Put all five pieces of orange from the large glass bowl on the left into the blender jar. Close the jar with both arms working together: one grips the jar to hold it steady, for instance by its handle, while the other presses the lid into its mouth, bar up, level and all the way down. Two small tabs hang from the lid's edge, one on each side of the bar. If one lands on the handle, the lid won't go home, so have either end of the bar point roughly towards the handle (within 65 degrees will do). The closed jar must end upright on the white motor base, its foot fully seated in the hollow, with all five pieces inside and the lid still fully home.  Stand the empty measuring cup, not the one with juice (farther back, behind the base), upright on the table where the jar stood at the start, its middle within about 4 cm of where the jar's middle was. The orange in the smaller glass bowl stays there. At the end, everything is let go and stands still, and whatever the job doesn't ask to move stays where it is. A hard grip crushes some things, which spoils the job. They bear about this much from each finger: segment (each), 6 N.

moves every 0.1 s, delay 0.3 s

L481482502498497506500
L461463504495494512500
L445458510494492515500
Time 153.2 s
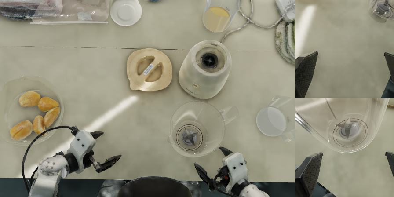C575 R535738272448552568585522548082e555701196 L471738281577550540559470425082e428703217

L439464516494491515500
L432477521494491514500
L428484525494490514500
L426489527494489514500
L423490527495489516500
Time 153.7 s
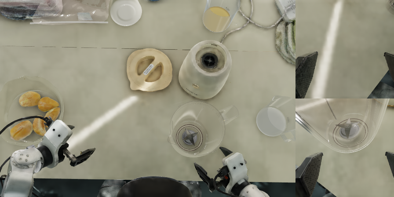C575 R535738272448552568585522548082e555701196 L448726286559570541571480432082e420692222

L425493524494490515500
L427495522494491515500
L436500516494492514500
L444506510493492512500
L464507502495495508500
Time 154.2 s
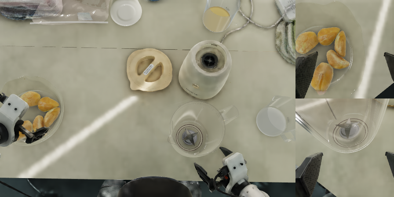C575 R535738272448552568585522548082e555701196 L418721299537583541581492442082e415682234

L479504497497496505500
L491501496498498502500
L495496500
L495495501
L496495501
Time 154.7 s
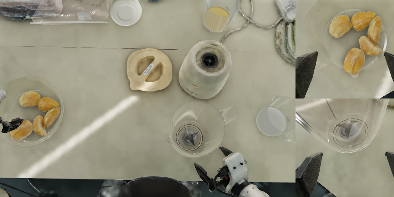C575 R535738272448552568585522548082e555701196 L405724301526589537585497447082e416680243

L496495501
L498496502
L498497501
L499498501
hold
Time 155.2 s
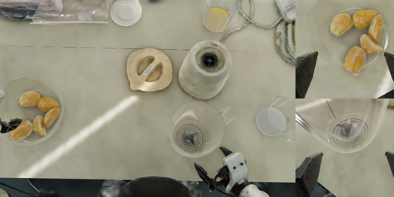C575 R535738272448552568585522548082e555701196 L405723302526589538585498448082e416679243

hold
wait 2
L501508496494505505480
L502517491488509510480
L503524486483513513490
L504527484482514514500
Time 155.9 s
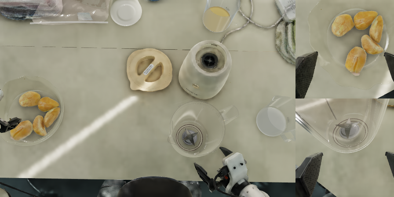C575 R535738272448552568585522548082e555701196 L404723302525590537585498447073e416679244

L504528484481514514500
L504528484481514513500
L503520489487509509500
L501511493493504504500
L502505497498502501500
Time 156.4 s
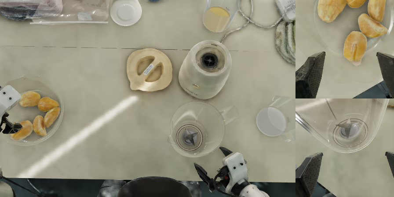C575 R535738272448552568585522548082e555701196 L405732297510599511573500432063e417680247

L502503499
L502503499
L502502499
L502502499
L501502500
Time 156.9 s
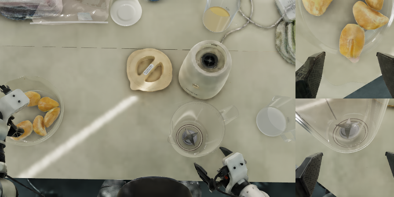C575 R535738272448552568585522548082e555701196 L405735295506600505571499429063e418681248

hold
hold
hold
hold
L499514499492500508500
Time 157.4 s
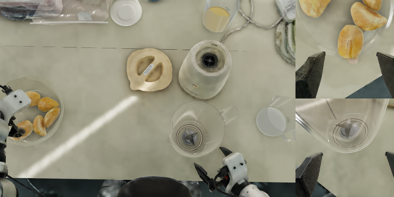C575 R535738272448552568585522548082e555701196 L406735295507600504570498428063e419682250

L497528497485500516500
L495537494483499517500
L490538490486498515500
L491529492492498509500
L492521495497499505500
L495510498499500502495
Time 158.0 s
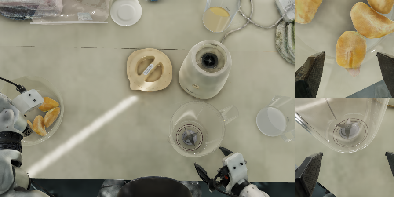C575 R535738272448552568585522548082e555701196 L407747295492599489569498428063e423686256

L497504500499501501495
L499501500499501501495
L499501499499501501495
L500501499499500501495
L500501498499500501495
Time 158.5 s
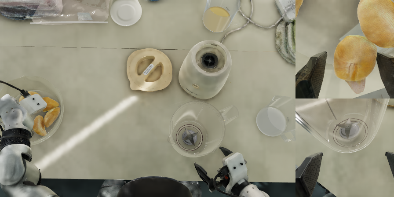C575 R535738272448552568585522548082e555701196 L405752294488598487570499428058e426690258

L500501498499500500495
L501501499500500500495
L501501499500500500495
L501501499500500499495
L501501499500500499495
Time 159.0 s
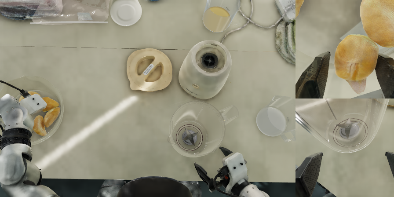C575 R535738272448552568585522548082e555701196 L405752294487598487570500428049e426690258

L501501499500500499495
hold
hold
hold
hold
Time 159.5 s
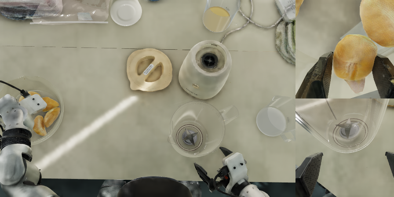C575 R535738272448552568585522548082e555701196 L404752294487598487570500428042e425689257

L502482502503506495500
L504463505507512490500
L507449511511517487500
L511445516514518485500
L511464514510512489500
L508482510506506494500
L504494506503502498500e499494500
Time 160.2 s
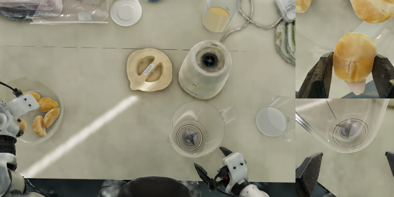C575 R535738272448552568585522548082e555701196 L405738294498600495558497419042e420683252

L502495506503501499500
L501496505
L500496505
L500496505
L499496504
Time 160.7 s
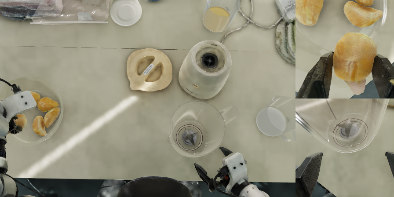C575 R535738272448552568585522548082e555701196 L407735295504600498553496416042e419679251

L499498502
hold
hold
hold
hold
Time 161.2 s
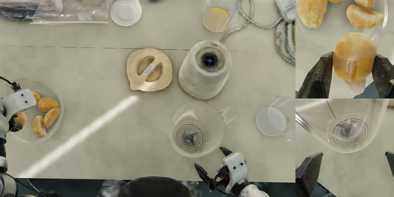C575 R535738272448552568585522548082e555701196 L407734296504600500553498415042e418678250

L525490498502505494500
L550479496503510487500
L570472496505515481500
L576471497505516479500
L576470495505516479500
L575469495505516480500
L574469493504516480500e501495505
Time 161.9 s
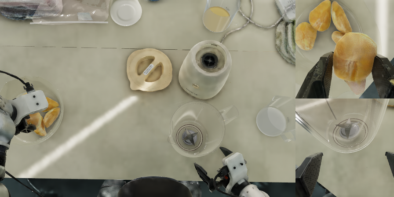C575 R535738272448552568585522548082e555701196 L426726295521598503541494409042e417675247

L573469494504516481500e503499510
L572472491503516481500
L571475489502515481500
L571475489502515483500
L570474491503515485500
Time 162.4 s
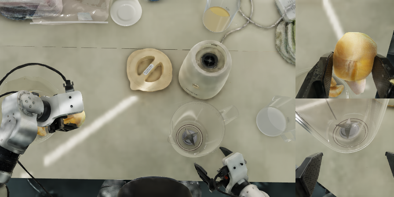C575 R535738272448552568585522548082e555701196 L458711293550587502515494401042e419674251

L569480490502515491500
L569485489501515496500
L569492489501515505500
L567498490502514511500
L565503494502512518500
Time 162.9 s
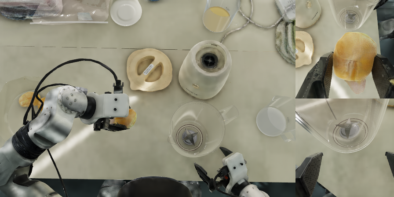C575 R535738272448552568585522548082e555701196 L492699290566574492489499401042e431676266

L564506498504511521500
L552520501505507522500
L538534503505504521500
L520543504506501518500
L509544504507500515500
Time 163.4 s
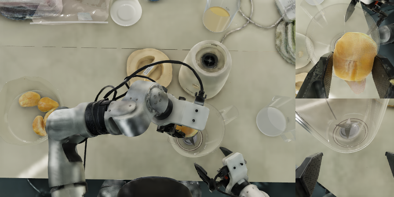C575 R535738272448552568585522548082e555701196 L523698283545588482464499407042e459669280

L503544505507500513500
L502545503507500513500
L502537503506500508500
L501529503504500504500
L501515503503500502516
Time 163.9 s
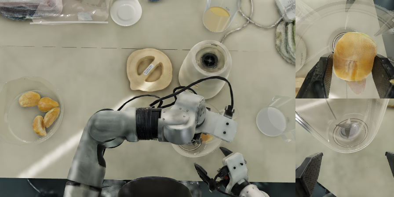C575 R535738272448552568585522548082e555701196 L528718283522597488463497407042e475670279

L503506500502502501516
L503501500502502500509
L503500500
L502500499
L502500500
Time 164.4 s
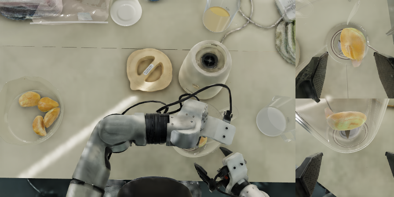C575 R535738272448552568585522548082e555701196 L528725284518598490464497407057e478674278

hold
hold
hold
hold
hold
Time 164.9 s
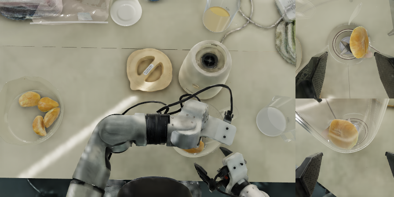C575 R535738272448552568585522548082e555701196 L528725284518598492464499407057e478674278

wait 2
L500473500497500493500
L499447501494500486500
L494431503492498480489
L491431502491498477489
L473455512492493473494
L459478521493489470500
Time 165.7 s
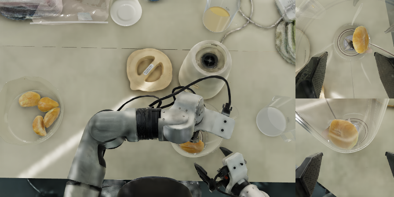C575 R535738272448552568585522548082e555701196 L527711287531594489466500406053e469672279

L449493527495485470500
L450491528498485470500
L447493526499484475500
L444495524499482480500
L440500518498480490500
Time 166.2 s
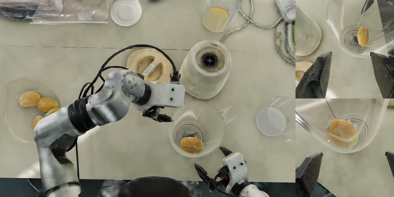C575 R535738272448552568585522548082e555701196 L506704298567573490488497401047e443679275

L437505513496479497500
L436511505494479506500
L435515500493478511500
L434519497492477515500
L435520496491477517500
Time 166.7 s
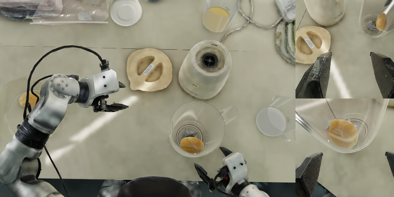C575 R535738272448552568585522548082e555701196 L477710306573567510521492403047e425684260

L435521496491477518500
L431523497491476519500
L428527496491476520500
L429528496490476520500
L446532496491478518500
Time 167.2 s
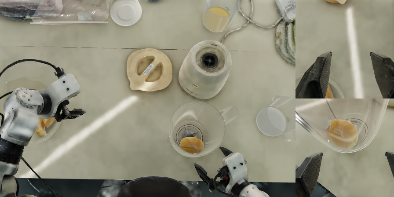C575 R535738272448552568585522548082e555701196 L447720304547586520555490417047e419679251

L463536497492480516500
L481524498495488510500
L488509499498493506500
L491500499500497503500
L496499500
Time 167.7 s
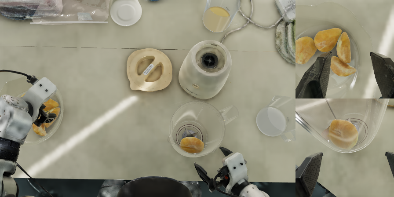C575 R535738272448552568585522548082e555701196 L428734303519596518577496437047e419680251

L497498500
L497498500
L497498500
L498499500
hold
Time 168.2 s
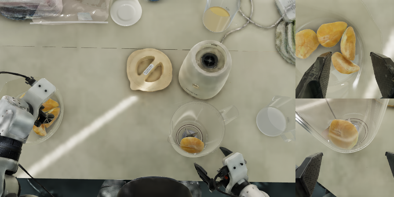C575 R535738272448552568585522548082e555701196 L426735303516597518579498439047e419681251

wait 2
L499517499494496498500
L498534499487493496500
L496542498487494498500
L493540496491497500500
L494530496496499501500
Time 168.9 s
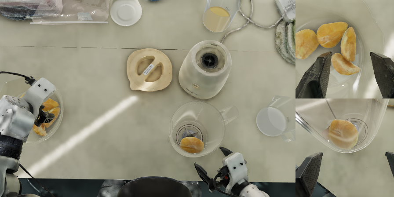C575 R535738272448552568585522548082e555701196 L427739304519597514581493442047e421683253

L497521498
L498512499499501502495
L499506499499501501495
L500503498499501501495
L501502499499501501495
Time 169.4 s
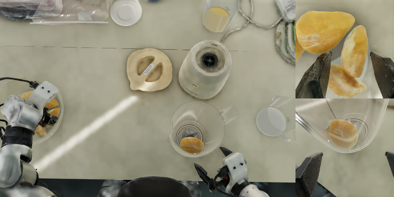C575 R535738272448552568585522548082e555701196 L425751303519598508583488446045e425689258

L501502499499501501495
L501502498499501501495
L502502499499501500495
L502502499499501500495
L502502499499501499495
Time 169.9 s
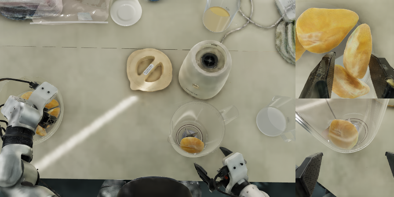C575 R535738272448552568585522548082e555701196 L424751303518598508583489446036e425689258

L502501499499500499495
L502501499499500499495
L502501499499500499495
L502501499
L502501499
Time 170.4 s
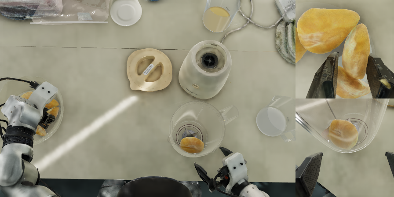C575 R535738272448552568585522548082e555701196 L424751303518598507583489445028e425689258

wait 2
L499482500508506497500
L497463501516511495500
L498447507523515492500
L501438516527517491500
L503455515519512494500
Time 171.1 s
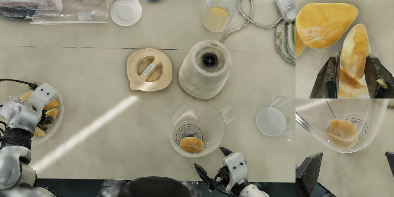C575 R535738272448552568585522548082e555701196 L422748300520598510580489441025e423687255

L504473513512506497500
L502487510506501499500
L498490507504500500500
L497492506503499500500
L496492506504499500500
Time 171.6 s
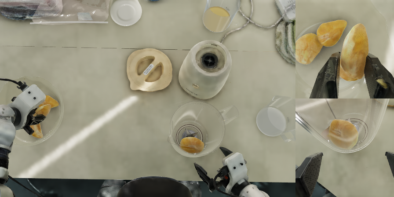C575 R535738272448552568585522548082e555701196 L424735303531592525570496428025e417681246

L497493505503499500500
L498496503
L498498501
L498499501
hold
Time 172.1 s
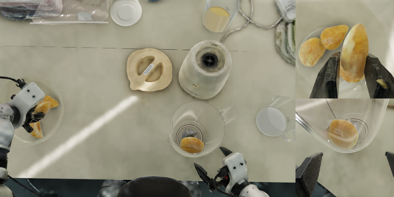C575 R535738272448552568585522548082e555701196 L423733304531591527569498428025e417680246

hold
hold
hold
L525488496501508499500
L548476492501516497500
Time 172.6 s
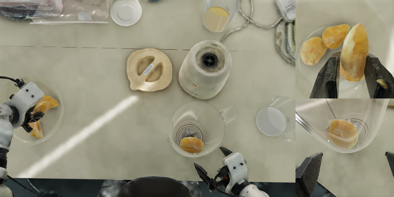C575 R535738272448552568585522548082e555701196 L423733304531591528570498428025e417679246

L567469488501522495500
L570469487501523494500
L570468486501524495500
L568469485500523495500
L567472483499523496500
L566475481498523496500
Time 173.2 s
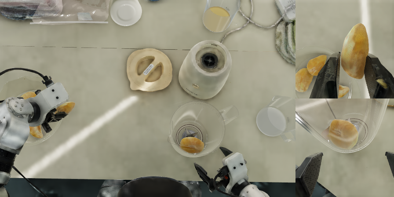C575 R535738272448552568585522548082e555701196 L448719302544587521546499411025e418676248

L565477481498522497500
L564479481498522498500
L564483482497521501500
L565487483497520503500
L565493484498519506500
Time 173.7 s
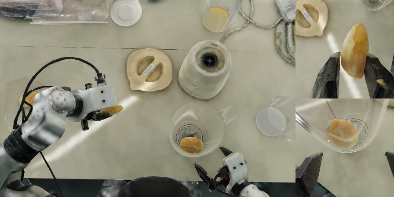C575 R535738272448552568585522548082e555701196 L480703296556583507511501401025e426674262

L564498487499517508500
L564501490501516510500
L565504493501515511500
L552518496503511513500
L540531499504508514500
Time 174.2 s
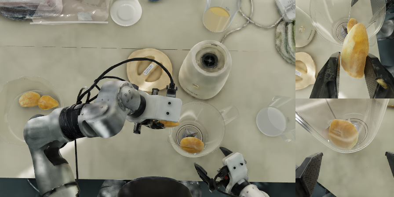C575 R535738272448552568585522548082e555701196 L512697287550586487476499403025e450670278

L520541503506503515500
L509544505507501514500
L502546505508500513500
L502547503507500513500
L501538503506500510500
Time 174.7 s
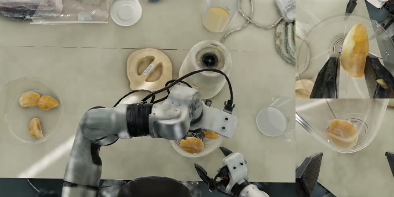C575 R535738272448552568585522548082e555701196 L529709283530594485463497407025e473668280

L499530505505500506500
L499517505504500503516
L500508502503501502516
L501503501503501501509
L501502501
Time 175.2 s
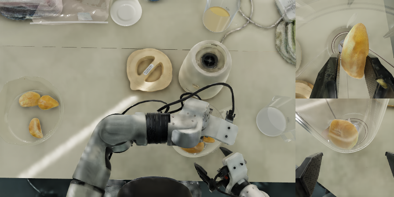C575 R535738272448552568585522548082e555701196 L529724284519598489464497407032e479673278

hold
hold
hold
hold
hold
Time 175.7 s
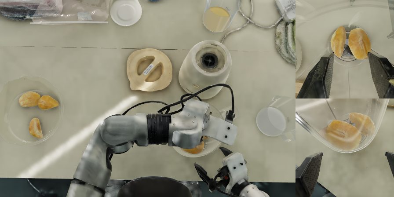C575 R535738272448552568585522548082e555701196 L529725284519598491464498407041e479674277

hold
hold
L498472500497500493500
L497444501494500486500
L490429502492500480507
L485431500491500479507
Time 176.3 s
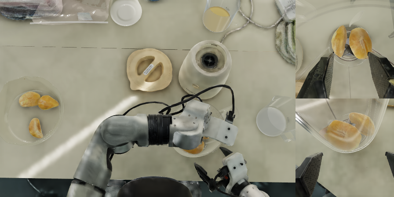C575 R535738272448552568585522548082e555701196 L529723285520598492464500407041e476673278

L464457512493497483500
L450480519495495487500
L439497524496491490500
L440500522498490490500
L438503518499485491500
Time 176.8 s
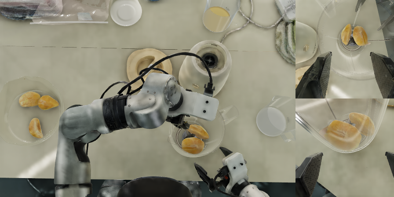C575 R535738272448552568585522548082e555701196 L514702294544589488475499403047e456668279

L437505514500480492500
L439507507501474494500
L442508503502471495500
L446509498502468497500
L449509497502467498500
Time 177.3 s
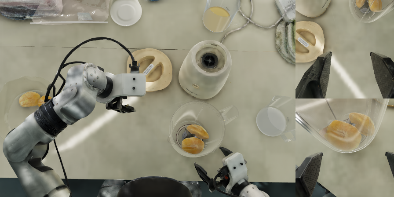C575 R535738272448552568585522548082e555701196 L482708303553585500506496400047e431674268

L451509496502467498500
L450508497503467498500
L449507499504466498500
L449506501505466498500
L448504503505465499500
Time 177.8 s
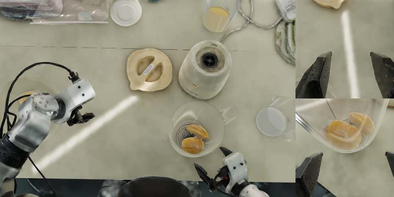C575 R535738272448552568585522548082e555701196 L454718301544586526557495418047e418676249

L445504505505465500500
L444506504505464500500
L442511500503464500500
L456519500502466500500
L469527499501468500500
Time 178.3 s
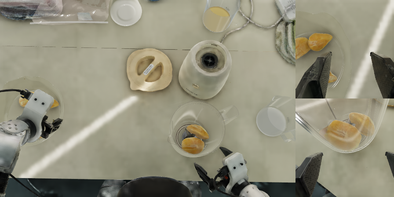C575 R535738272448552568585522548082e555701196 L429726299523585547591498459047e415679235

L486520498500481500500
L493507499500492501500
L497498500
L500498500
L501498500
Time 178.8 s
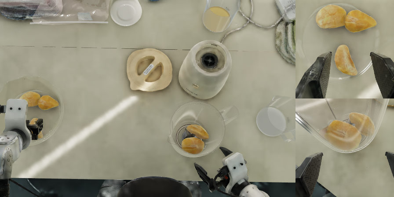C575 R535738272448552568585522548082e555701196 L416735299502585553600500497047e417689232

L501498500
L501498500
hold
hold
hold
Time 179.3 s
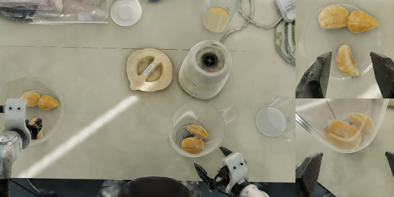C575 R535738272448552568585522548082e555701196 L416734299502585553600499497047e417689232

hold
L498508499488496499500
L496516497476491498500
L495527489465488497500
L494535480460487497500
L493540478462488497500
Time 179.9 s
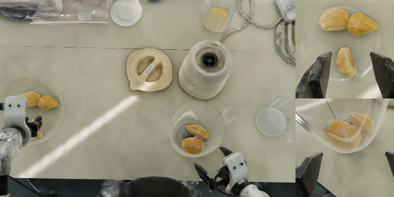C575 R535738272448552568585522548082e555701196 L416734302501588547600498501047e419688239

L488543477464489500500
L487539478476493503500
L483532482487497506500
L487518488494499505495
L495509493496500503495
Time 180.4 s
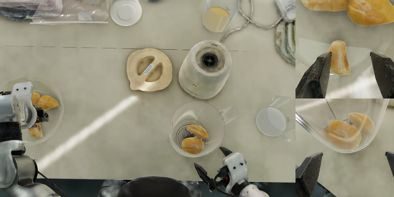C575 R535738272448552568585522548082e555701196 L417748299505600504598495517047e426685261

L495502498498501503495
L497501498498502502495
L497501498498501502495
L498501498499501502495
L499501499499501502495
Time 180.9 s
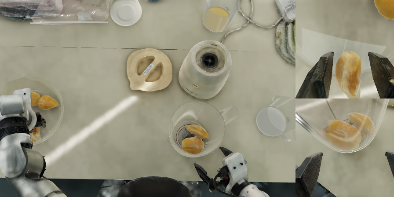C575 R535738272448552568585522548082e555701196 L414752296502600500598498519040e429686264

L500501499499501501495
L500501499499500500495
L500501499499500500495
hold
hold
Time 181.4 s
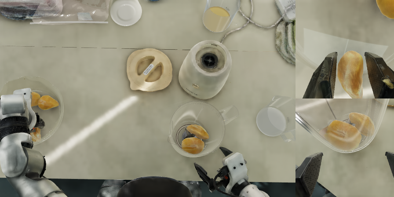C575 R535738272448552568585522548082e555701196 L414752296501600499598500518031e429686264

hold
hold
L500482502509506501500
L499463505518512502500
L507446512525518500500e465475450
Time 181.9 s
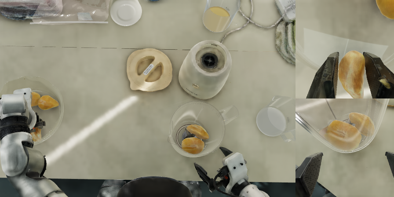C575 R535738272448552568585522548082e555701196 L414752296501600499598500518029e427685261

L513438523529520498500e475465458
L514459519521513497500
L516480515512507496500
L510490511506502496500
L503493505503501498500
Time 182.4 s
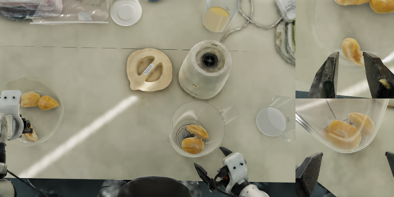C575 R535738272448552568585522548082e555701196 L411736296498597524600503499029e418679248

L502494504
L500494504
L500495503
L500497502
L500498501
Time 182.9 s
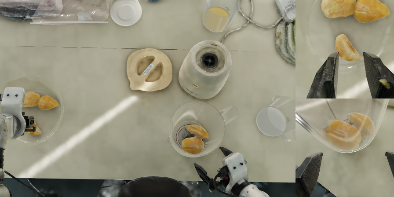C575 R535738272448552568585522548082e555701196 L413734299501596528600500497029e417678246

hold
hold
hold
hold
L498501499506493501519
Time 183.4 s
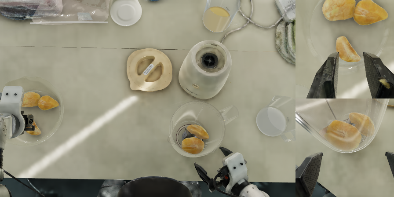C575 R535738272448552568585522548082e555701196 L413734299501596529600499497029e416678244

L497501499513486502519
L499498502519483502511
L501491510524482502500
L501490511524482502500
L499489510524482502500
L498490508516488501500e506521482
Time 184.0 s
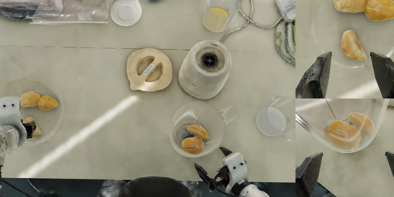C575 R535738272448552568585522548082e555701196 L411737295491590542599503516047e415681236

L498492506509495501500e504513493
L496495503503499502500
L498499500
hold
L500502498
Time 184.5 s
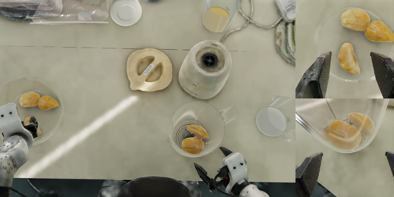C575 R535738272448552568585522548082e555701196 L411734298482580558595498532047e417688227

hold
hold
hold
hold
L499509499489495498500
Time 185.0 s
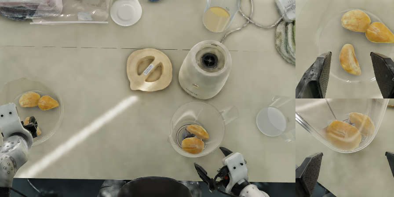C575 R535738272448552568585522548082e555701196 L411734298482580558595499531047e417688229

L499517499479490496500
L501526494470486492500
L500532487466485491500
L499536485469487492500e517512547
L500540484472489493500
L496535486482494498500
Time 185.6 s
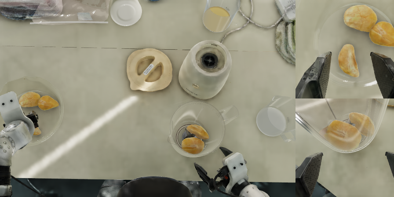C575 R535738272448552568585522548082e555701196 L410738301479592533590504544047e419689241

L493528489490497501500
L496516493496500502495
L498506499499500501495
L499503499499500501495
L499503498498500501495
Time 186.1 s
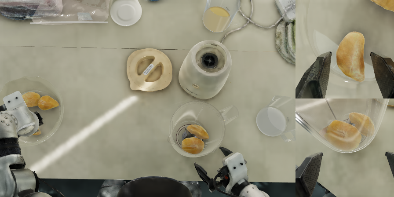C575 R535738272448552568585522548082e555701196 L411751297484598509586509551046e424692253

L498502498498500502495
L498502498498500502495
L498502497498500501495
L499502497498500501495
L499502497499500501495
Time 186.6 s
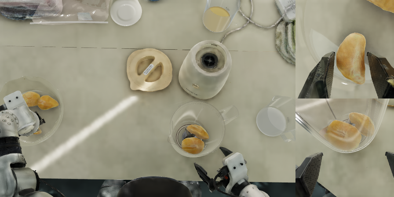C575 R535738272448552568585522548082e555701196 L411751297484598510586509551037e424692254

L499502497499501501495
L500502498499501501495
L499502497498500500495
L499502497
L499502497
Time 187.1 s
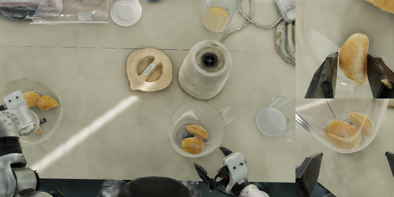C575 R535738272448552568585522548082e555701196 L411751297484598510586509550030e424692254

L499501498
L499501498
L499501497
L499501498
L499501498
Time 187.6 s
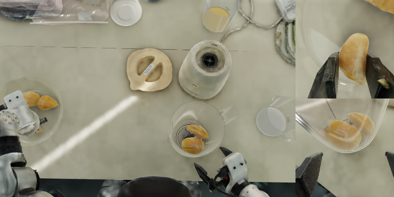C575 R535738272448552568585522548082e555701196 L411751297484598509586509550027e423692252

L499502497
L499501498
L499501498
L499501498
L499501498
L499482500509507502500
L499463503518513503500
L507446514527518501500
L513435529533520499500e488490465
L512453523524514498500e495497480
L505471517515507500500
L502485511507502499500
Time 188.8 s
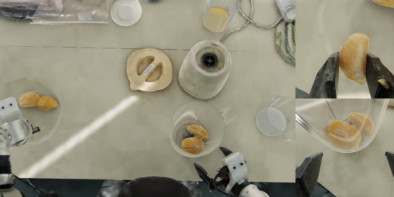C575 R535738272448552568585522548082e555701196 L409740295483594531593504537027e419690242

L502492506504501499500
L502493505
L501493506503500499500
L501495504
L501496503
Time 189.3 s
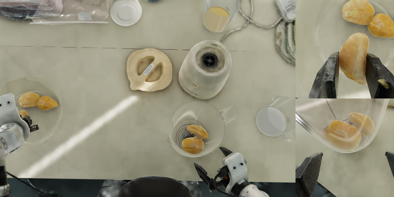C575 R535738272448552568585522548082e555701196 L410734299485590541595501532027e418689238

L500498501
hold
hold
hold
hold
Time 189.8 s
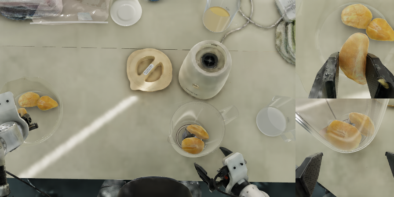C575 R535738272448552568585522548082e555701196 L410733299486589543595500532027e418689238

L521491502502513499500
L541483505505525497500
L555478505506533497500
L557478504506534497500
L555478503506534498500
L555478503506534498500
L555480502505534498500
L555481501505534498500e500483516
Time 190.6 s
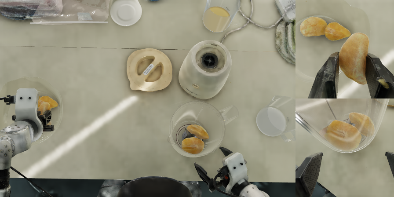C575 R535738272448552568585522548082e555701196 L433723303514584552599491488027e417686240

L554483501505534498500e501483518
L554484501505534498500
L555484502505534497500
L553485501505533498500
L553487500504533499500
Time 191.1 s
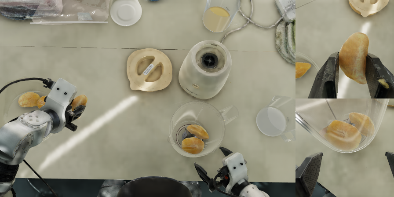C575 R535738272448552568585522548082e555701196 L459711305545577545577491437027e418680248

L553487499504533500500
L552490496503533502500
L551492494503532504500
L552495489503532508500
L552497486504531510500
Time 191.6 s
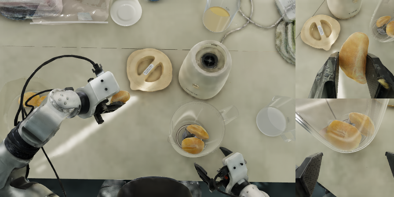C575 R535738272448552568585522548082e555701196 L485701304567571520533496406027e427676263

L550501481503531513500
L549503478503530515500
L548504477504529517500
L548504477504528517500
L540517482506523518500
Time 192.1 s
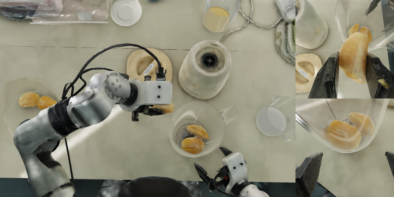C575 R535738272448552568585522548082e555701196 L511697294560579489481501402027e445669277

L533528488507518519500
L518539497509509517500
L507543503510503515500
L501545506510499513500
L501547505510499513500
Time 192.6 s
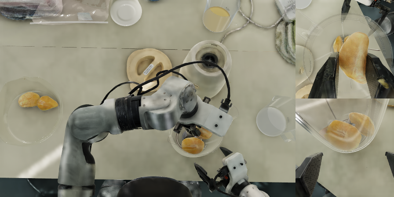C575 R535738272448552568585522548082e555701196 L528705282531592477447496415027e469664280

L501538506508499509500
L500530507507499505500
L500516507505500502516
L501507505504501501516
L501502504503501501509
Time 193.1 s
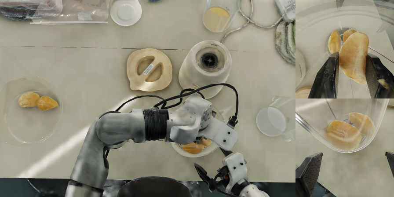C575 R535738272448552568585522548082e555701196 L529723282517597485448496415027e477669278

L501501503503501501500
L501501502503501500500
L501501502503501500500
L501500502
hold
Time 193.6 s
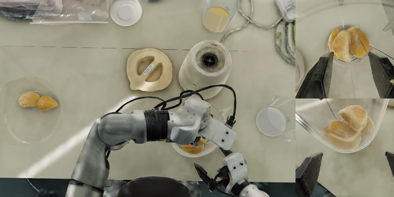C575 R535738272448552568585522548082e555701196 L529725283517598486448497415042e478671278

hold
hold
hold
L499472501496500494500
L498445502492500487500
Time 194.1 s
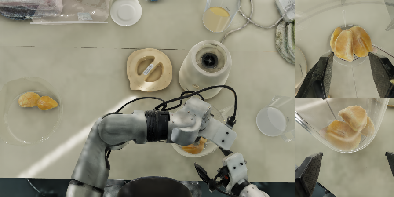C575 R535738272448552568585522548082e555701196 L529725284517598488448499415042e476669279

L493430503489499482517
L488432502487499481517
L470457517490495484509
L456481529493492487500
L447498535495490490500
L446501535496490492500
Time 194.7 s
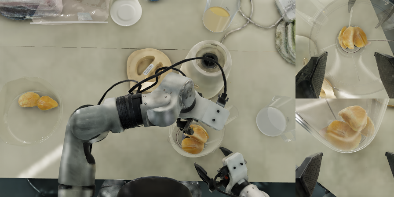C575 R535738272448552568585522548082e555701196 L522701291538591480454500411059e463664280

L442504534498488495500
L438507532499486497500
L435512523500486501500
L434515517500486504500
L432518511500485508500
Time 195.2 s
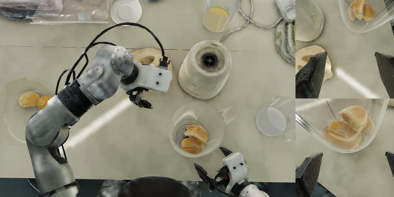C575 R535738272448552568585522548082e555701196 L494704307549586484474496403059e443667277

L431521507500485510500
L430523504499485511500
L430523504499485511500
L429523505500484511500
L427524505500484511500
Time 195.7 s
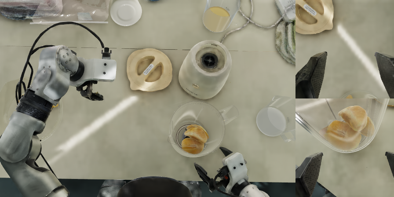C575 R535738272448552568585522548082e555701196 L463713313540591495499495400059e432670270

L427524505500484511500
L427524505500483512500
L445530502500485511500
L460536499499486510500
L477524497499491506500
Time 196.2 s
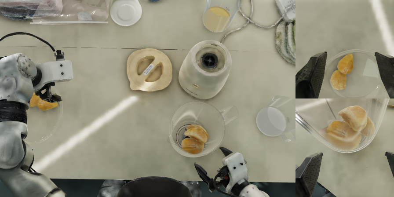C575 R535738272448552568585522548082e555701196 L432724316525597503523497403059e430674268

L487510497500496503500
L489501496500497502500
L495501497
L497500498
L497501498
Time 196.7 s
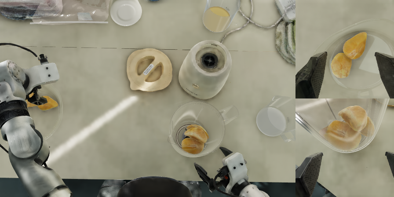C575 R535738272448552568585522548082e555701196 L423733316517599505534499406059e434678271

L497501498
L498500499
hold
hold
hold
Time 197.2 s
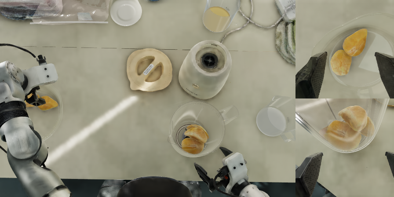C575 R535738272448552568585522548082e555701196 L422733316515599504535499406059e433678270

L499516497502507508500
L497532494504514516500
L500539494504516516500
L504538499504513513500
L501528501503506507500
L500522501502503504500
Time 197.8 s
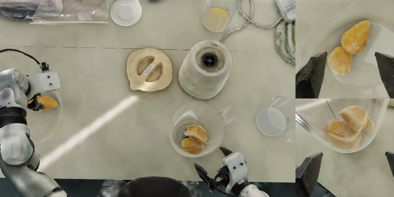C575 R535738272448552568585522548082e555701196 L421742314504600506523505403059e430680267

L498511502501501502495
L496504501501500501495
L497500501500501501495
L499500501500501501495
L498500501500500501495
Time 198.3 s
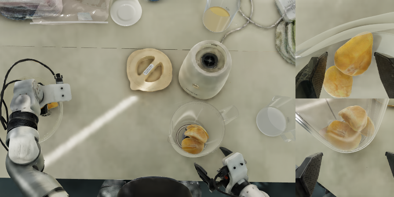C575 R535738272448552568585522548082e555701196 L422751313498600508518509402055e431685267

L499500501500500501495
L500499501501500501495
L500499501501500500495
L502500501500501500495
L501501500500500500495
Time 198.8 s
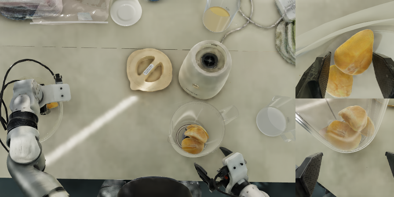C575 R535738272448552568585522548082e555701196 L421751314497600509518509402047e432685267

L499500499500500500495
L500500500500500500495
hold
hold
hold
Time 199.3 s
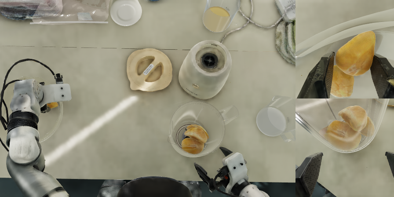C575 R535738272448552568585522548082e555701196 L421751314498600509517509402038e431685267

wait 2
L499481498497499497500
L497462496495497494500
L498450496494497491500
L502449495494497489500
L504468497496498492500
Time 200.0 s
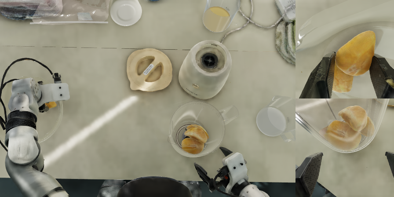C575 R535738272448552568585522548082e555701196 L419745313498600506519506402037e431682267

L502486498498498496500
L503497500
L503498502
L503498502
L503498502
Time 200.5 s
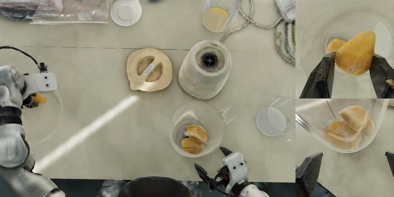C575 R535738272448552568585522548082e555701196 L419733311506600499523498403037e428676266

L503498502
L502498501
hold
hold
hold
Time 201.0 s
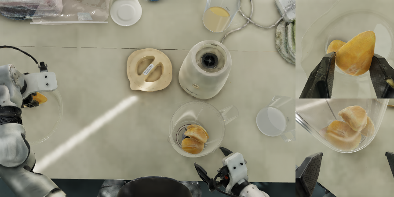C575 R535738272448552568585522548082e555701196 L419733312507600500523498403037e428676267

hold
L525489499501504495500
L552477499501507489500
L572470498501510486500
L578470498500511484500
L575469497500510485500
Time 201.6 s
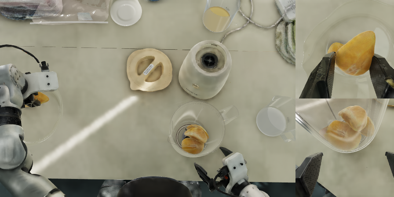C575 R535738272448552568585522548082e555701196 L426729312512599501521498402037e428674266

L575469497501509485500
L576468497501510484500
L575468497501510484500
L574468497501510485500
L573468495501510486500
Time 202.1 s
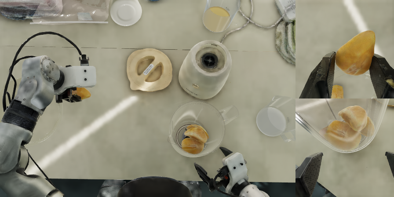C575 R535738272448552568585522548082e555701196 L460715311534594498504496400037e429669267

L572472489501512489500
L571475483501513492500
L570482474501516496500
L567486468502518500500
L564492462503521504500e546485512
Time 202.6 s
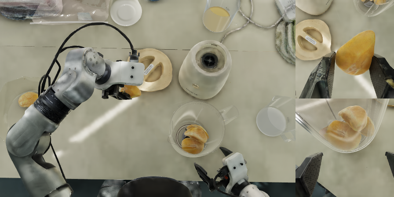C575 R535738272448552568585522548082e555701196 L493702306550586490485497401037e441667275

L561496459503521506500
L551511463503518509500
L542523471504514511500
L524535487507507512500
L511542499509501512500
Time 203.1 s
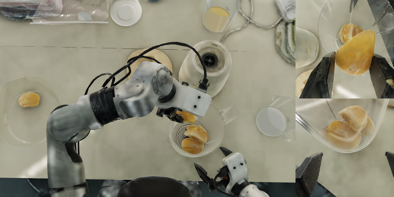C575 R535738272448552568585522548082e555701196 L522699288539589477453498412037e461663280

L503546505510498512500
L502548504510499512500
L501539505508499508500
L500531506505499504500
L500517506503499501516
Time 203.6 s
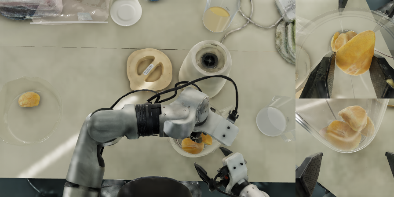C575 R535738272448552568585522548082e555701196 L529717282520597483447496415037e475666279

L501508503503500500516
L502502502502501500509
L502502501
L502501501
L502501501
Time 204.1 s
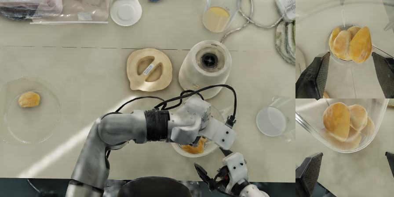C575 R535738272448552568585522548082e555701196 L528725283517598487449498414052e478671278

hold
hold
hold
hold
hold
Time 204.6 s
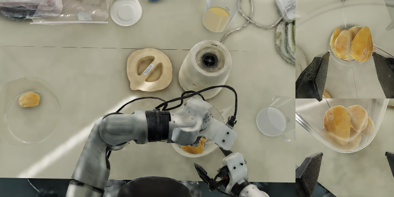C575 R535738272448552568585522548082e555701196 L529725284516598488448499415053e477670278

L499472501496500493500
L497444502492500487500
L491430503490496482525
L487432499489494481525
L469458508493483484513
L456481515496474488500
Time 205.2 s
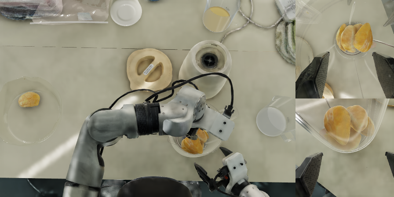C575 R535738272448552568585522548082e555701196 L527711287528595484451500413064e469667279

L448497519497469491500
L448500519498469492500
L446501519500468492500
L444503519501468492500
L441505517503468493500
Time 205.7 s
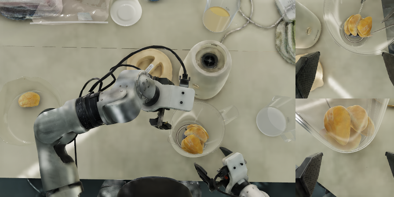C575 R535738272448552568585522548082e555701196 L506702297550586495491499400077e446668277

L440507516504468494500
L438509514505468495500
L437510513506467495500
L436510514507467496500
L436509515508468496500
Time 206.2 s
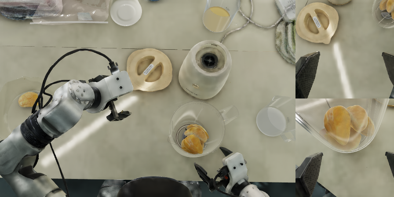C575 R535738272448552568585522548082e555701196 L475709306551583524545499411077e426676263

L434508517508467496500e489515466
L431509518509466496500e494518472
L428508520509465497500
L423510519509464499500
L424513517507464499500
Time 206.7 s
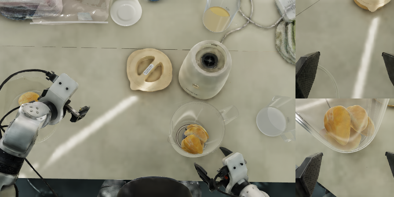C575 R535738272448552568585522548082e555701196 L445720310535579550584498445077e418683247

L424516514506464499500
L442523510504468499500
L461530505504472500500
L481519503503484501500
L490504502502493502500
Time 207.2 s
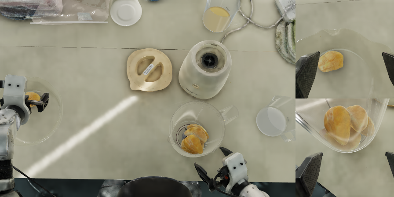C575 R535738272448552568585522548082e555701196 L414729317503574567600498497077e419691242

L494496500501498503500
L498496501
L500496501
L501497501
L501497501
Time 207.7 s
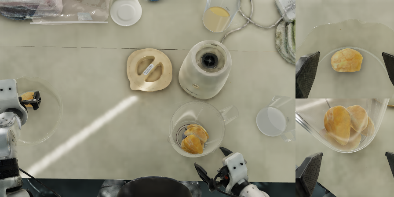C575 R535738272448552568585522548082e555701196 L409735318493573568599498512077e422696242

hold
hold
hold
hold
L497517499492507502500
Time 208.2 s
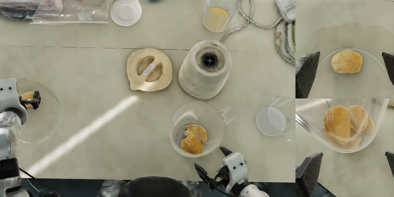C575 R535738272448552568585522548082e555701196 L409734318493572569599499511077e422695244

L495533499483513504500
L492543497483511504500
L492546492486507504500
L495537493492503502500
L498526496496502502500
L498514498499501501495
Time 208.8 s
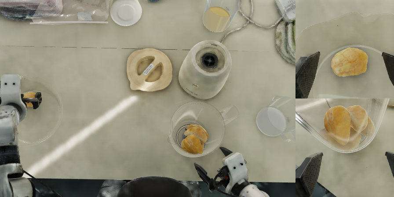C575 R535738272448552568585522548082e555701196 L408745318498581558600503499077e423694249

L499506500499501501495
L500503500499500500495
L502503500499500500495
L502502500499501500495
L502502500499501500495
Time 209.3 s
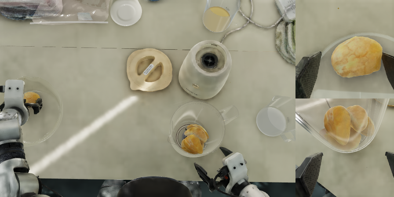C575 R535738272448552568585522548082e555701196 L407751318498583556600504498072e425695251

L501502499499500500495
L500501499500500500495
L501501499500500500495
L501501499500500500495
L500501499500500500495
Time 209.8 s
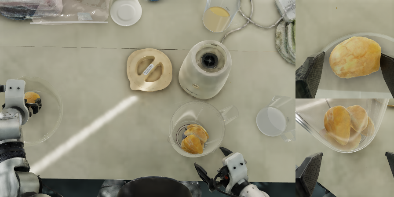C575 R535738272448552568585522548082e555701196 L407751318498583556600504497063e425695252

L500501499500500500495
L500501499500500500495
L500501499500500500495
hold
hold
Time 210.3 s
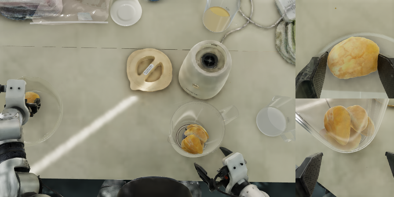C575 R535738272448552568585522548082e555701196 L407751318498583556600504497055e425695251

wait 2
L501481498507506497500
L502462497514512495500
L507445500520517492500
L512434509525519491500
L509453510519512494500
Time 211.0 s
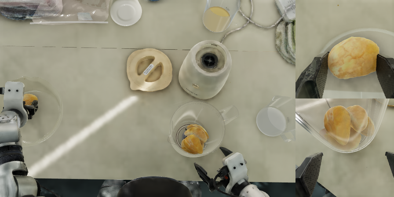C575 R535738272448552568585522548082e555701196 L405749313502581558600503492052e423694248

L506472510512506497500
L504486508506502498500
L502491505503501499500
L501492504
L501492504
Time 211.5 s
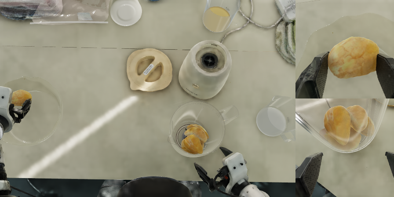C575 R535738272448552568585522548082e555701196 L408734315518568572597499477052e419691240

L500493503
L500495502
L500497502
hold
hold
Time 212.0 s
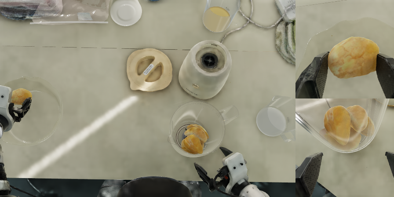C575 R535738272448552568585522548082e555701196 L408732316518566573597498477052e418690240

hold
hold
L526491498498510502500
L552481497496521504500
L570475495495528504500
L574477493494529504500
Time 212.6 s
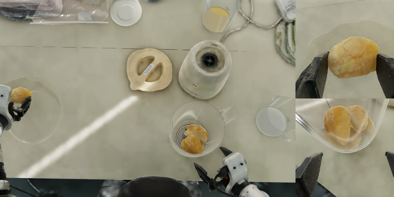C575 R535738272448552568585522548082e555701196 L410731316520566572597499474052e418689240

L575478492494529504500
L574478492494528504500
L572480490493528505500
L570482488492528506500
L568485488491527507500
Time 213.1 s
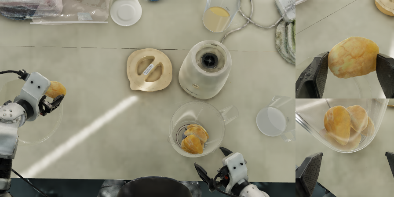C575 R535738272448552568585522548082e555701196 L443717316544571555576504435052e418682245

L566488488491527507500
L564489488491526508500
L563488488492526509500
L561490484494526510500
L560493481495526510500
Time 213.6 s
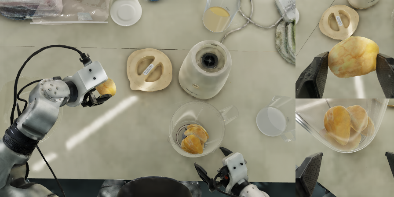C575 R535738272448552568585522548082e555701196 L478704311559577526537502407052e427676263

L560496474497525511500
L559497470499525511500
L557500465500524510500
L556501464501523510500
L547513470503519512500
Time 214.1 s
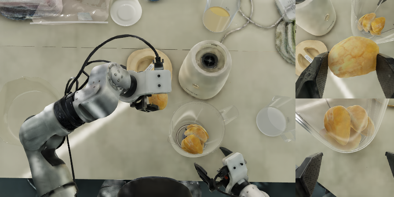C575 R535738272448552568585522548082e555701196 L508698299553585495492499400052e448668278

L538524477505515513500
L521537491506507514500
L510542500507502514500
L503545507508499513500
L502547506508499513500
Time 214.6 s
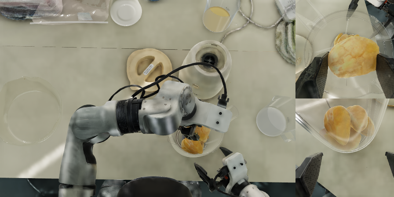C575 R535738272448552568585522548082e555701196 L528705282534592482462496408052e470665280

L501539506507499510500
L501530507506499506500
L500516507504499503516
L501507505503500501516
L501502504503500501509
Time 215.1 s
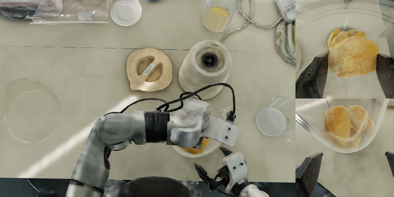C575 R535738272448552568585522548082e555701196 L529723283519597488463496407052e478671278

L502501503503500500500
L501501503
L501501503
L501501502
hold
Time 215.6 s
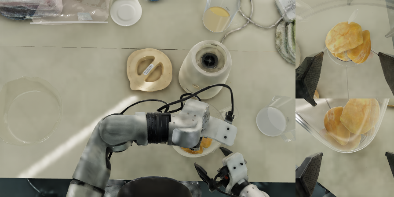C575 R535738272448552568585522548082e555701196 L529725284519598490464497407067e479673278

hold
hold
hold
L499474500497500494500
L497448501495500487500
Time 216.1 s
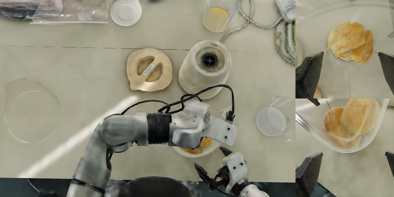C575 R535738272448552568585522548082e555701196 L529725284519598491463499407067e477671278

L495431502493498481468
L494431500491498479468
L481454517494488482481
L470476533497479484500
R514494501502493496474 L463493542499473487500
R527487502504486491474 L462496545500471488500
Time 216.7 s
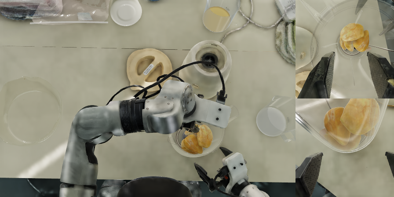C575 R535738272448552568585522548082e556700197 L524702291541590489473500404036e465667280

R535481506505481489486 L464499546501471488500
R535477509505480489500 L466502547502470488500
R530475513504478490500 L471509546502470488500
R526473517503478491500 L475514545503469489500
R519472522501478494500 L484524542505469490500
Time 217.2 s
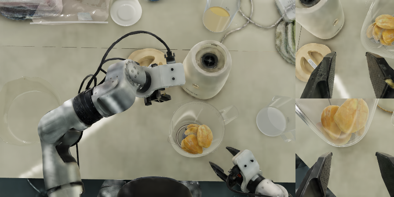C575 R544734272441557557574510567057e564696203 L506704312556582512520500402036e450675279

R513472523500479495500 L491532539507469490500
R507474524499480497500 L495538537508468491500
R504476523497481497500 L496539537510468492500
R503476524497481497500 L496535531509471494500
R503477523496481497500 L493531526509475495500
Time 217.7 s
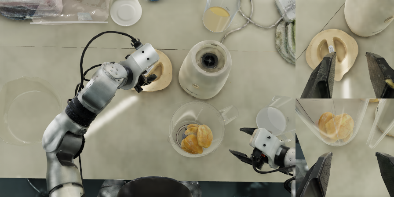C575 R551722282430563534544501590057e575690220 L499721329553574541564497423036e450690275

R504488514497489498500e501484530 L495514517507485497500
R506498504497497498500e502488511 L498501510505494498500
R504500499 L501493505503499499500
R501495503 L504494502
R502494505 L504494501
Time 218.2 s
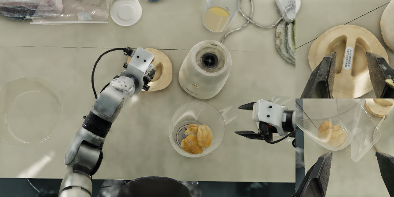C575 R551715289427567513521504598057e577685237 L496735338540567562585498447036e457702269

R502494505 L505494501
R502494504 L505494501
R501496503 L504495501
R501497502 L504496500
R501498501 L502498500
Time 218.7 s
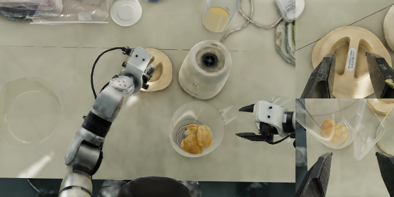C575 R552714289427566514522504598056e577684237 L496734338540567563585498447036e457702269

hold
hold
hold
hold
R493507504500497501500
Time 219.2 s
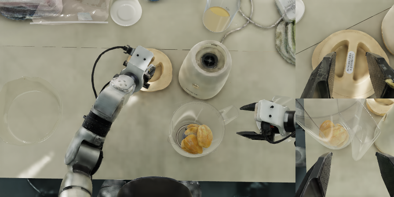C575 R552713290427566515522503597056e577685238 L497733338541566563585499447036e457701269

R486514507500494501500
R482521509499491501500
R483523507498490500500
R489518498498493500493e498498507
R494513488498496499493e505491494
R497505482499499503500
R497501481500499506500
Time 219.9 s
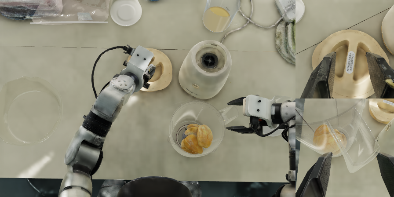C575 R546719294424564508512502599053e575688242 L497733338541566563585499447036e457701269

R499498481501500507494
R500495484502500506494
R498493484502501506500e506486484
R498493484502502506500e506483484
R495494483501503507500
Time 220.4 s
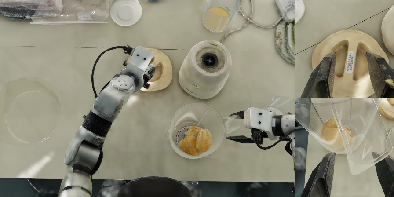C575 R547721286421560509514504599045e577685236 L497733338541566563585499447036e457701269

R493495483502504508500
R493494484502504507500
R493493485503504506500
R494493492503503504500
R496494498503501503500
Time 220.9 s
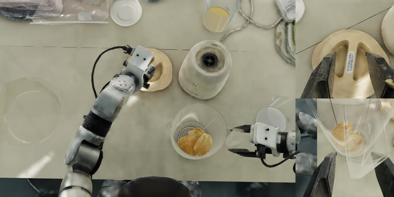C575 R547720277417554515521505598045e579679228 L497733338541566563585499447036e457701269

R497497502
hold
hold
R500502498
R500502498
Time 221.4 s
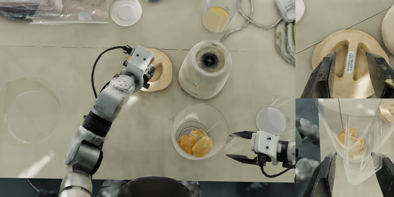C575 R545718276416551518522502597045e579677225 L497733338541566563585499447036e457701269

hold
hold
hold
hold
hold
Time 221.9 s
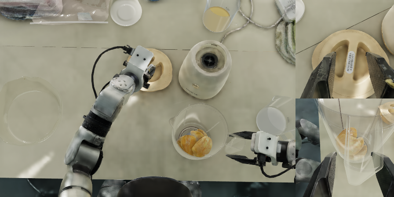C575 R545718275416550518523503597045e579677224 L497733338541566563585499447036e458701270

R496501503500503500500 L503517506499501501500
R492503506500507500500 L506534512497502502500
R489504507499509500500 L504543511498502503500
R489503508500509500500 L498543506499501503500
R492501506501505500500 L496530501
R494500504 L496518500
R496500502500500500460 L497508500501500502465
R497500501500500499460 L500504500500501502464
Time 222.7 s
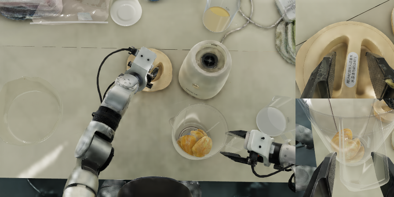C575 R542720278418551528534503594045e579677223 L499747341542568560584497445036e464698272

R498500500500500499470 L501501499500501502480
R499500500500499500471 L500502499500501502486
R499500500500499500471 L501501499501501502486
L500502499500501502486
L498483495
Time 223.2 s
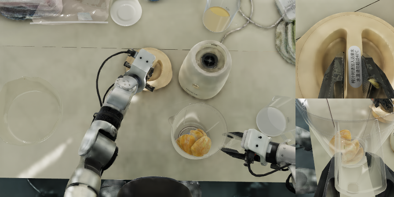C575 R541720278419551528535503594030e579677224 L499749341541568560584497446015e465698272

L496466491
L498451489
L504446487500502497490
L502465491
L501484494
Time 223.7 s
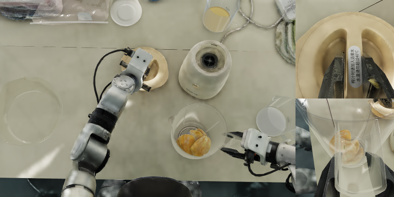C575 R541720279418551528534503594030e579677224 L496741340539569561584501445015e460700271

L501497498
L500498500
hold
hold
hold
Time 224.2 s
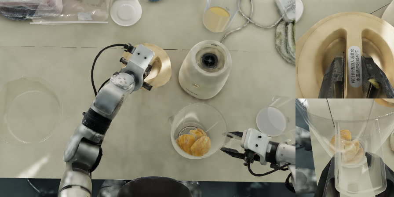C575 R541720279418551528534503594030e579677224 L497732338540569560583500444015e457700271

hold
hold
hold
hold
L508475488500511500490
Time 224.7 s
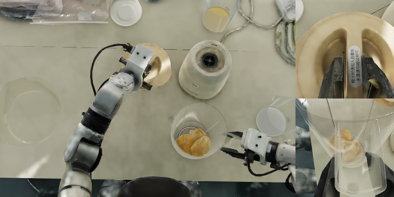C575 R541720279418551528534503594030e579677224 L496732338541569560583499445015e456698272

L515450477500522500490
L522435468500530501490
L527434463499532500490
L527441458498533501490
L526445455497533501490
L528464446496534504490
L529481439496534507490
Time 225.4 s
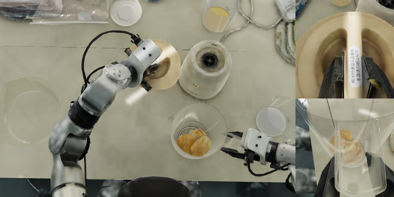C575 R541720279418551528534503594030e579677224 L504704327561567541556500417015e451686276

L531498432496534509490
L530505431498534510490
L531510442498530509490
L530512454498525508490
L524514473499516505490
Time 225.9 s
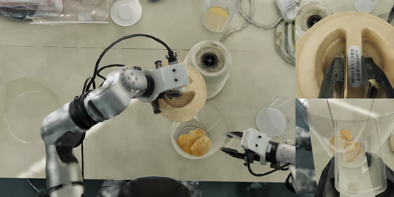C575 R541720279419551528534503594030e579677224 L518695299567575503505500400015e453674280

L517515487499508503490
L510514499
L508512504500499499490
L506510507500498497490
L507510506500498497490e499506499
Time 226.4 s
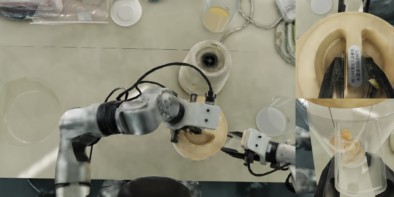C575 R541720279419551528534503594030e579677224 L528701283558580484476497403015e461673281

L504510505499498493490
L502509503497498489490
L502508502498499488490
L502507502498499489490
L501509502499499493490
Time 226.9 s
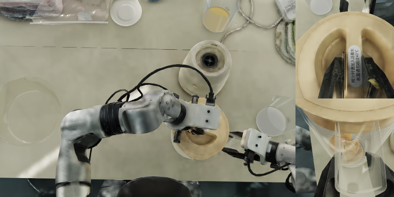C575 R541720279419551528534503594030e579677224 L529706284564575484478498402015e459678280

L500510503499499496490
L500510502
L499509502
L499509503
L499509503
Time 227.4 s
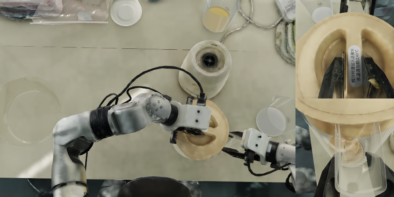C575 R541720279419551528534503594030e579677224 L530707284573566482477499403015e455684278

L499509503
L499509503499498502490
L499509503499498502490
L499509503499498502490
L499509503499498502490
L499509503499498502490
L499504502499498502518
L500500500499498502518
L499499500499498502513
hold
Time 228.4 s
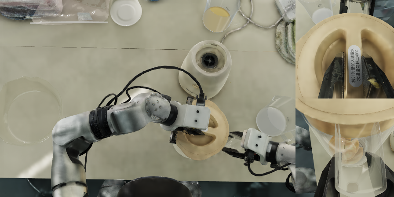C575 R541720279419551528534503594030e579677224 L530708284573566482477499403018e455684278

L498484502498496500500
L497468503498494500500
L476468506499492499500
L454480508499490499500
L440489509499490499500
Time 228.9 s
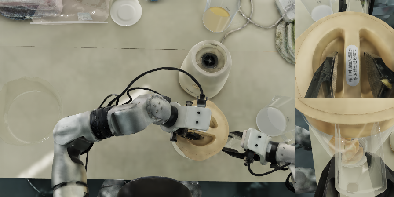C575 R541720279419551528534503594030e579677224 L529704284571568484480499402031e452683278

L441491505499492499500
L441491506500492498500
L441490506500492497500
L441489508501493497500
L441489510502493497500
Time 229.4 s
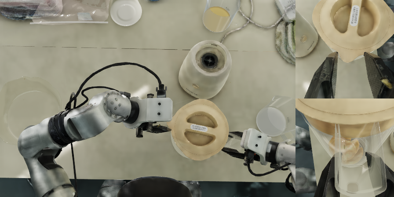C575 R541720279419551528534503594030e579677224 L503700288572569495496497400031e435679270

L463490510503495497500
L484491509504497498500
L497493507503499498500
L496497506
L496497507501497500500
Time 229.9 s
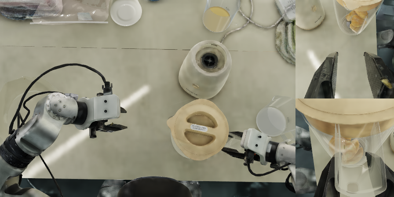C575 R541720279419551528534503594030e579677224 L484697289574568499502497400031e421676256

L496498507501497500500
L496499505
L498499503
hold
hold
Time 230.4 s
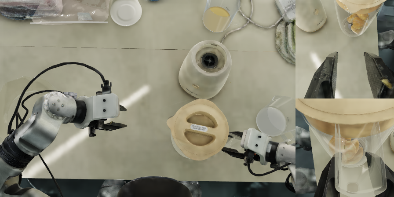C575 R541720279419551528534503594030e579677224 L483696290574567501503498400031e421676256

hold
hold
R496484506
R493468513
R483457530
R474451547505501502490
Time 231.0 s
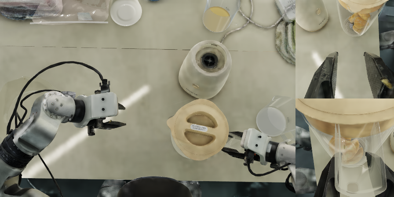C575 R541720278419552527534505594030e579676226 L483696291574567502504498400031e421676256

R473450548504502502490
R478457538498503500490
R486454526496502499490
R491445521497502499490
R498444515499503499490
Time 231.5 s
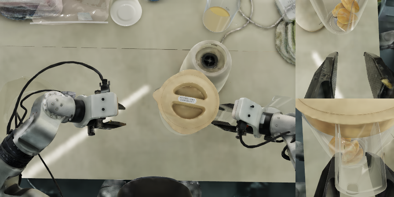C575 R531700295419551527532502595030e579671237 L483696291574567502504498400031e421676256

R500445511499503500490
R502466506500503500490
R504483506501503500490
R505495506502504500490
R503491506504502500490
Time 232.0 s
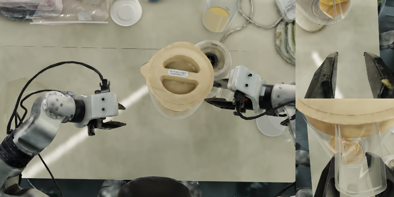C575 R527678300419553523530505595030e576667248 L483696291574567502504498400031e421676256

R502490506505502501490
R502489506505502501490
R501491505505501501490
R501493503504501500490
R500495502
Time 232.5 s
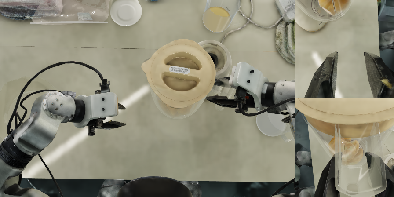C575 R528678300420554524533507594030e576666249 L483696291574567502504498400031e421676256

R501497501
hold
hold
hold
R514497516498512498490
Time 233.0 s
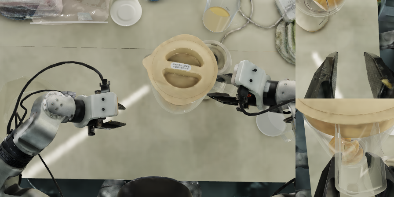C575 R528676301420553527534503594030e575666249 L483696291574567502504498400031e421676256

R528494533497525495490
R538494546495534494490
R542499547493535493490
R535507541492528493490
R529513538492521492490
R517519524494512494490
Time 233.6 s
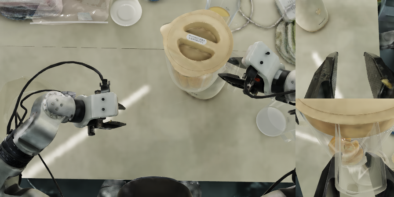C575 R537672314435558549561502579030e573663253 L483696291574567502504498400031e421676256

R509521512497506496490
R502516505500502499490
R495509505503499501490
R496507503504499502490
R497506500505499503490
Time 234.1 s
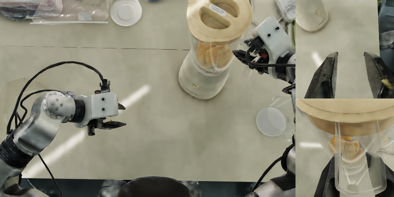C575 R545679324449565555576504565030e570663259 L483696291574567502504498400031e421676256

R498504497506499503490
R500504495506499503490
R501504494506498503490
R501505494506498503490
R501506495505499503490
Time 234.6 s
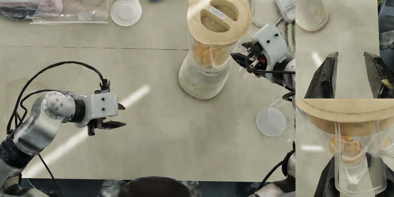C575 R545683324446559559576504565030e572668256 L483696291574567502504498400031e421676256

R501506495504499503490
R501508495503499502490
R501509495503499502490
R500508497
R499506498
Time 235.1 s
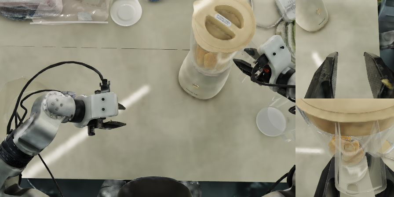C575 R547685322442552563575504566030e575671251 L483696291574567502504498400031e421676256

R498505499
R498505499
R498506499
R498506499
R499505499
R499505499
R499505499
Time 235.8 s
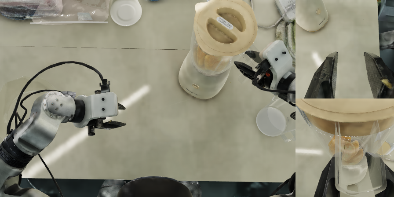C575 R548686321441549564575503566030e576673249 L483696291574567502504498400031e421676256

R499505499
R499502499498500499527
R500500500498500499527
R500501499498500500521
R501505499
R513503486496507499500
R525500473494514498500
R530495465493517498500
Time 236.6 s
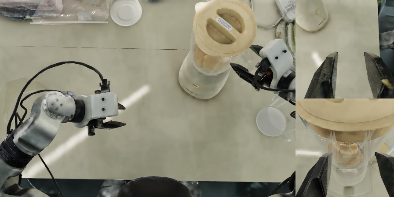C575 R547684322441548565575502566055e576671246 L483696291574567502504498400031e421676256

R526487465495516500500
R525499467496518500489
R526509470498521499489
R528525472498524496494
R531543472494526494500
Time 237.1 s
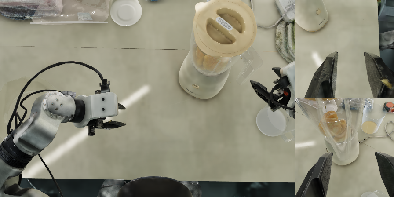C575 R561687308461558571590507544051e579670233 L483696291574567502504498400031e421676256

R525557474492526495500
R520564477491525495500
R511558487492518495500
R506552496492511496500e492517492
R503533499494504496500e497505496
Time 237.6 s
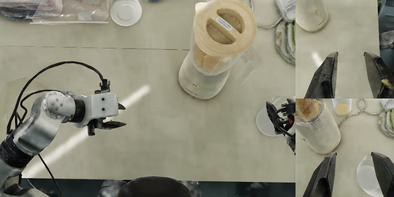C575 R572704298493561579600506504045e577687224 L483696291574567502504498400031e421676256

R501520497495501498500
R500512494495500498500
R500511494495500499500
R499510494496499499500
R499510494496499499500
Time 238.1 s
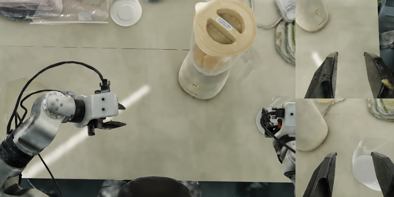C575 R574714298502563577600503495045e574693222 L483696291574567502504498400031e421676256

R500507495497499499500
R499504497
R500503498
hold
hold
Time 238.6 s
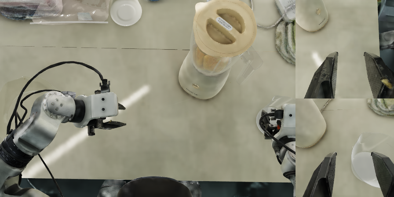C575 R574717297502566575600503495045e574693221 L483696291574567502504498400031e421676256

hold
hold
R500511508
R500523515
R501529518
R502530515
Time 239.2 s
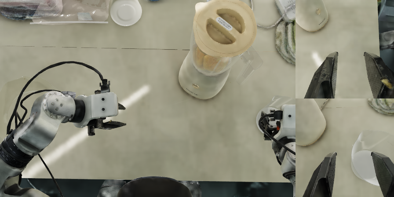C575 R573718297502566575600502496045e574694222 L483696291574567502504498400031e421676256

R502525511
R501521508
R500512504500500500460
R500505503500500500460
R500500502501500500470
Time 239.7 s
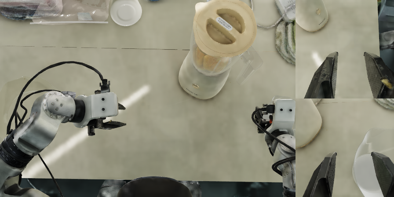C575 R574730303502567575600502495045e572697225 L483696291574567502504498400031e421676256

R499499502501500500489
R498500501500500501491
R498501500500500501491
R498501500500500501491
R498488497
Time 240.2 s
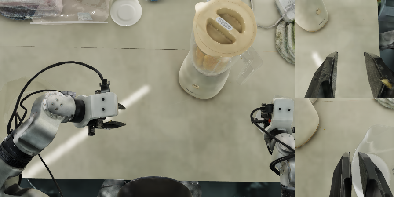C575 R574730303503566575600501495010e572698225 L483696291574567502504498400031e421676256

R498476494
R499477495
R502485500
R502494501
R503496501
R503496501
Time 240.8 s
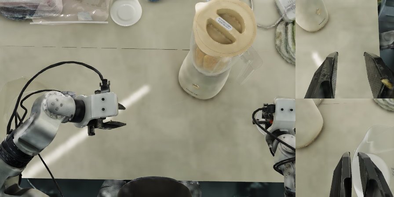C575 R573726302501567574600503496010e573697225 L483696291574567502504498400031e421676256

R503495501
R502496501
R501498501
hold
hold
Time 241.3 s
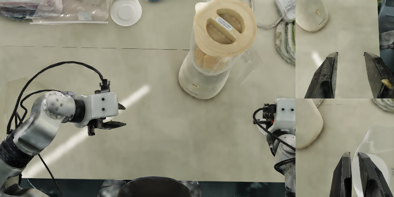C575 R574725302502566575600502495009e573696224 L483696291574567502504498400031e421676256

R480497492500488500491
R460495484500476500491
R446493480501468500491
R443491481502466500491
R442493480501466500491
R441496478500466500491
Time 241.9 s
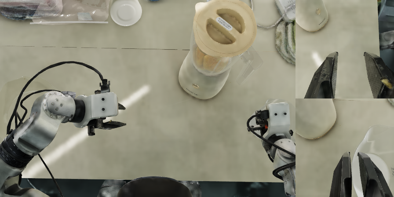C575 R563724297485567573598503518009e574693222 L483696291574567502504498400031e421676256

R441499476500466501491
R442501475500466501491
R441505473500466500491
R441507473500466500491
R448515474498471500491
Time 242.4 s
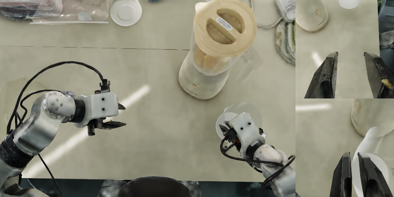C575 R537721288450566556576503565009e576689222 L483696291574567502504498400031e421676256

R457522476497475500491
R475526483497485500491
R489525490498493500491
R498517497
R499508498
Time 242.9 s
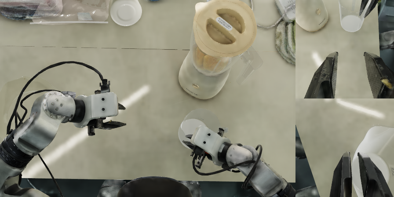C575 R516725279431565532543502590009e576690229 L483696291574567502504498400031e421676256

R499503498
R499502499
R499502499
R499502499
R499502499
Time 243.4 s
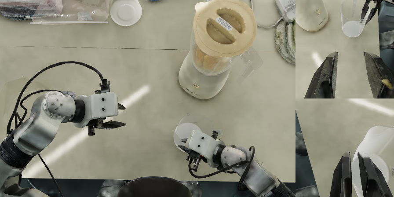C575 R516729279431565531542502591009e575692229 L483696291574567502504498400031e421676256

hold
hold
hold
hold
R500499500500500500525
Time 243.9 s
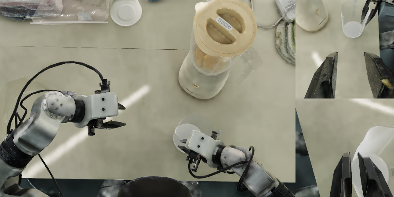C575 R516729278431565530542503591009e575692229 L483696291574567502504498400031e421676256

R500499500500500500525
R500500500500500500518
hold
hold
hold
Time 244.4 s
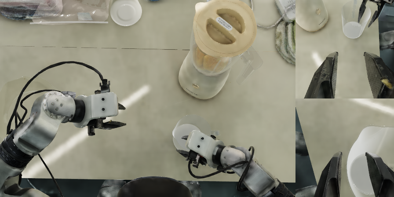C575 R516729278430565530542503591033e575692229 L483696291574567502504498400031e421676256

hold
R505486497500498501500
R511472495501495503500
R520465490501492505500
R525464489502491506500
R537471487504490506500
R545477486505490506500
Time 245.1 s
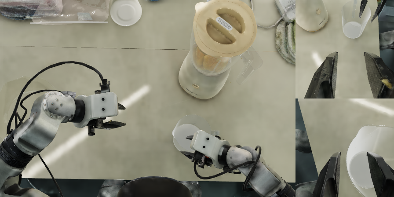C575 R520723276428564526537504593033e577687225 L483696291574567502504498400031e421676256

R534486493506494503500
R518492501505497500500
R505497502
R503500501
R502501500
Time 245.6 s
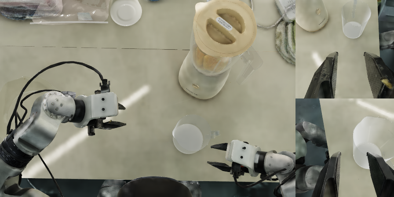C575 R533715270421558520526503597033e577681216 L483696291574567502504498400031e421676256

R502501500
R502500500
hold
hold
hold
hold
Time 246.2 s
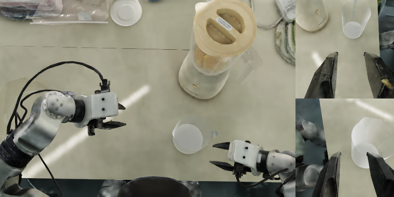C575 R534715270421558520526502597033e577681215 L483696291574567502504498400031e421676256

hold
hold
hold
hold
hold
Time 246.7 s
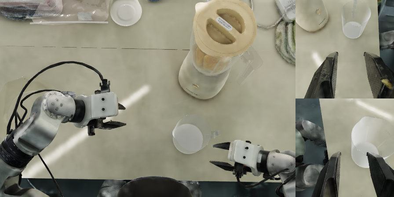C575 R534715270421558520526502596033e577681215 L483696291574567502504498400031e421676256

hold
hold
hold
hold
hold
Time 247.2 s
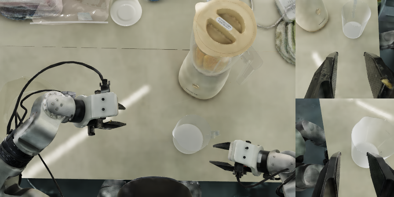C575 R534715270421558520526503596033e577681215 L483696291574567502504498400031e421676256

done
